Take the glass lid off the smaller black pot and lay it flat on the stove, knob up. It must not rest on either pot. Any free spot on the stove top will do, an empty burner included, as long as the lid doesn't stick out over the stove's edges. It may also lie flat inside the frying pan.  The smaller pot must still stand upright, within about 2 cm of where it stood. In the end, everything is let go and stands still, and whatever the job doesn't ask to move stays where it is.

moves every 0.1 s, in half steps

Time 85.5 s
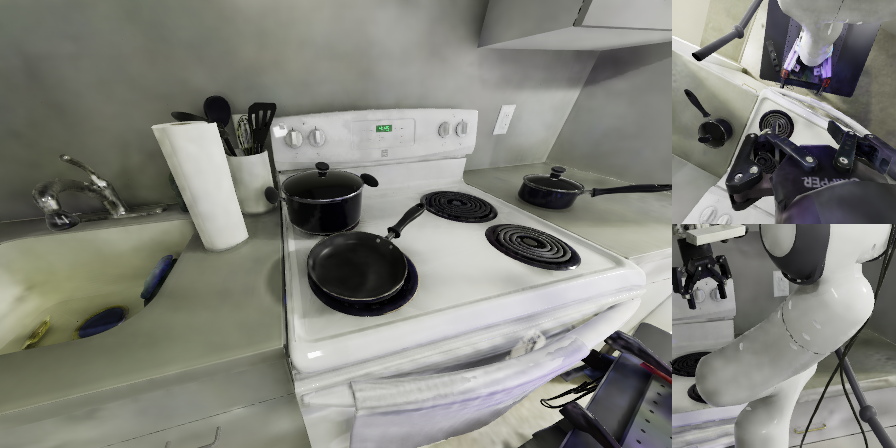C531 R624509315518598499425513436088e677458217

R512506521500512502500
R522512542502522502500
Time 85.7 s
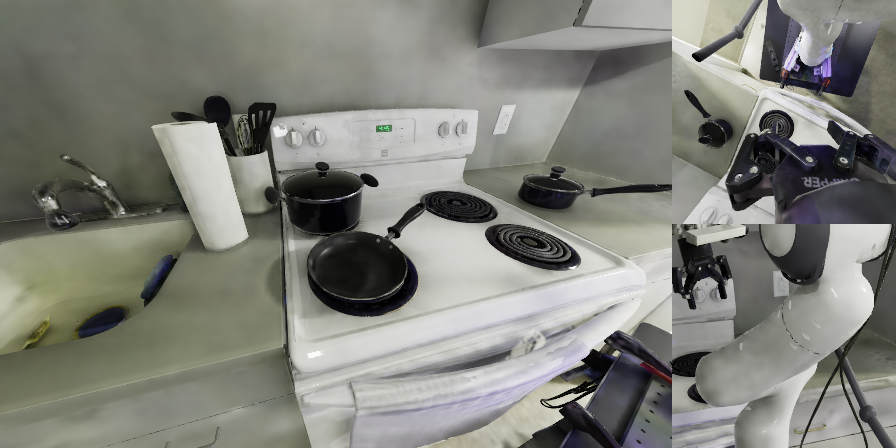C531 R625509315517598498423512437088e677458217

R535520567502530504500
R543524586504532502500
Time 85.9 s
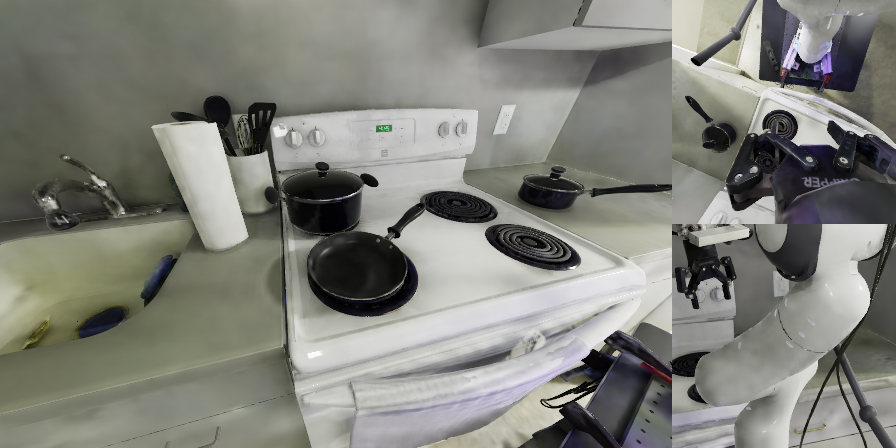C531 R627510319516599498419512443088e675457218

R548528596504530502500
R535520573504522500500
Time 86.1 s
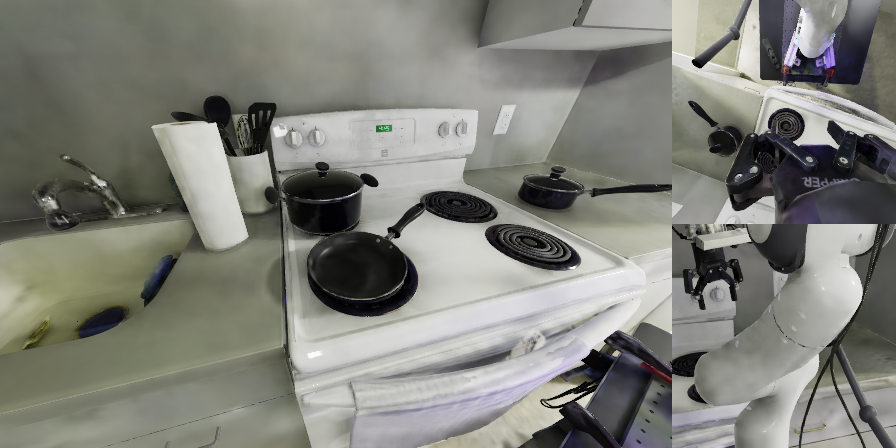C531 R630512325515599497415511448088e673455220

R535516573504522500500
R536514579504524500500
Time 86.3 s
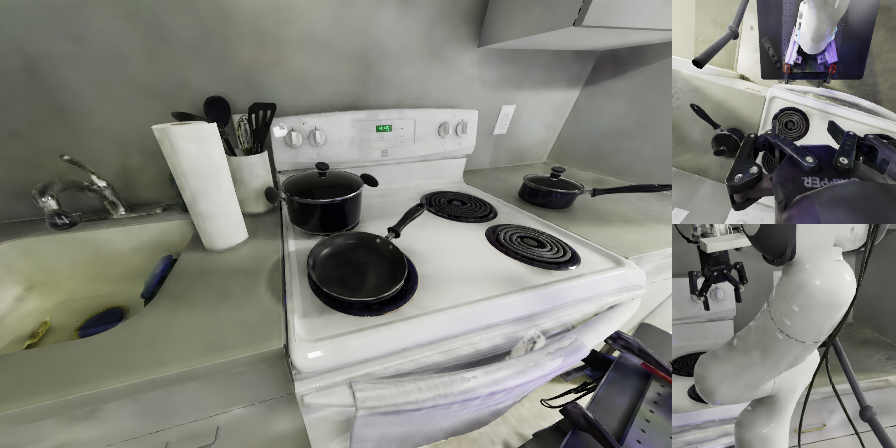C531 R632514330514599496413511453088e671453222

R543516588506528499500
R535512575504522500500
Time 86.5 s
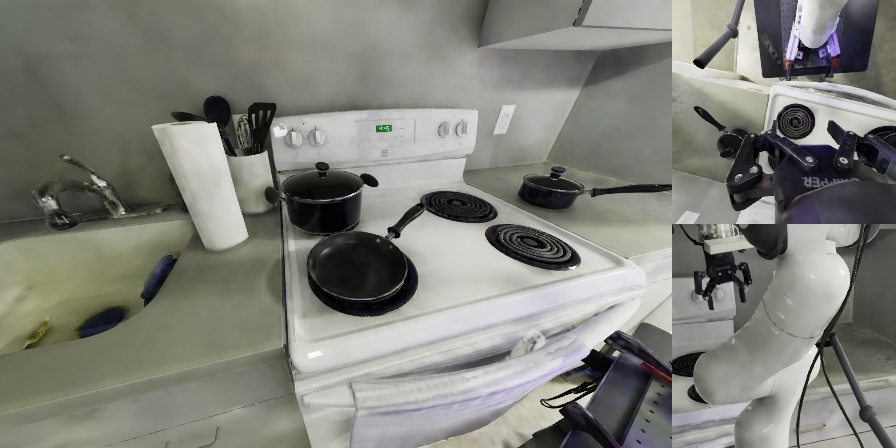C531 R635515335513599496410510458088e669451225

R538516577504524500500
R538516583504526500500
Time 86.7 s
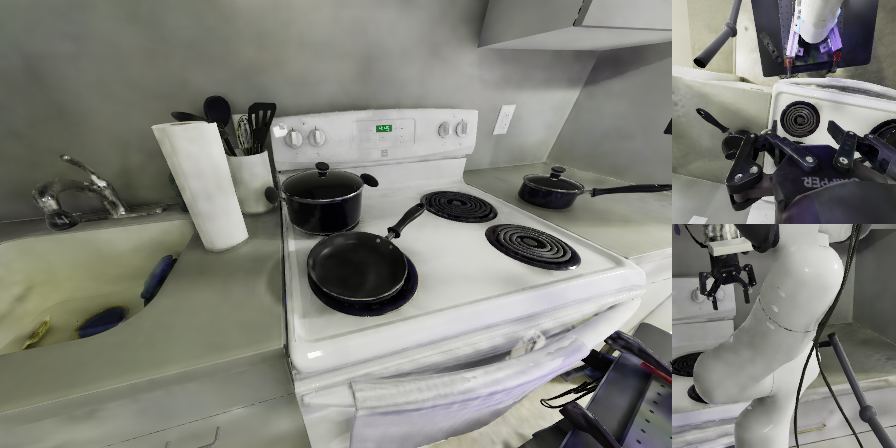C531 R637517339512599496408510463088e668450228

R545518592504530500500
R537514575504524498500
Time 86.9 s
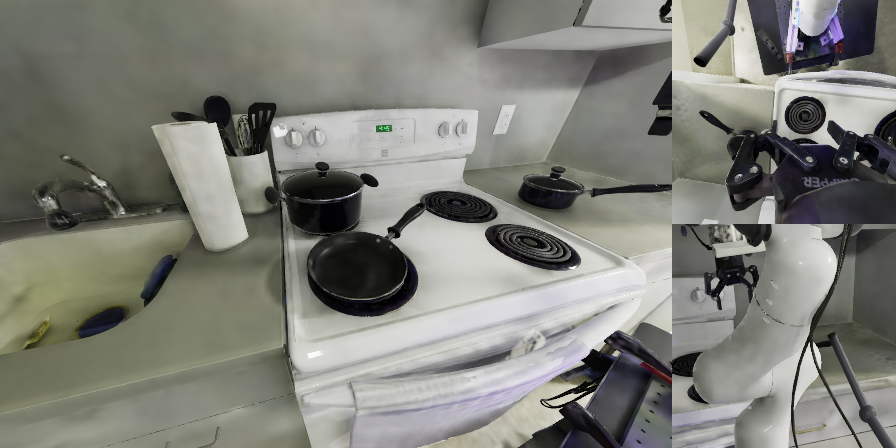C531 R640518345511599496405509470088e666448232

R540516579504524498500
R540516582504526498500
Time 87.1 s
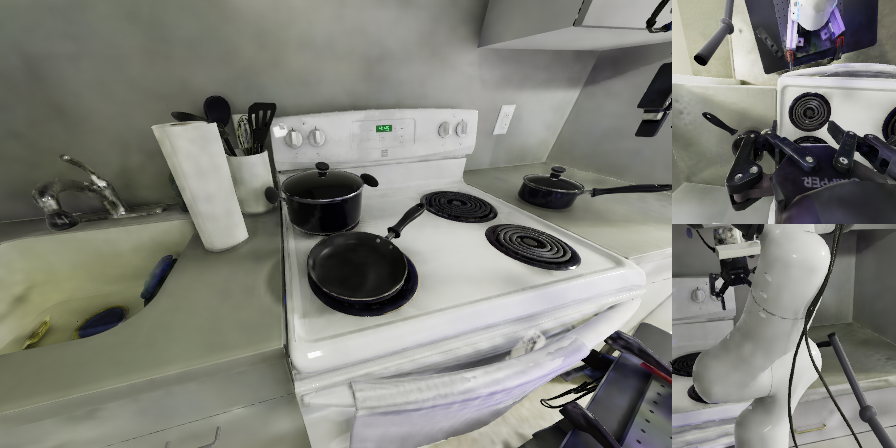C531 R643520349511599496404509475088e664447236

R547518592504530500500
R539514575504524500500
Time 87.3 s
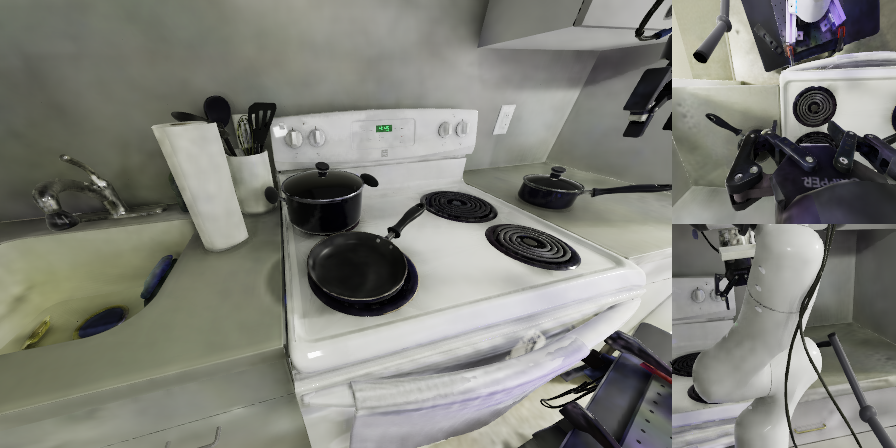C531 R646521355510599496402509482088e663446240

R540516579504526500500
R540516582504528500500
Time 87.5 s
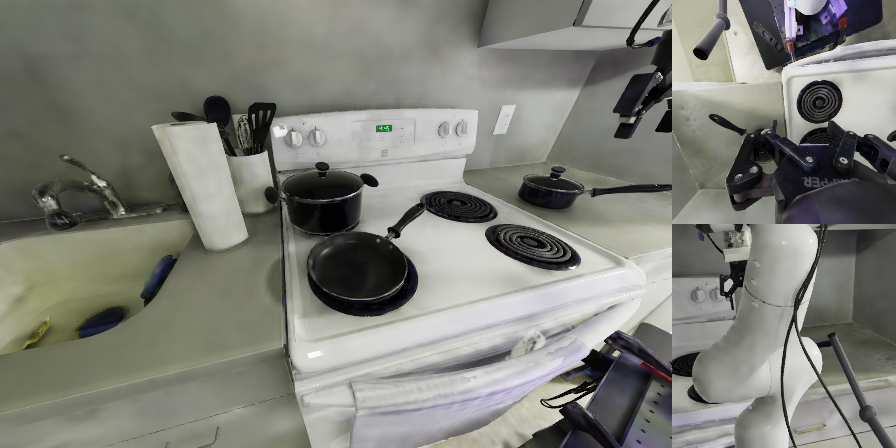C531 R648522360510599496401509487088e661445244

R543518590504530502500
R535514573502524502500
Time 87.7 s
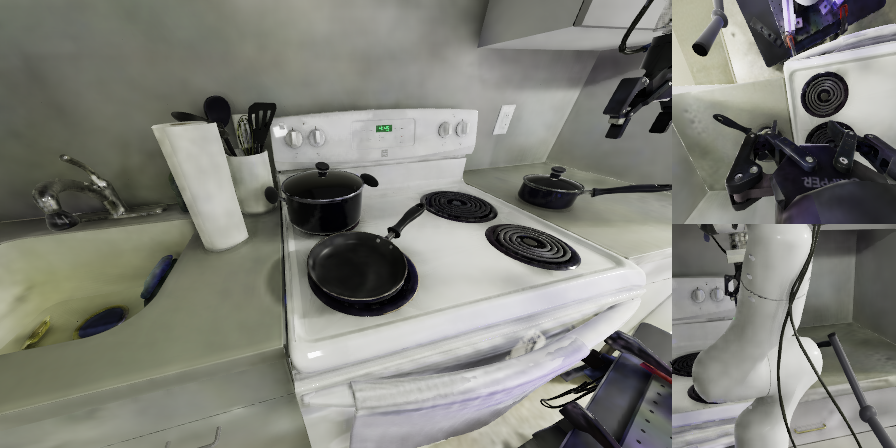C531 R652524365509599496401509494088e660444248

R534518577502526502500
R532518581502528504500
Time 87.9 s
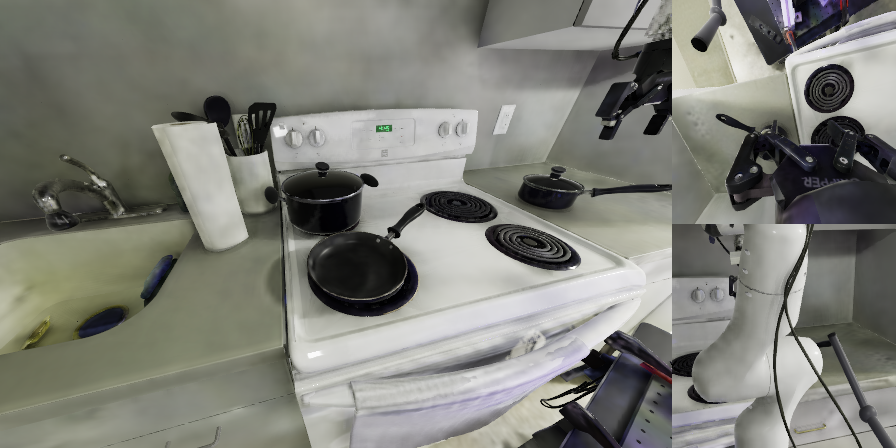C531 R654525369509599496400509500088e659443253

R535520591504532504500
R529516575502526504500
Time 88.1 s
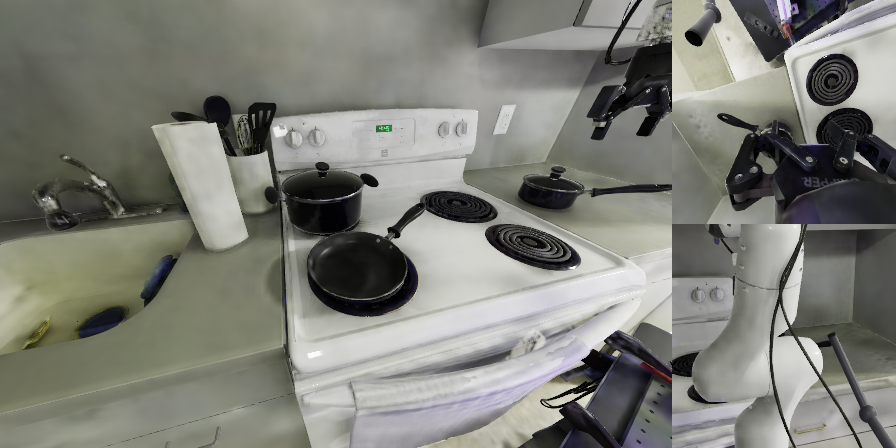C531 R657527375508600496401509507088e658443258

R532518579502526504500
R532518583504528504500
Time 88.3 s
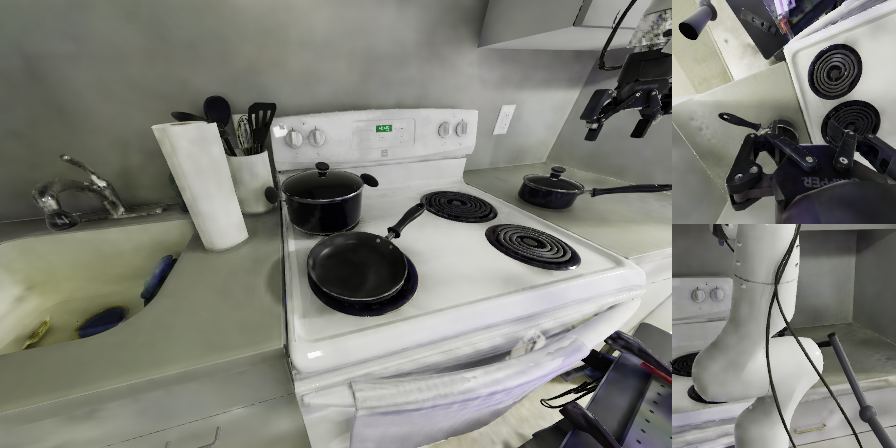C531 R659528379508600496401508512088e657443263

R539520593504532504500
R531516575504524504500
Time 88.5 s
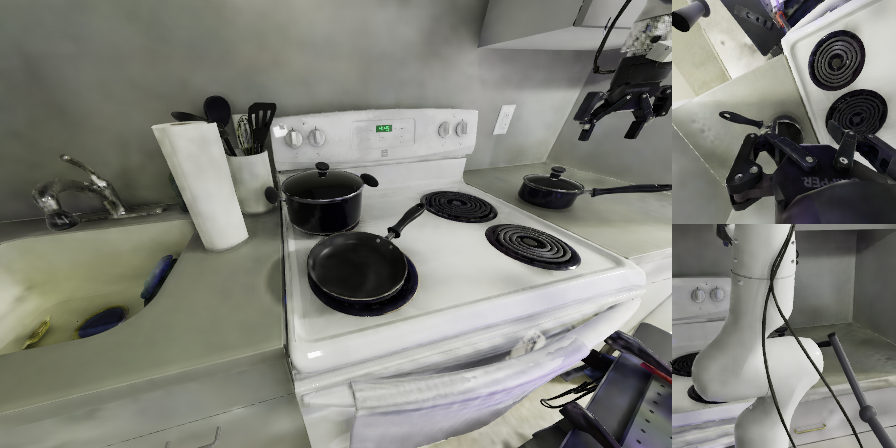C531 R662530385507600496402507519088e656444268

R534518579502526504500
R534518583504526504500
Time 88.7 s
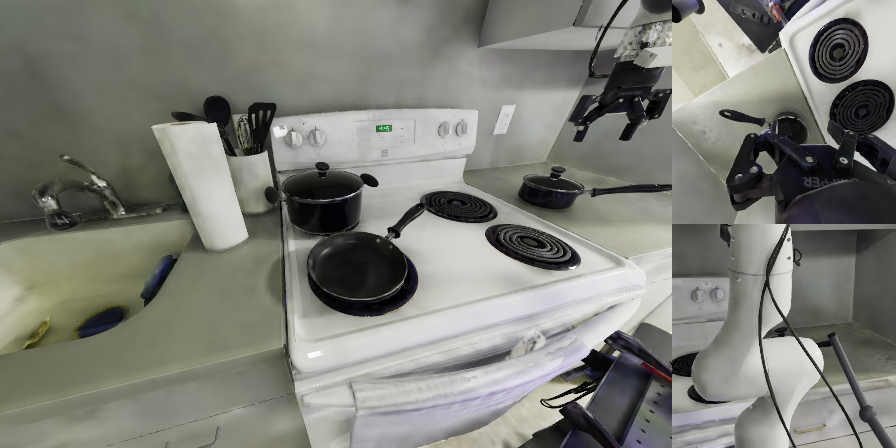C531 R665531389506600496403507525088e655445273

R539520593504530504500
R532516577504524504500
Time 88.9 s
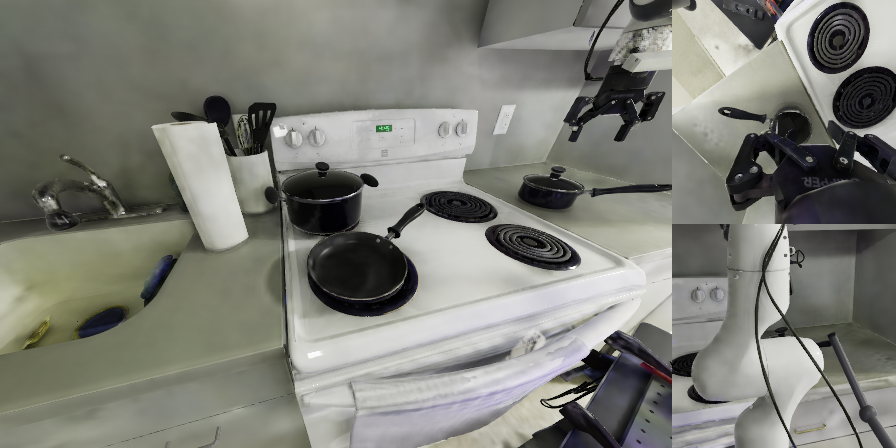C531 R667532395505600496405506531088e654446278

R532522579504524504500
R534526583504526504500
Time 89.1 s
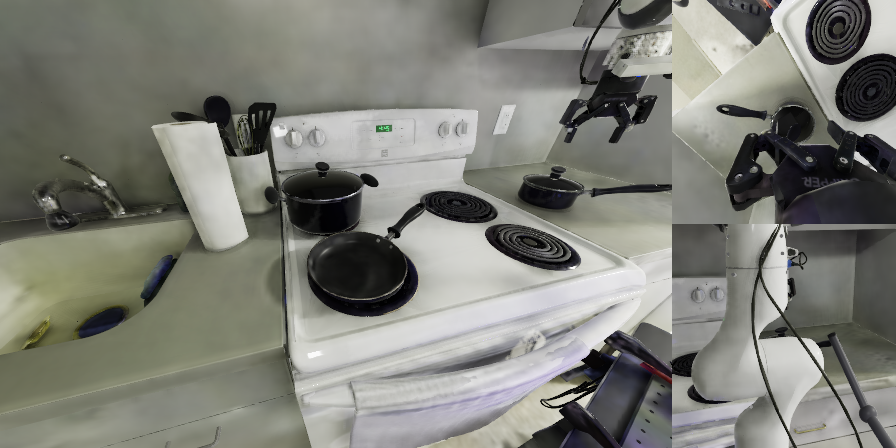C531 R670534399504600497407505536088e653447283

R539530591504530504500
R533524575504524504500
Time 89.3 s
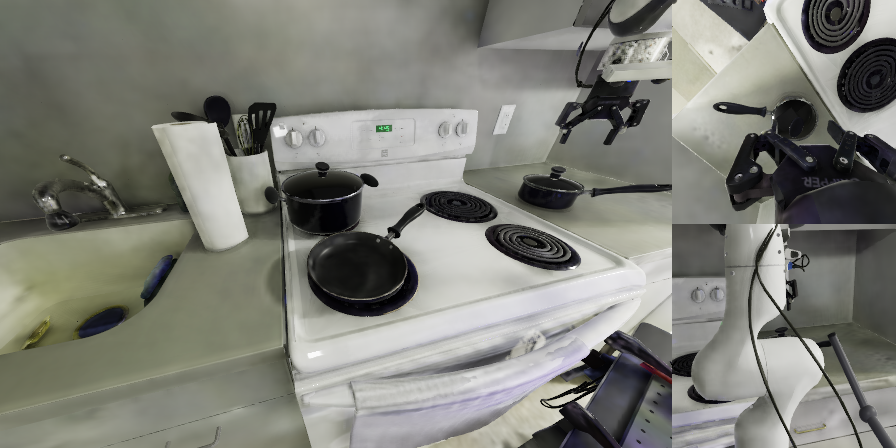C531 R672536404503600497409504542088e653449288

R529530570504522502500
R524530562504522502500
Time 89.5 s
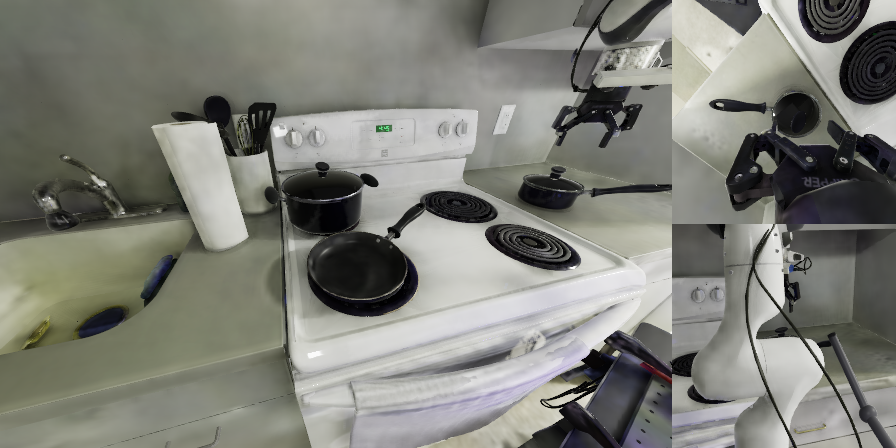C531 R674539408503600497411504546088e653451293

R522530558504522502500
R519526552504520504500
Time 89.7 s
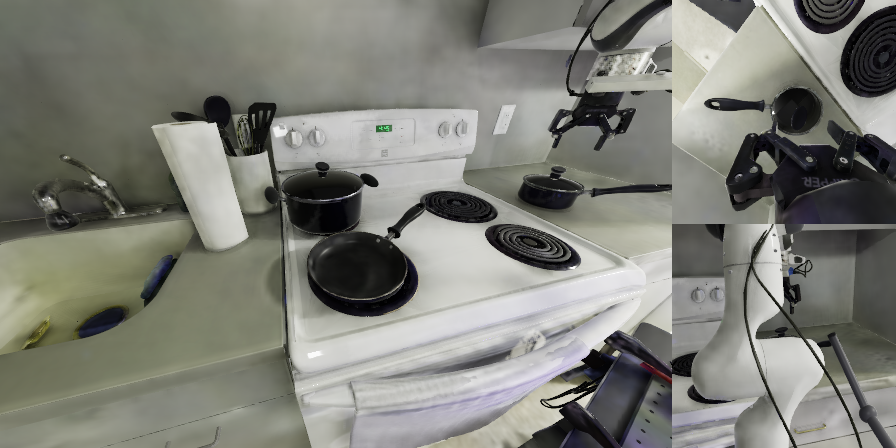C531 R676541412502600498414503551088e652453296

R518522544504516504500
R514520537504516504500
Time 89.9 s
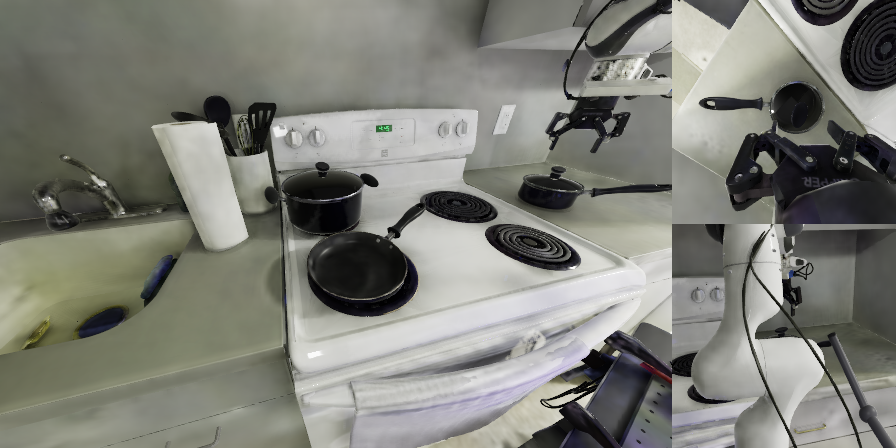C531 R677543414502600498416502554088e652455298

R511516529504516502500
R500500500500500500500
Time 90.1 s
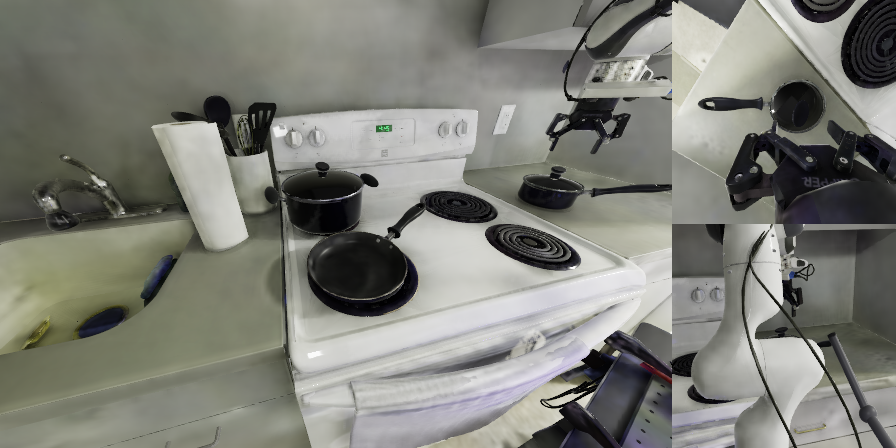C531 R678544414501600498417502555088e652455299

R500500500
hold
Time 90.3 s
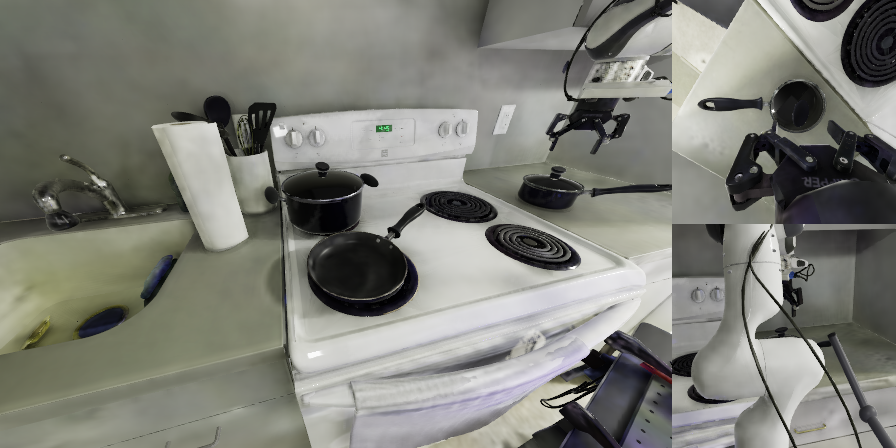C531 R678544414501600498417502555088e652455299

hold
R498518500508502495500
R498538502517508490500
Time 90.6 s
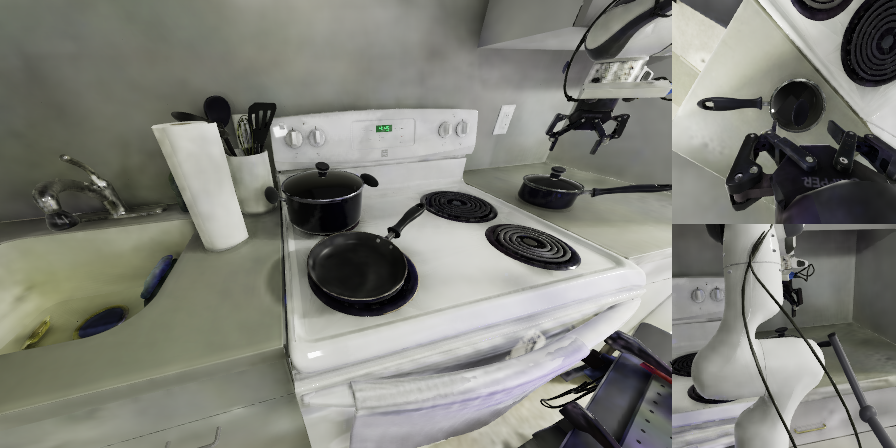C531 R678545415502600500417502556088e652455299

R498552502521512488500
R497554494519512488500
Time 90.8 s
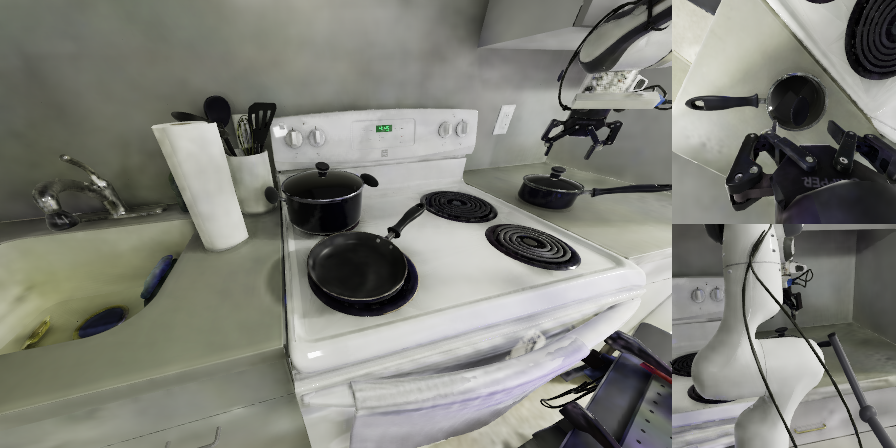C531 R678549417505600505418502558088e652455299

R495542486517510490500
R496528484515510490500
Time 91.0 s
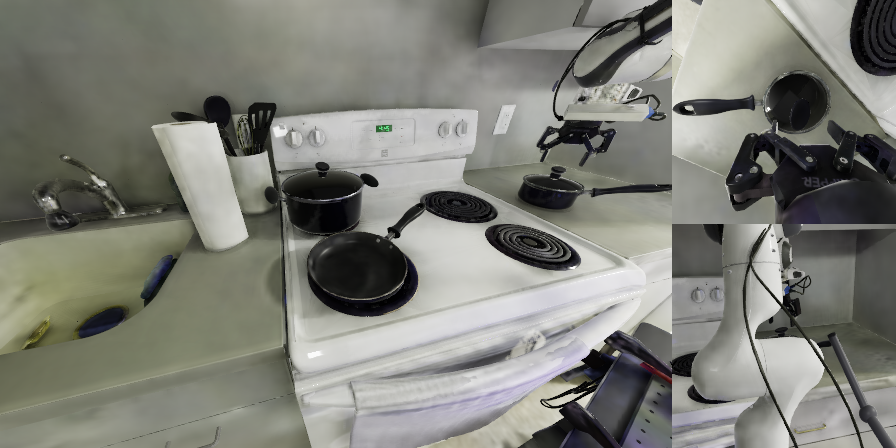C531 R678554418508599508420502559088e651455298

R498516482513508493500
R498506482510506495500
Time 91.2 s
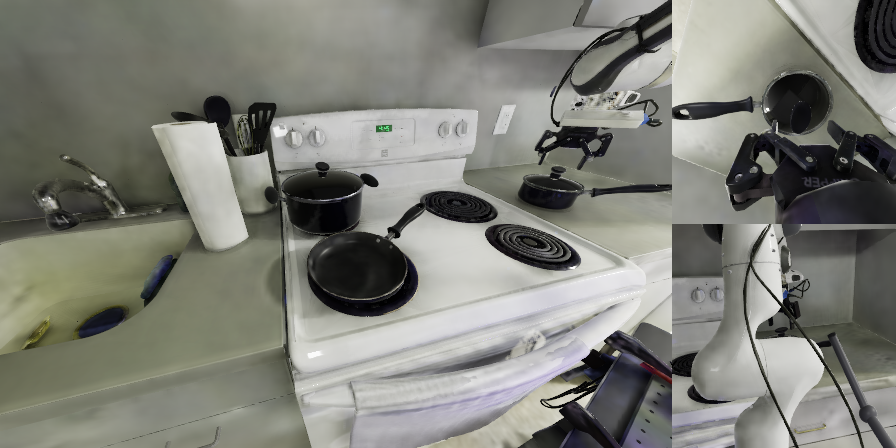C531 R677556418510599510421501561088e651454298

R500504482508504497500
R500504484506504497500
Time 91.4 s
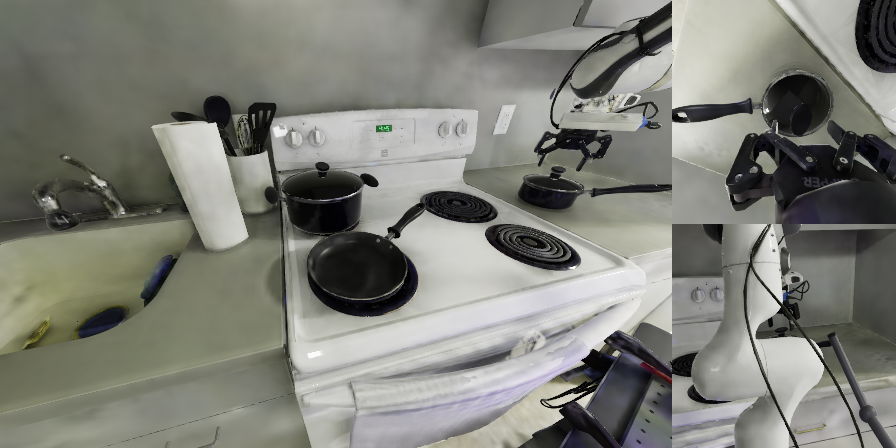C531 R677557417510599511421501561088e651454297

R501508486506504497500
R501510488504504498500
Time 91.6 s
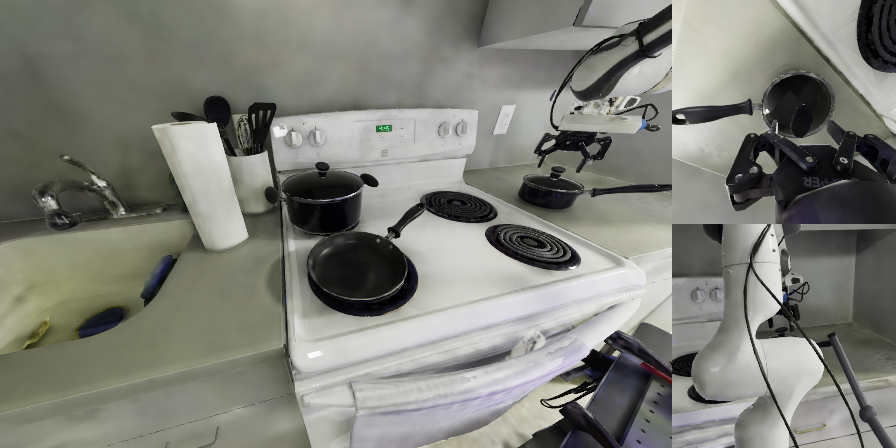C531 R677558417510599512421501561088e651454297

R501506488
R501502490504502498460
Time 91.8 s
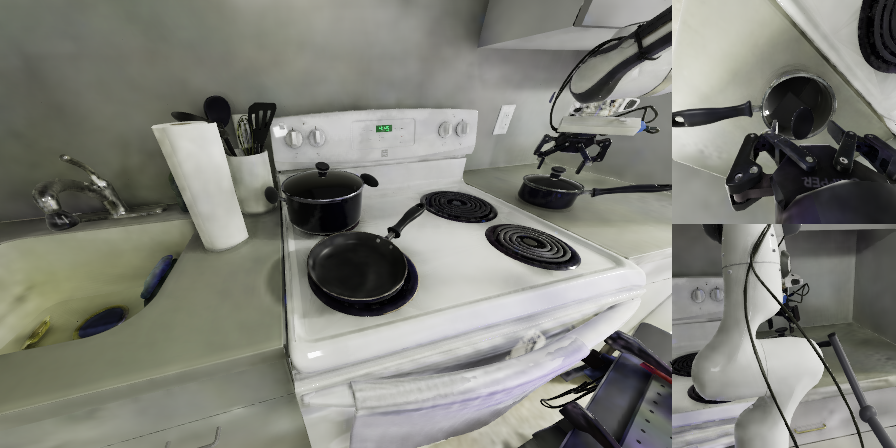C531 R677559417510599512421501562087e651454297

R501498492504502498460
R501496492504502498460
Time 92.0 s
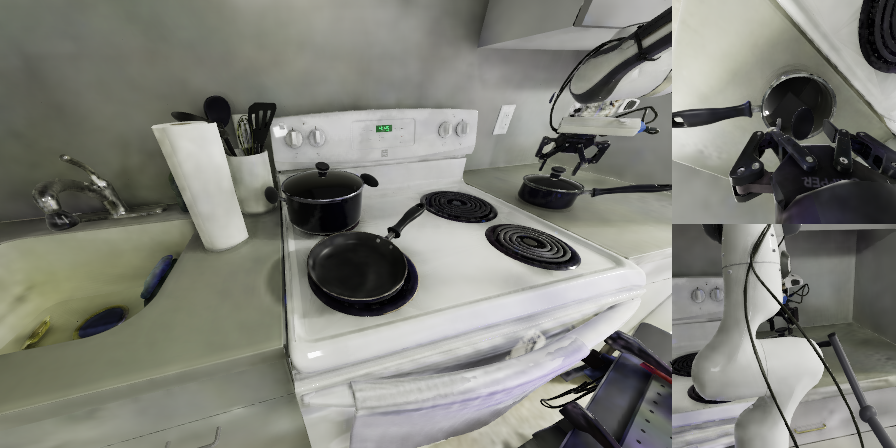C531 R677559417510599512421501562070e651454297

R501496492504502498460
R501496492504502498460
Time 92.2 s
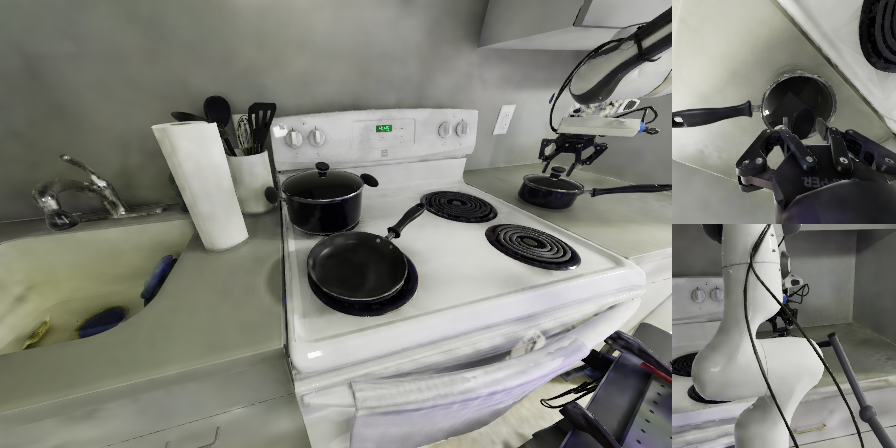C531 R677559417511599512421501562049e651454297

R501496490502502500460
R499494490502502500460
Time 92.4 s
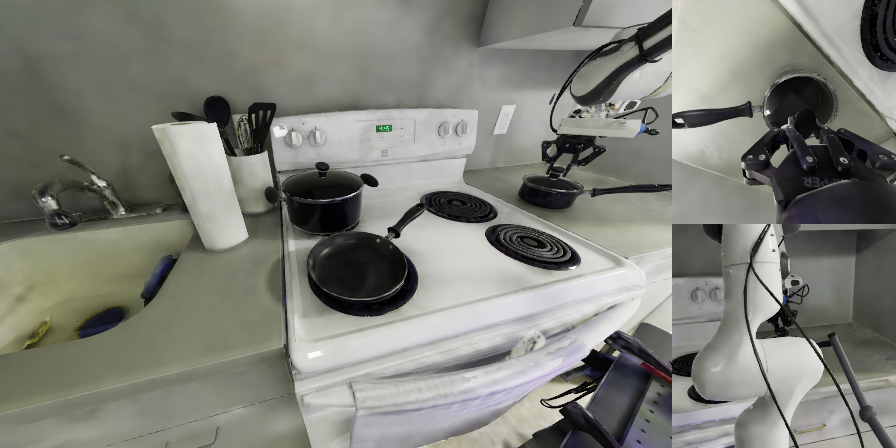C531 R677559416511599513422501562036e651454297

R499494494502500500463
R500494496500500500463
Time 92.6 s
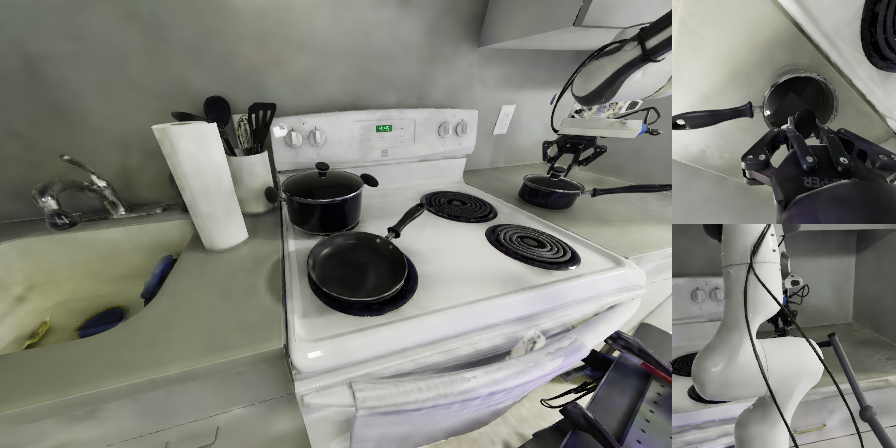C531 R677559416511598513422501562036e651453296

R500494498500500500463
R500494500
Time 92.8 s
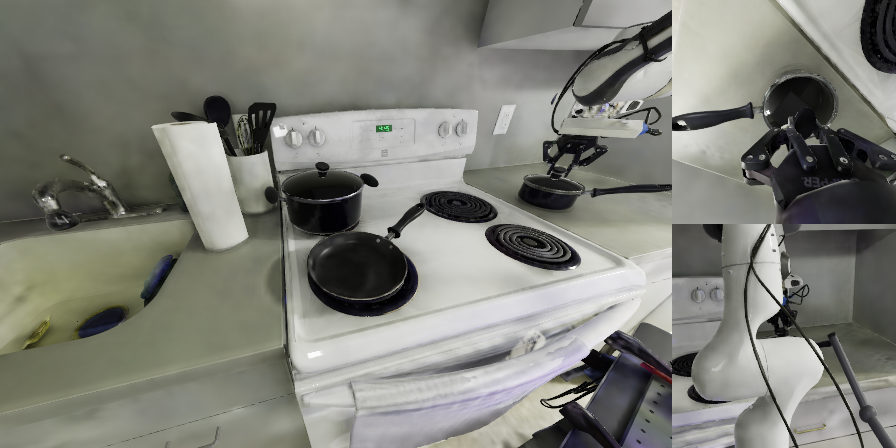C531 R677559415511598513422501562036e651453296

R500494502
R500496502
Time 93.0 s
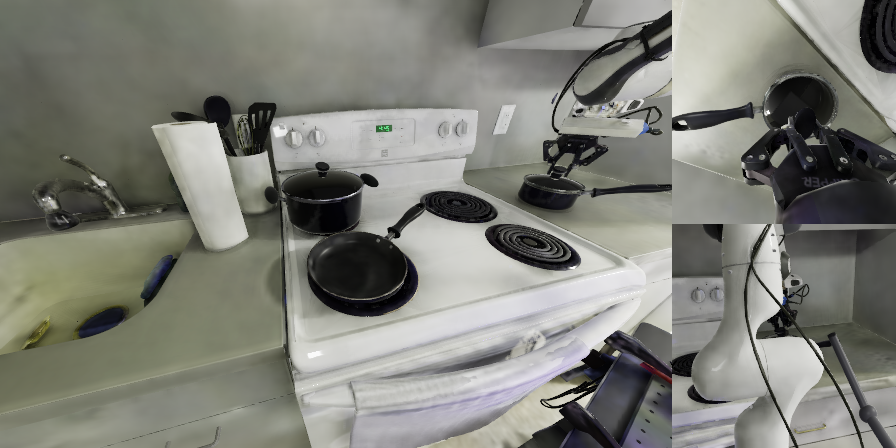C531 R677559415511598513422500562036e651453295

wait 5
R500490502
R500478502
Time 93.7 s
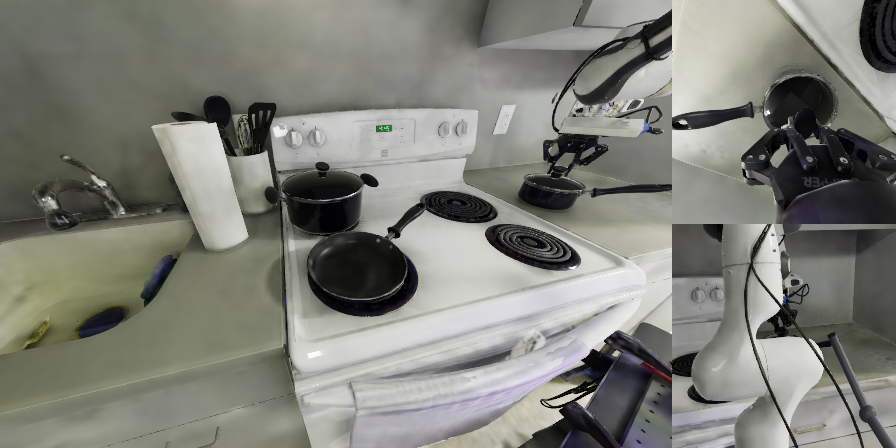C531 R677558416511598514422500562036e651453295

R496452498
R493428493
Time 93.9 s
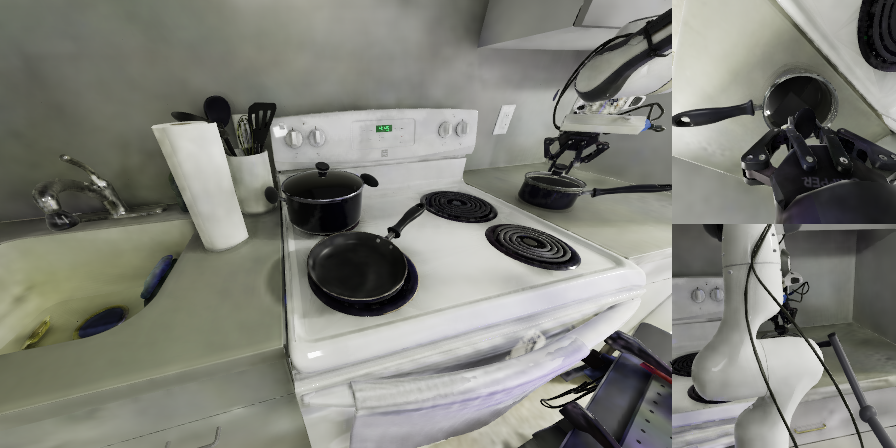C531 R677555416512598514422500562036e651452294

R473434468
R455450446
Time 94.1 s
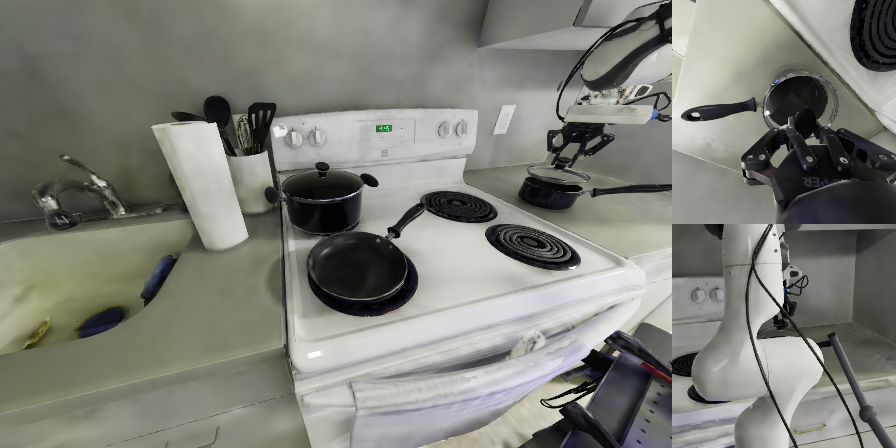C531 R676550415512598514422500562036e651451291

R441470431
R432490418
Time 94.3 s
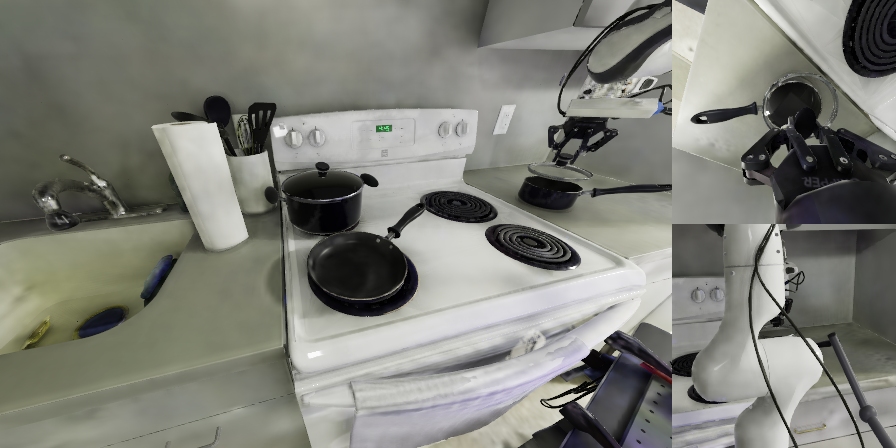C531 R672548411512598514422501562036e652449287

R429498410
R429502408
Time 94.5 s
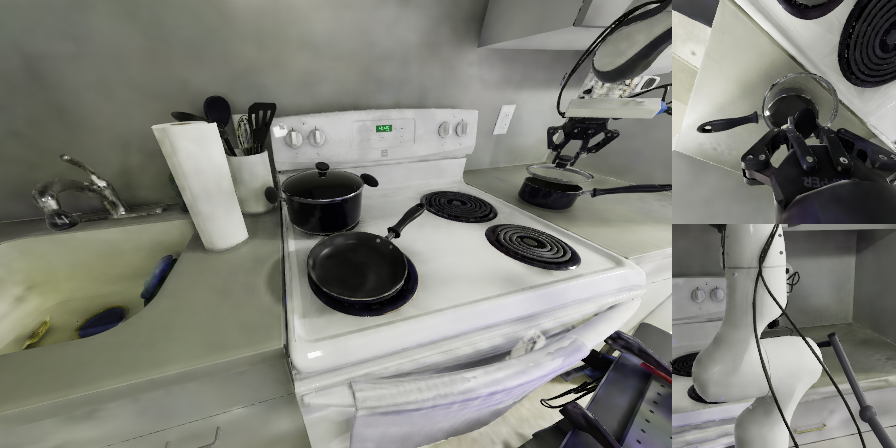C531 R667548406512598513422501563036e652447282

R445500427
R447500429
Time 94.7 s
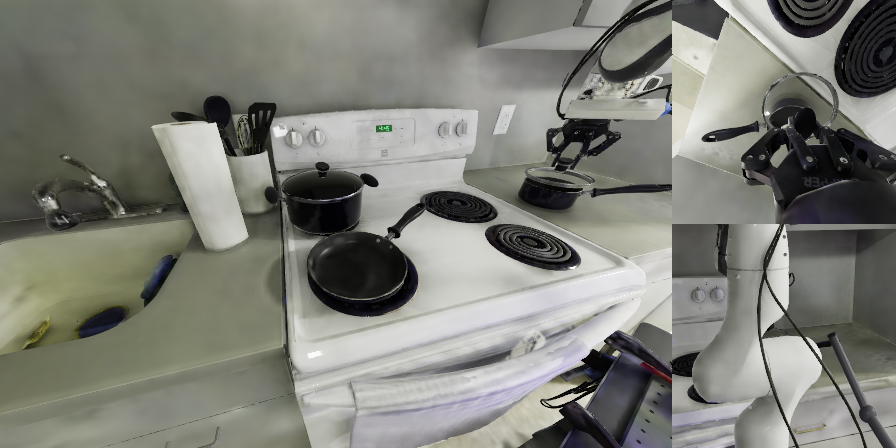C531 R662548400512598513422502563036e653446277

R445498429
R438500422
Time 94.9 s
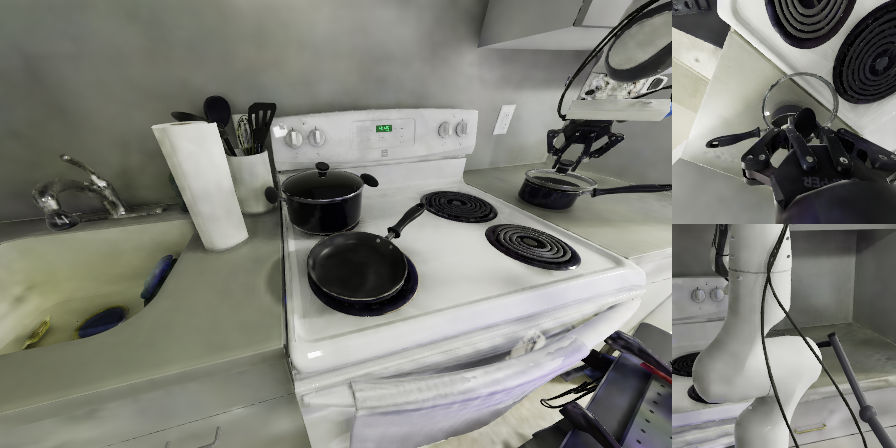C531 R659548396512598512422502563036e654445274

R448498437
R445496435
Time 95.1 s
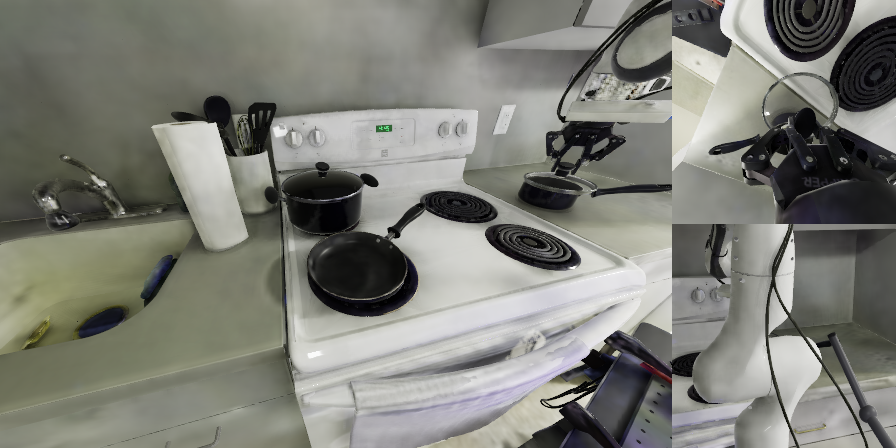C531 R654548391512599512422502562036e655444269

R445496433
R439498428
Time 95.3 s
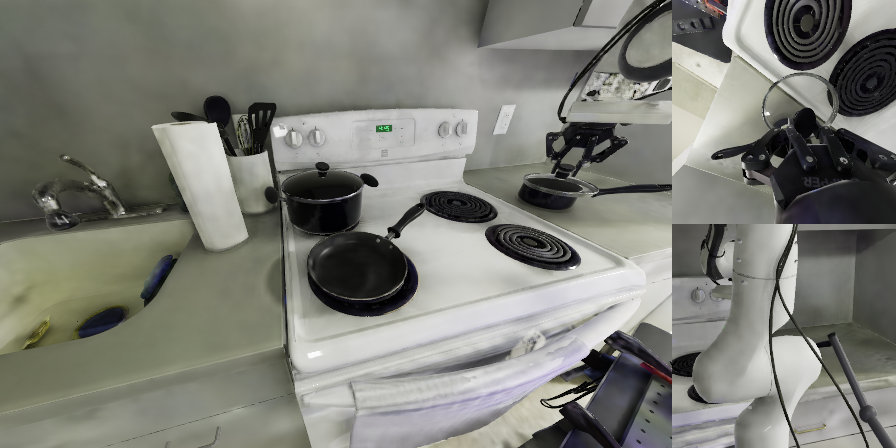C531 R650548387512599512422502563036e656444266

R450498441
R450496437
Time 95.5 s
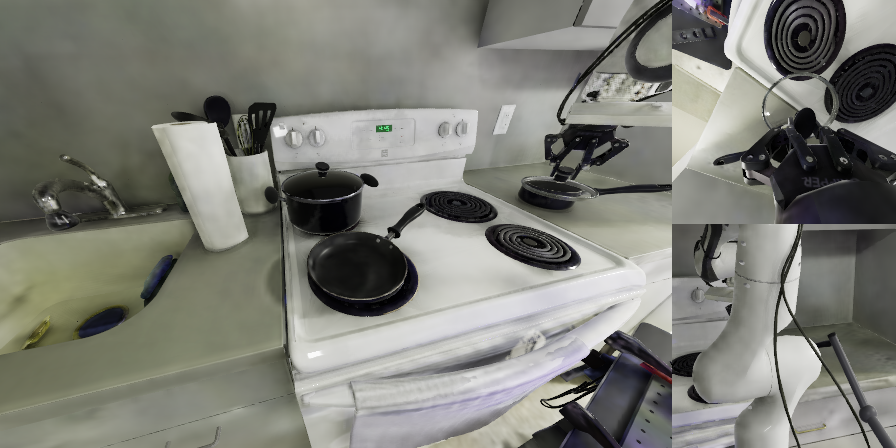C531 R646549382512599513422501562036e656443262

R449496433
R442496425
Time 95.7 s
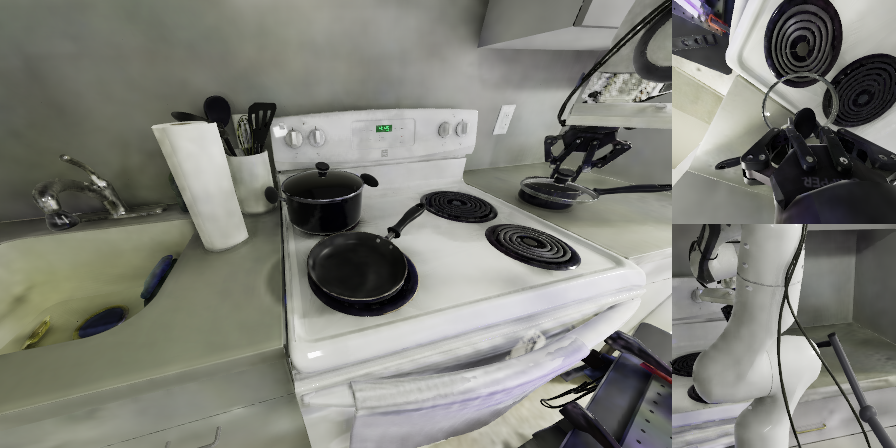C531 R642549378511599513422501562036e657443258

R454496438
R452496436
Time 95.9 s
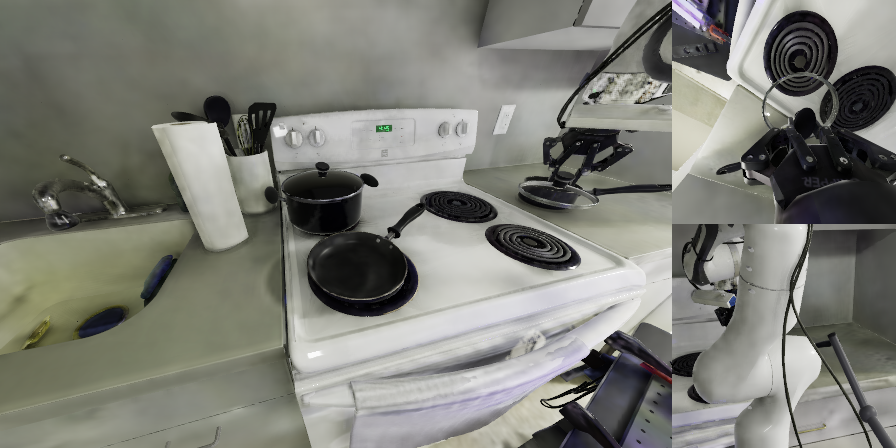C531 R638549373511598513422500562036e658443255

R451496432
R444498425
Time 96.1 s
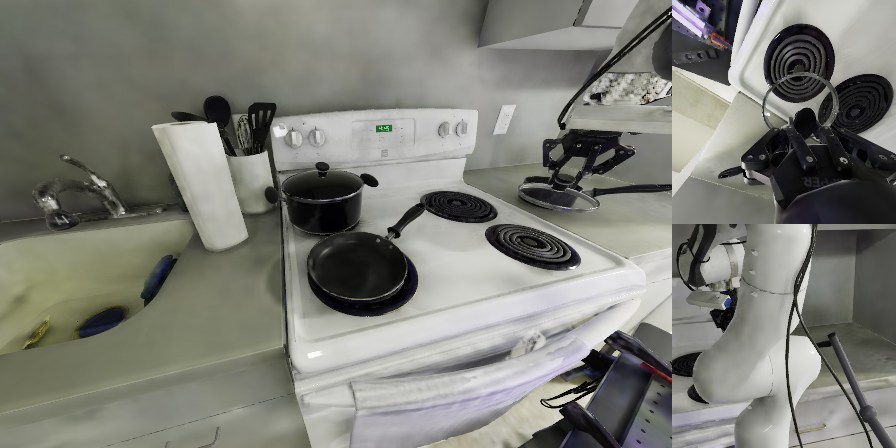C531 R634549369511598513422500562036e659443252

R456496438
R460516442
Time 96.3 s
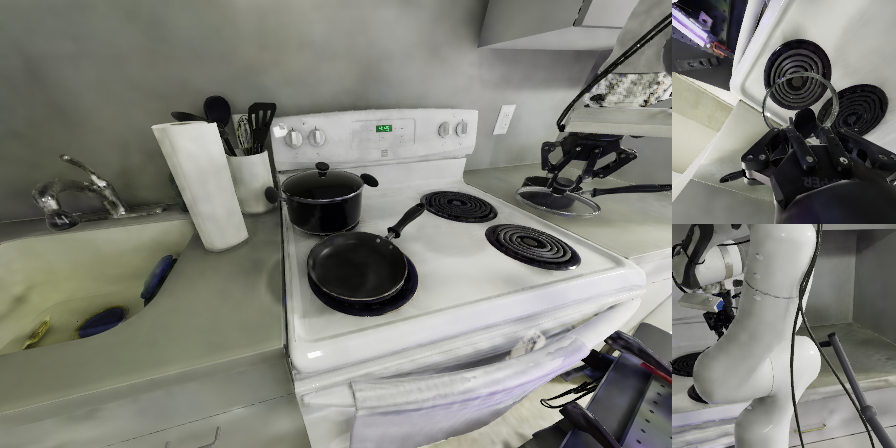C531 R630550365511598514422500562036e659444249

R463534445
R463550447
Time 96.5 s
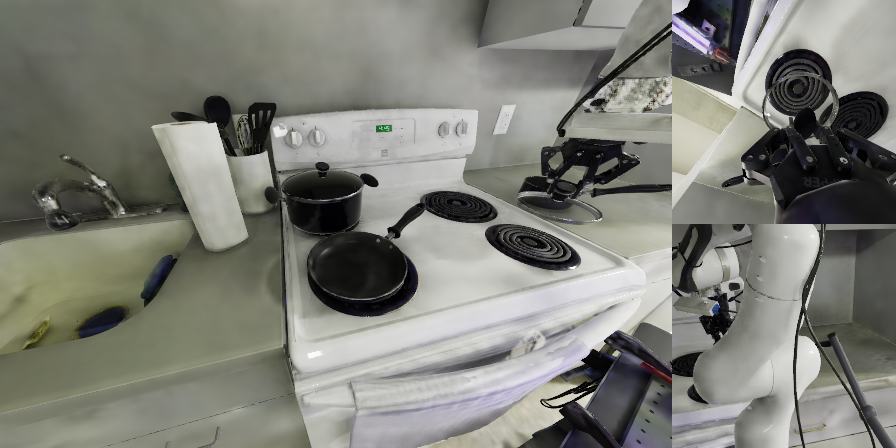C531 R627552360511599512422501562036e660444247

R470564465
R480566482
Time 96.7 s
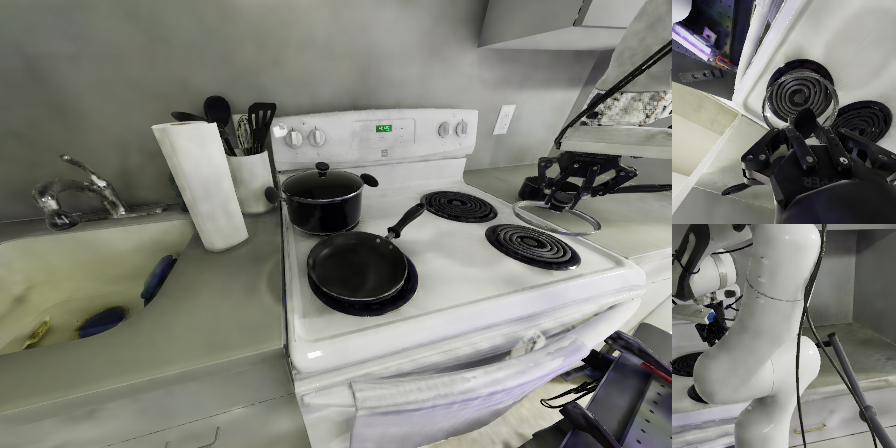C531 R625557357512599512422502562036e660444247

R490564497
R492550505
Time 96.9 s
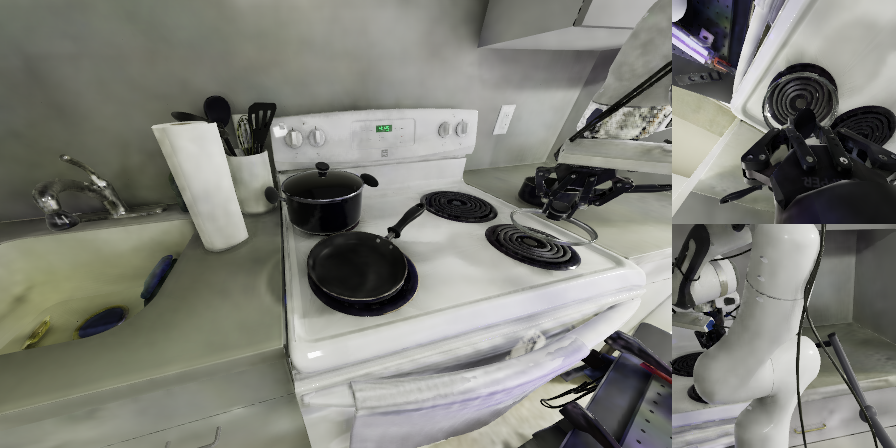C531 R625561355512599512422501562036e659444248

R495544511
R495538515
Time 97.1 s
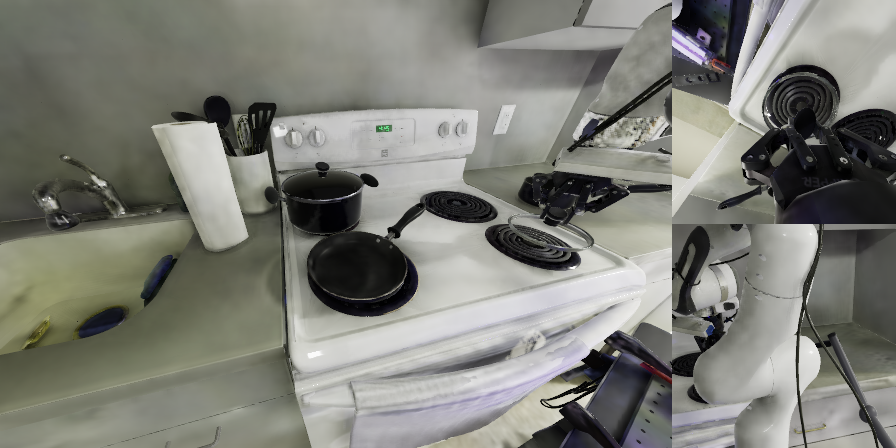C531 R624564355511599512422501562036e658444249

R498534516
R500532516
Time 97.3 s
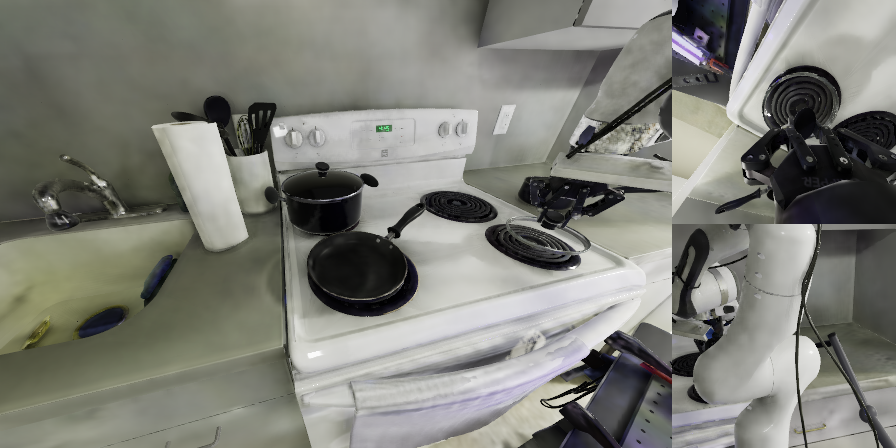C531 R624566355511599512422501562036e658443251

R502528516
R502522516
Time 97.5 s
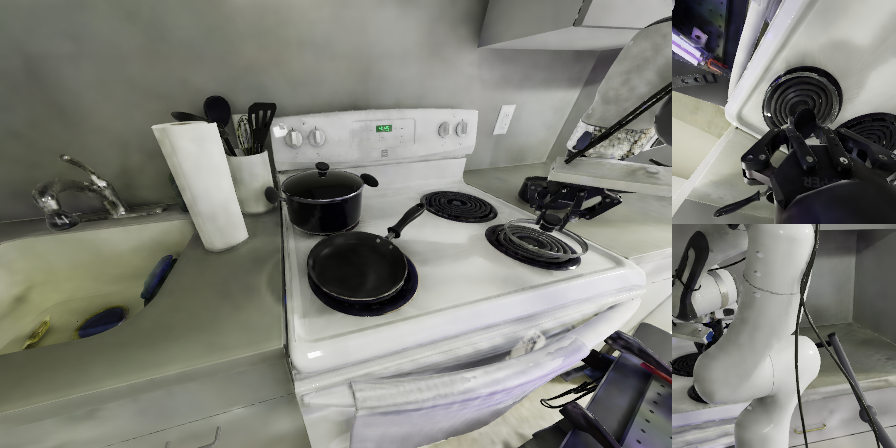C531 R624568355511599512422501562036e657443252

R502520516
R502522516
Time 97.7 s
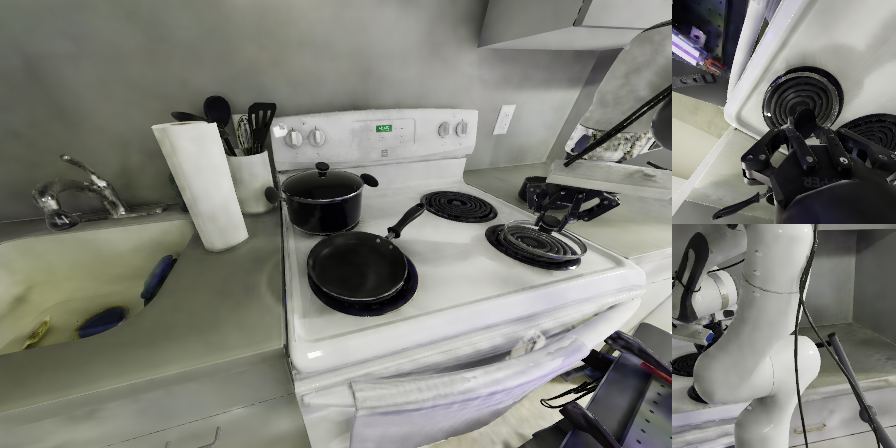C531 R624569355511599512422501562036e657443253

R502522516
R504518516
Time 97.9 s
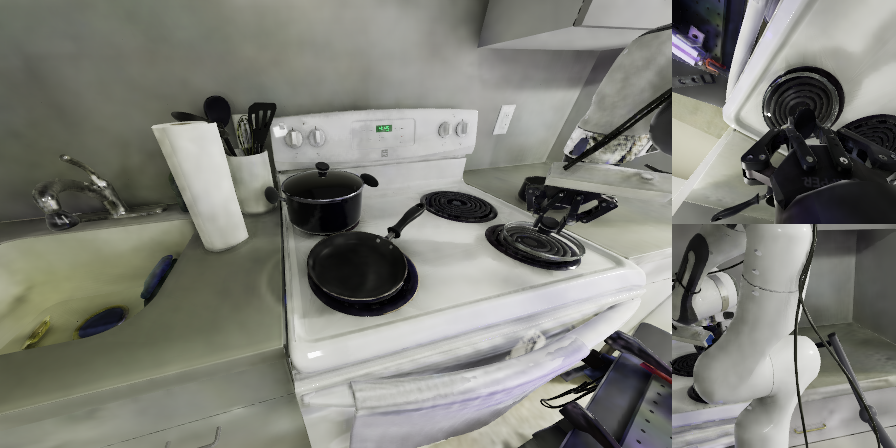C531 R624570355511599512422501562036e656443253

R503514514
R504508516
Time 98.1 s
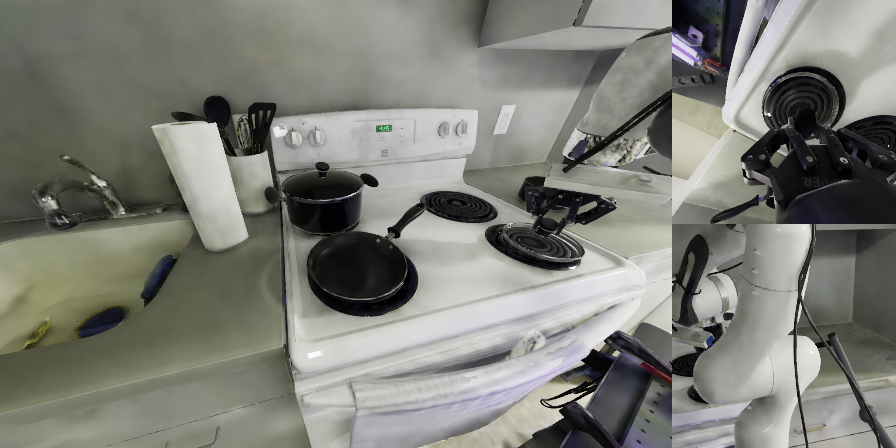C531 R624571355512599512422501562036e656443254

R501506514
R501506514
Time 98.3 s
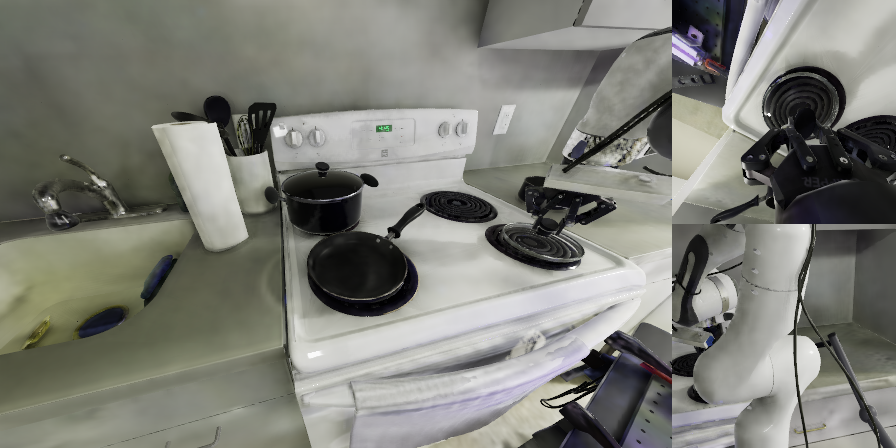C531 R624571355511599512422501562036e656443254

R501506514
R503506512
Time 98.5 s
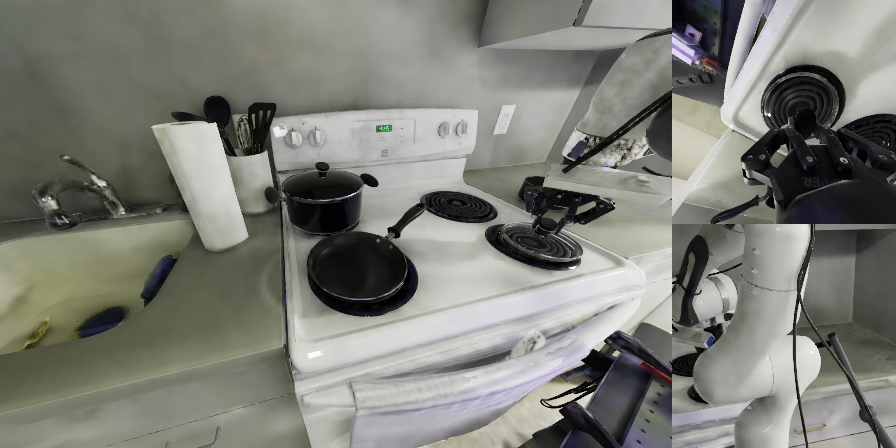C531 R624571356511599513422501562036e656443255

R501504508
R499502506
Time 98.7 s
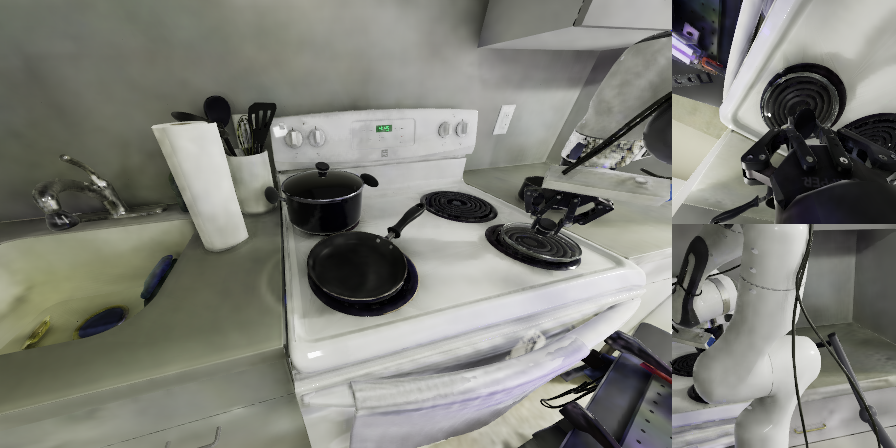C531 R624572356511598513422501563036e655443255

R498498504
R498496504
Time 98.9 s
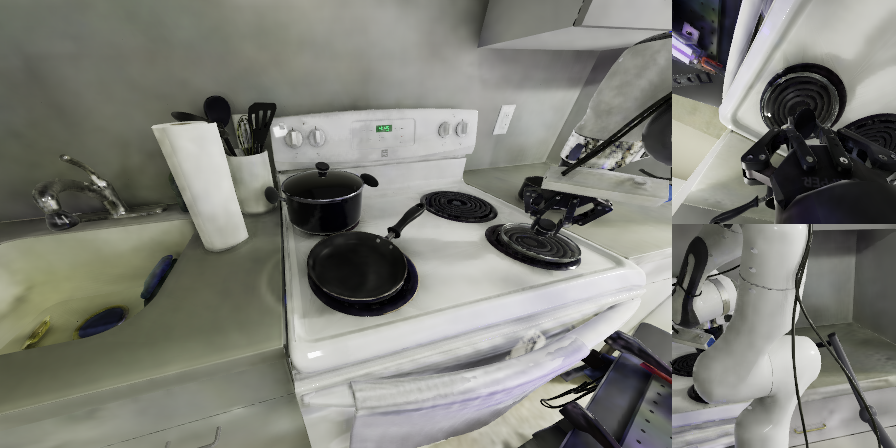C531 R624572356511598513422501562036e655443255

R498496504
R500496504
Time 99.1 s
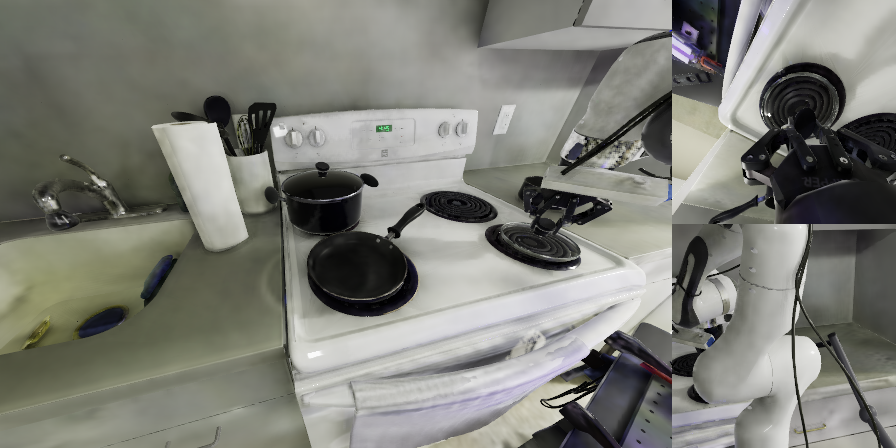C531 R624571357511598514422500562036e655443255

hold
hold
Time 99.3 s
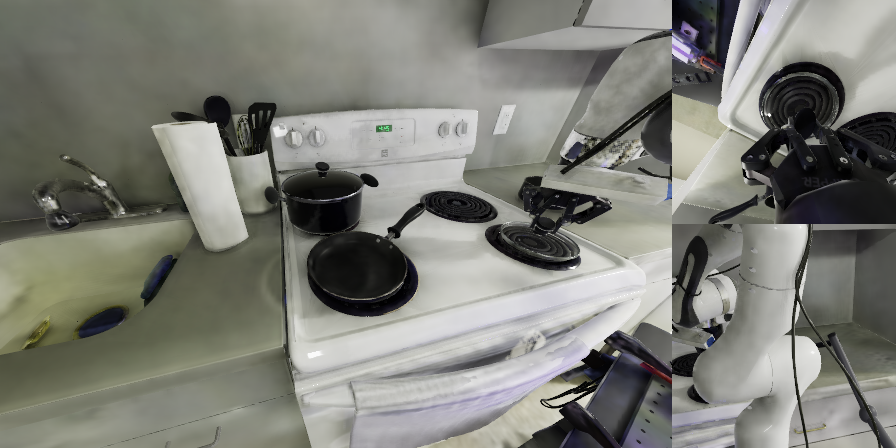C531 R624571357511598514422500562036e655443255

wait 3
R500504500
R500508504
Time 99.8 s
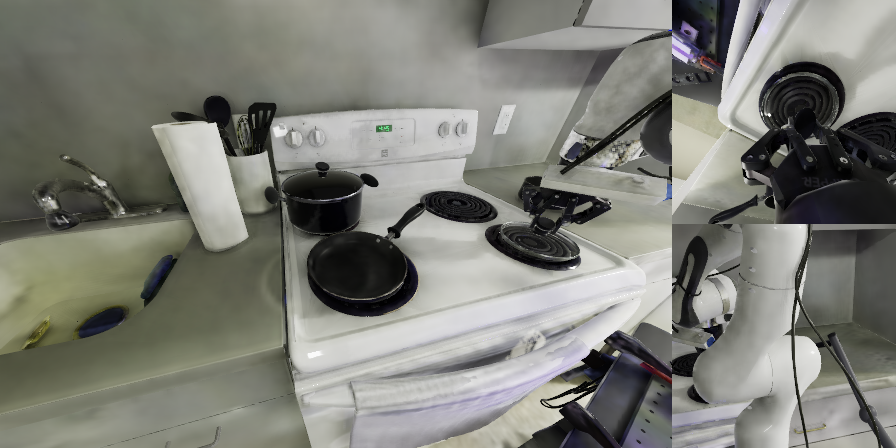C531 R624572357511598514422500562036e655443256

R498512504
R498516504
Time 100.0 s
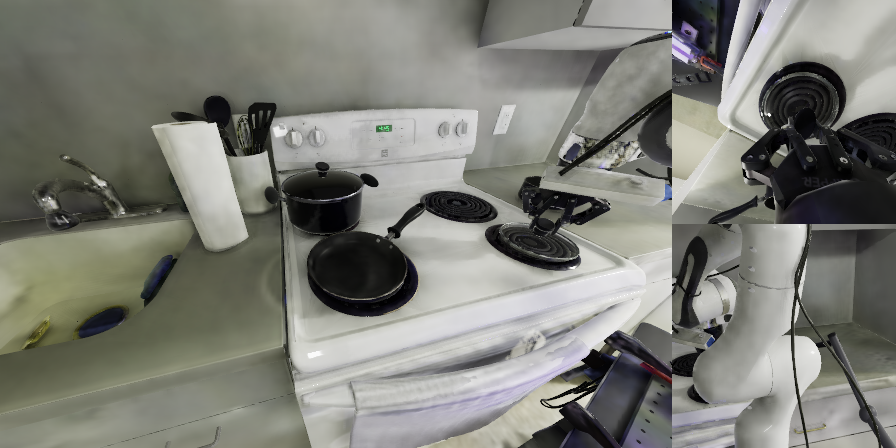C531 R624572357511598513422501562036e654443256

R498514504
R498512502
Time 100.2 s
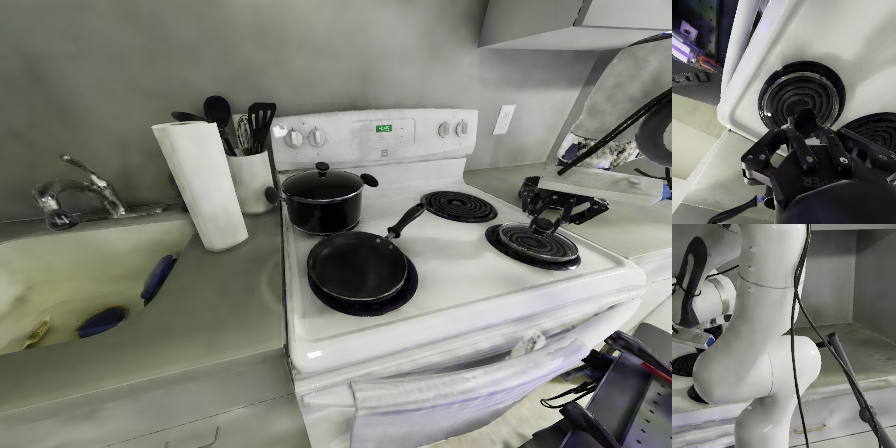C531 R624572357511598513422501563036e654443257

R500512500
R500512500
R500512500
R500512500
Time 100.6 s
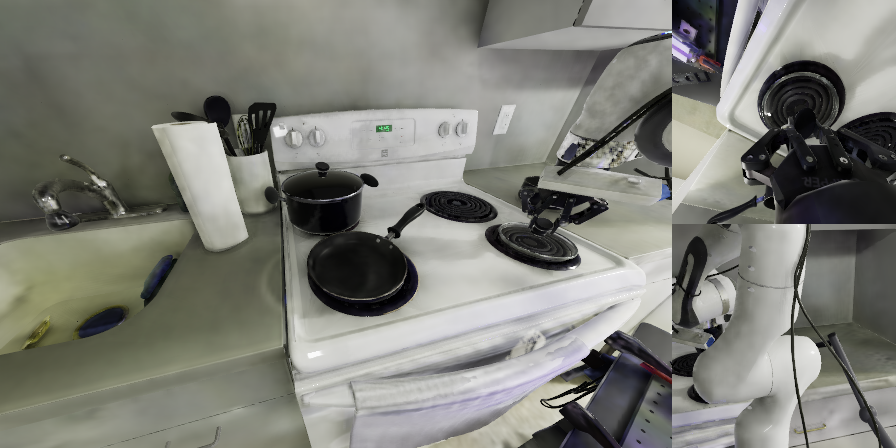C531 R624572358511598513422501562036e654443257

R500512498
R500500500
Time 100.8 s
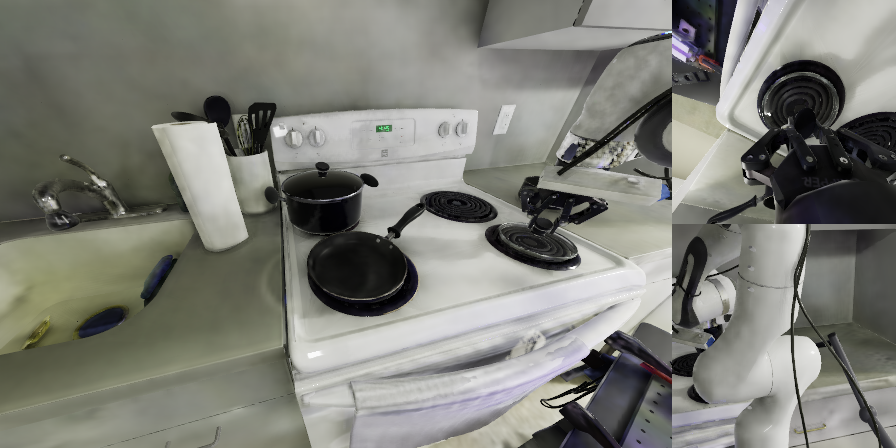C531 R624572358511598513422501562036e654443257

hold
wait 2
R500500500500500500540
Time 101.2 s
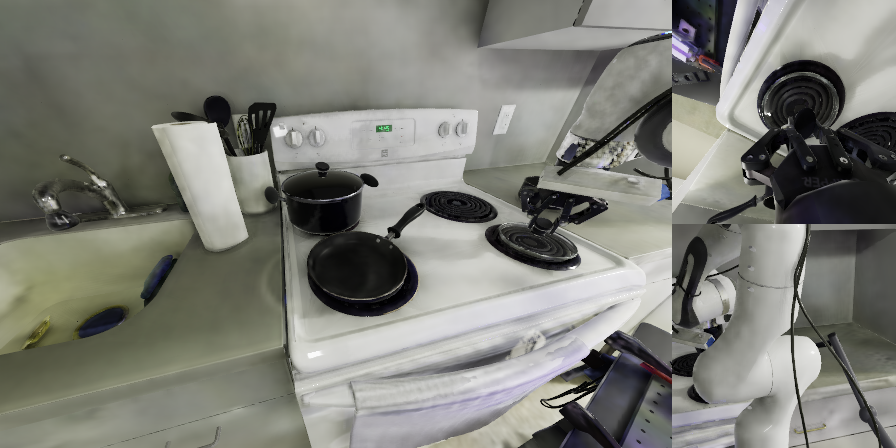C531 R624572358511598513422501562036e654443257

R500498500500500500540
R500496500500500500540
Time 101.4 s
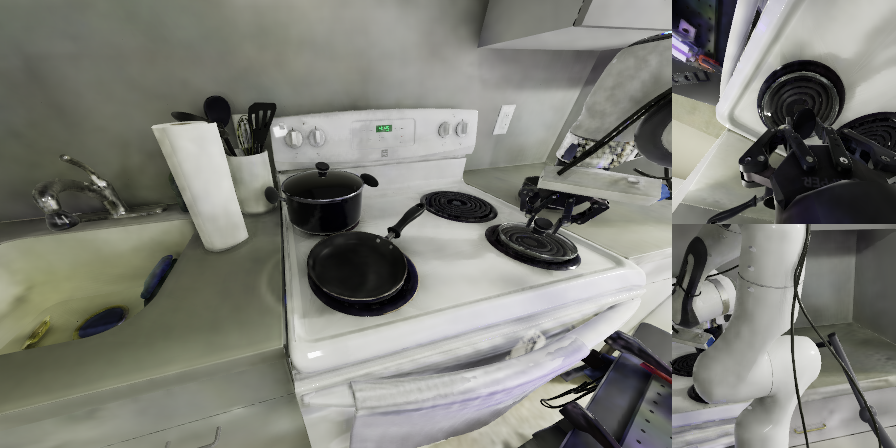C531 R624572358511598513422501562049e654443257

R500494500500500500540
R500466500500500500534
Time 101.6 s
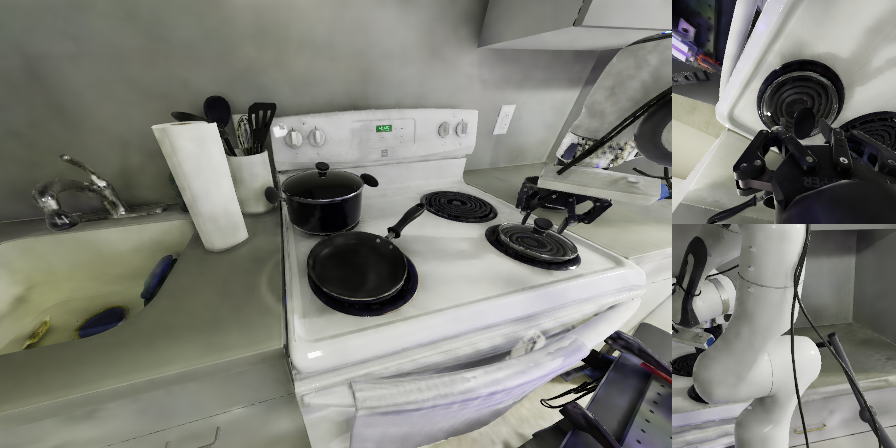C531 R624572358511598514422500562068e654443257

R500438498500500500525
R501392494498500500515
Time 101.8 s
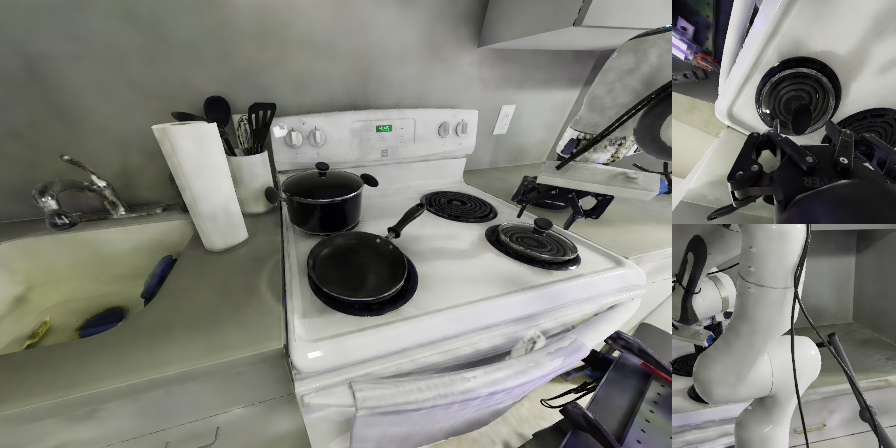C531 R624569360512598514422500563085e655443256

R503356486498500500505
R498380480
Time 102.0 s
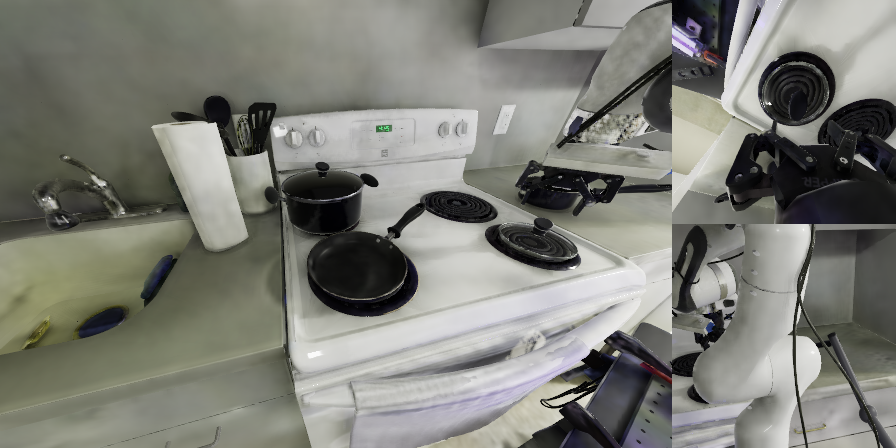C531 R625559361513598515423500563088e656443251

R493420475
R493464469494496503500
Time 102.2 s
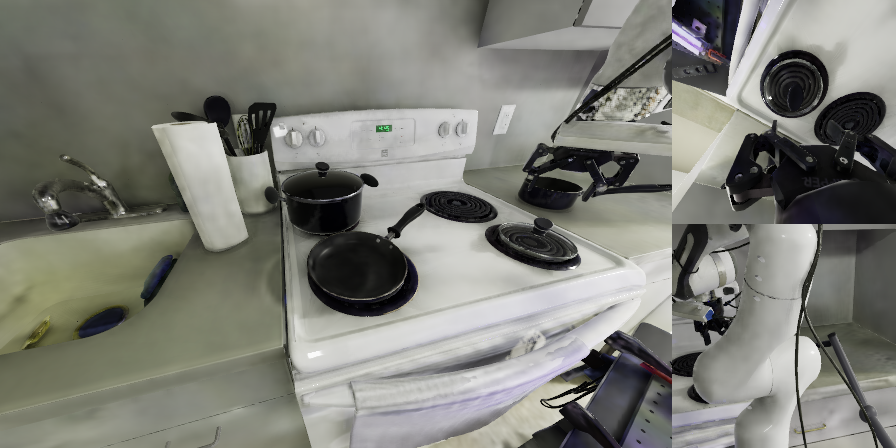C531 R625553361513598516423499563088e658444247

R491492471492496503500
R491500473492498503500
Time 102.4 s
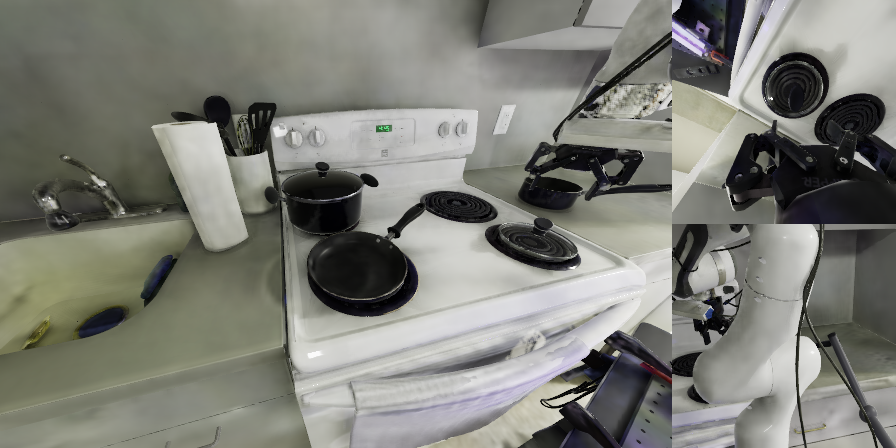C531 R625552360512598515422500563088e659444246

R492498479494498503500
R497496486
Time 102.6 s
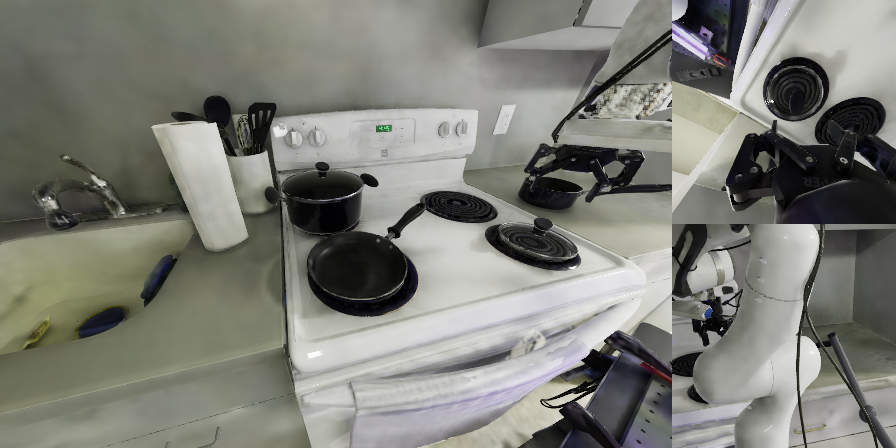C531 R624553359512598513422501563088e659444246

R499494492
R502496496
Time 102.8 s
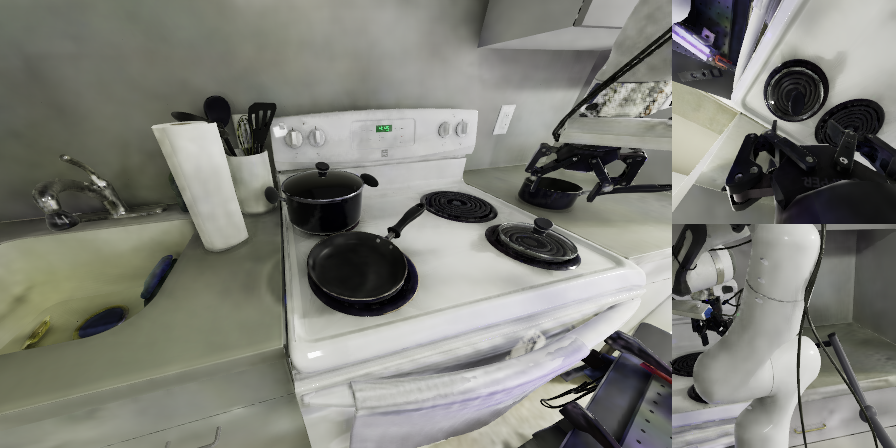C531 R624552358512598513422501562088e659444246

hold
hold
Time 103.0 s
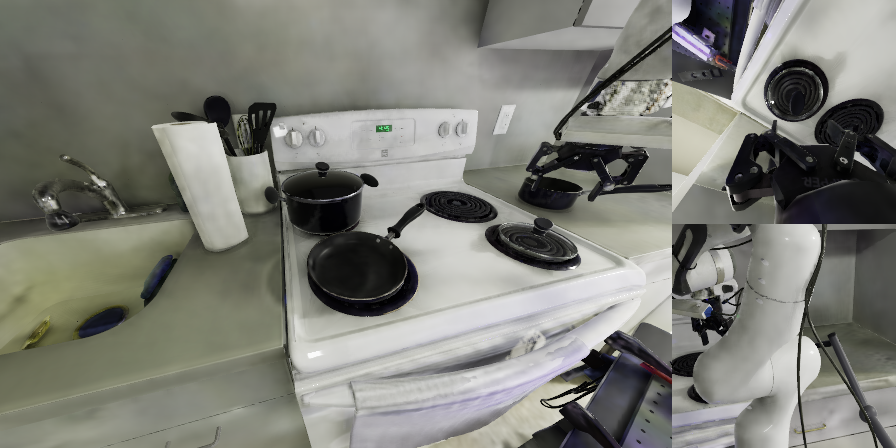C531 R624552358511598513422501562088e659444245

hold
hold
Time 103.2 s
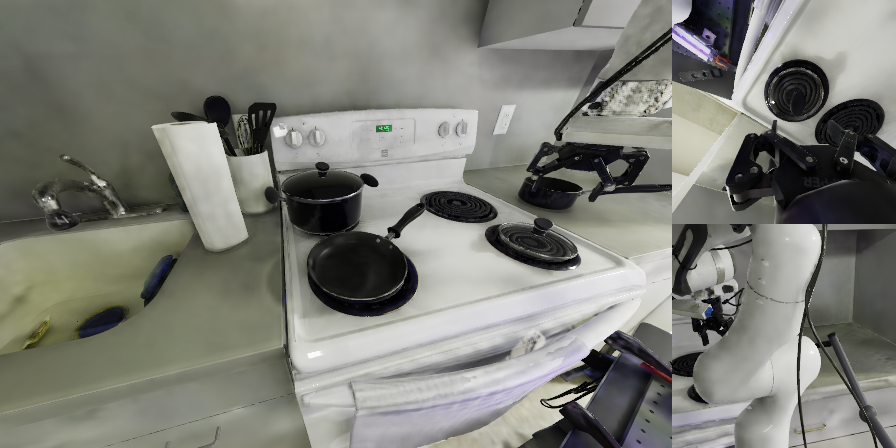C531 R624552358511599513422501562088e659444245

hold
hold
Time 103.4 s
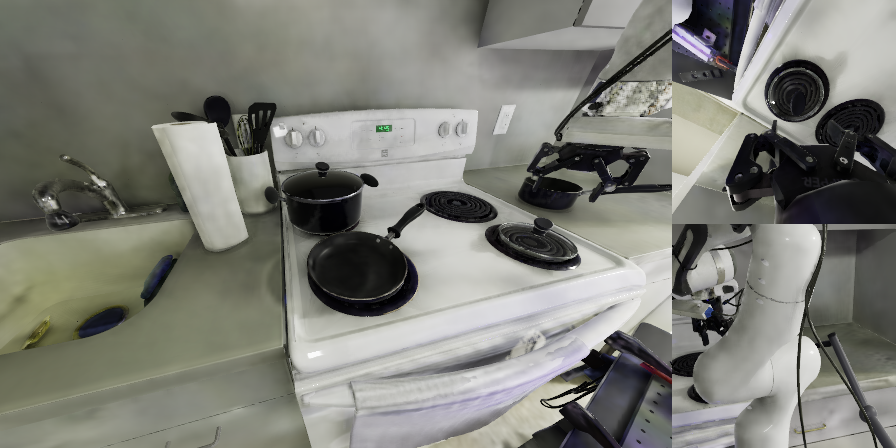C531 R624552358511599513422501562088e659444245

hold
hold
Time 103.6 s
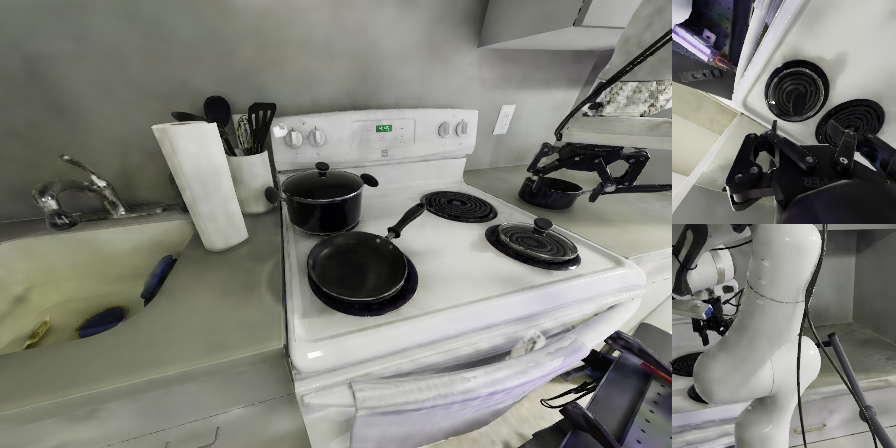C531 R624552358511599513422501562088e659444245

hold
hold
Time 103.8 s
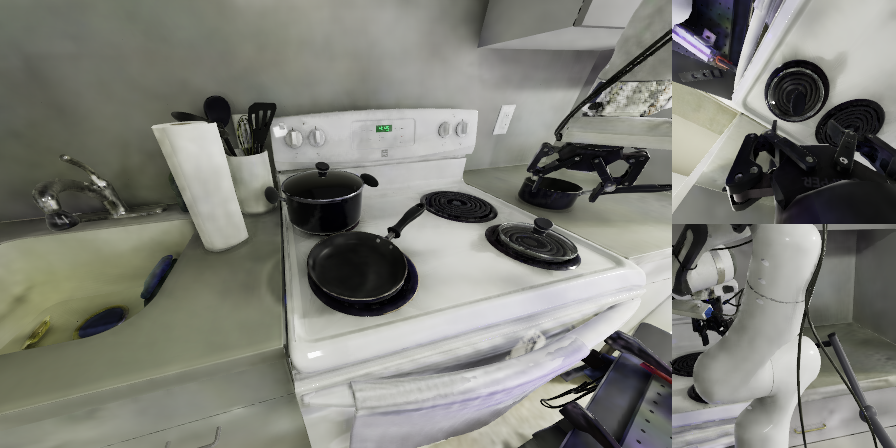C531 R624552358511599513422501562088e659444245

hold
hold
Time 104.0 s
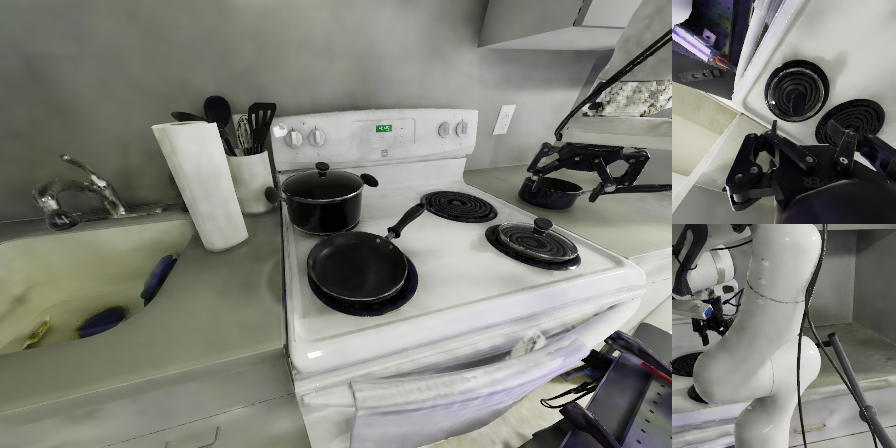C531 R624552358511599513422501562088e659444245

hold
hold
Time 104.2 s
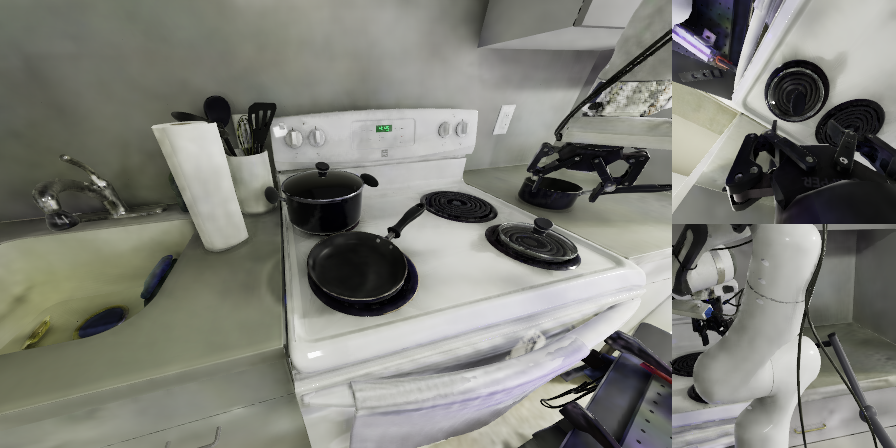C531 R624552358511599513422501562088e659444245

done
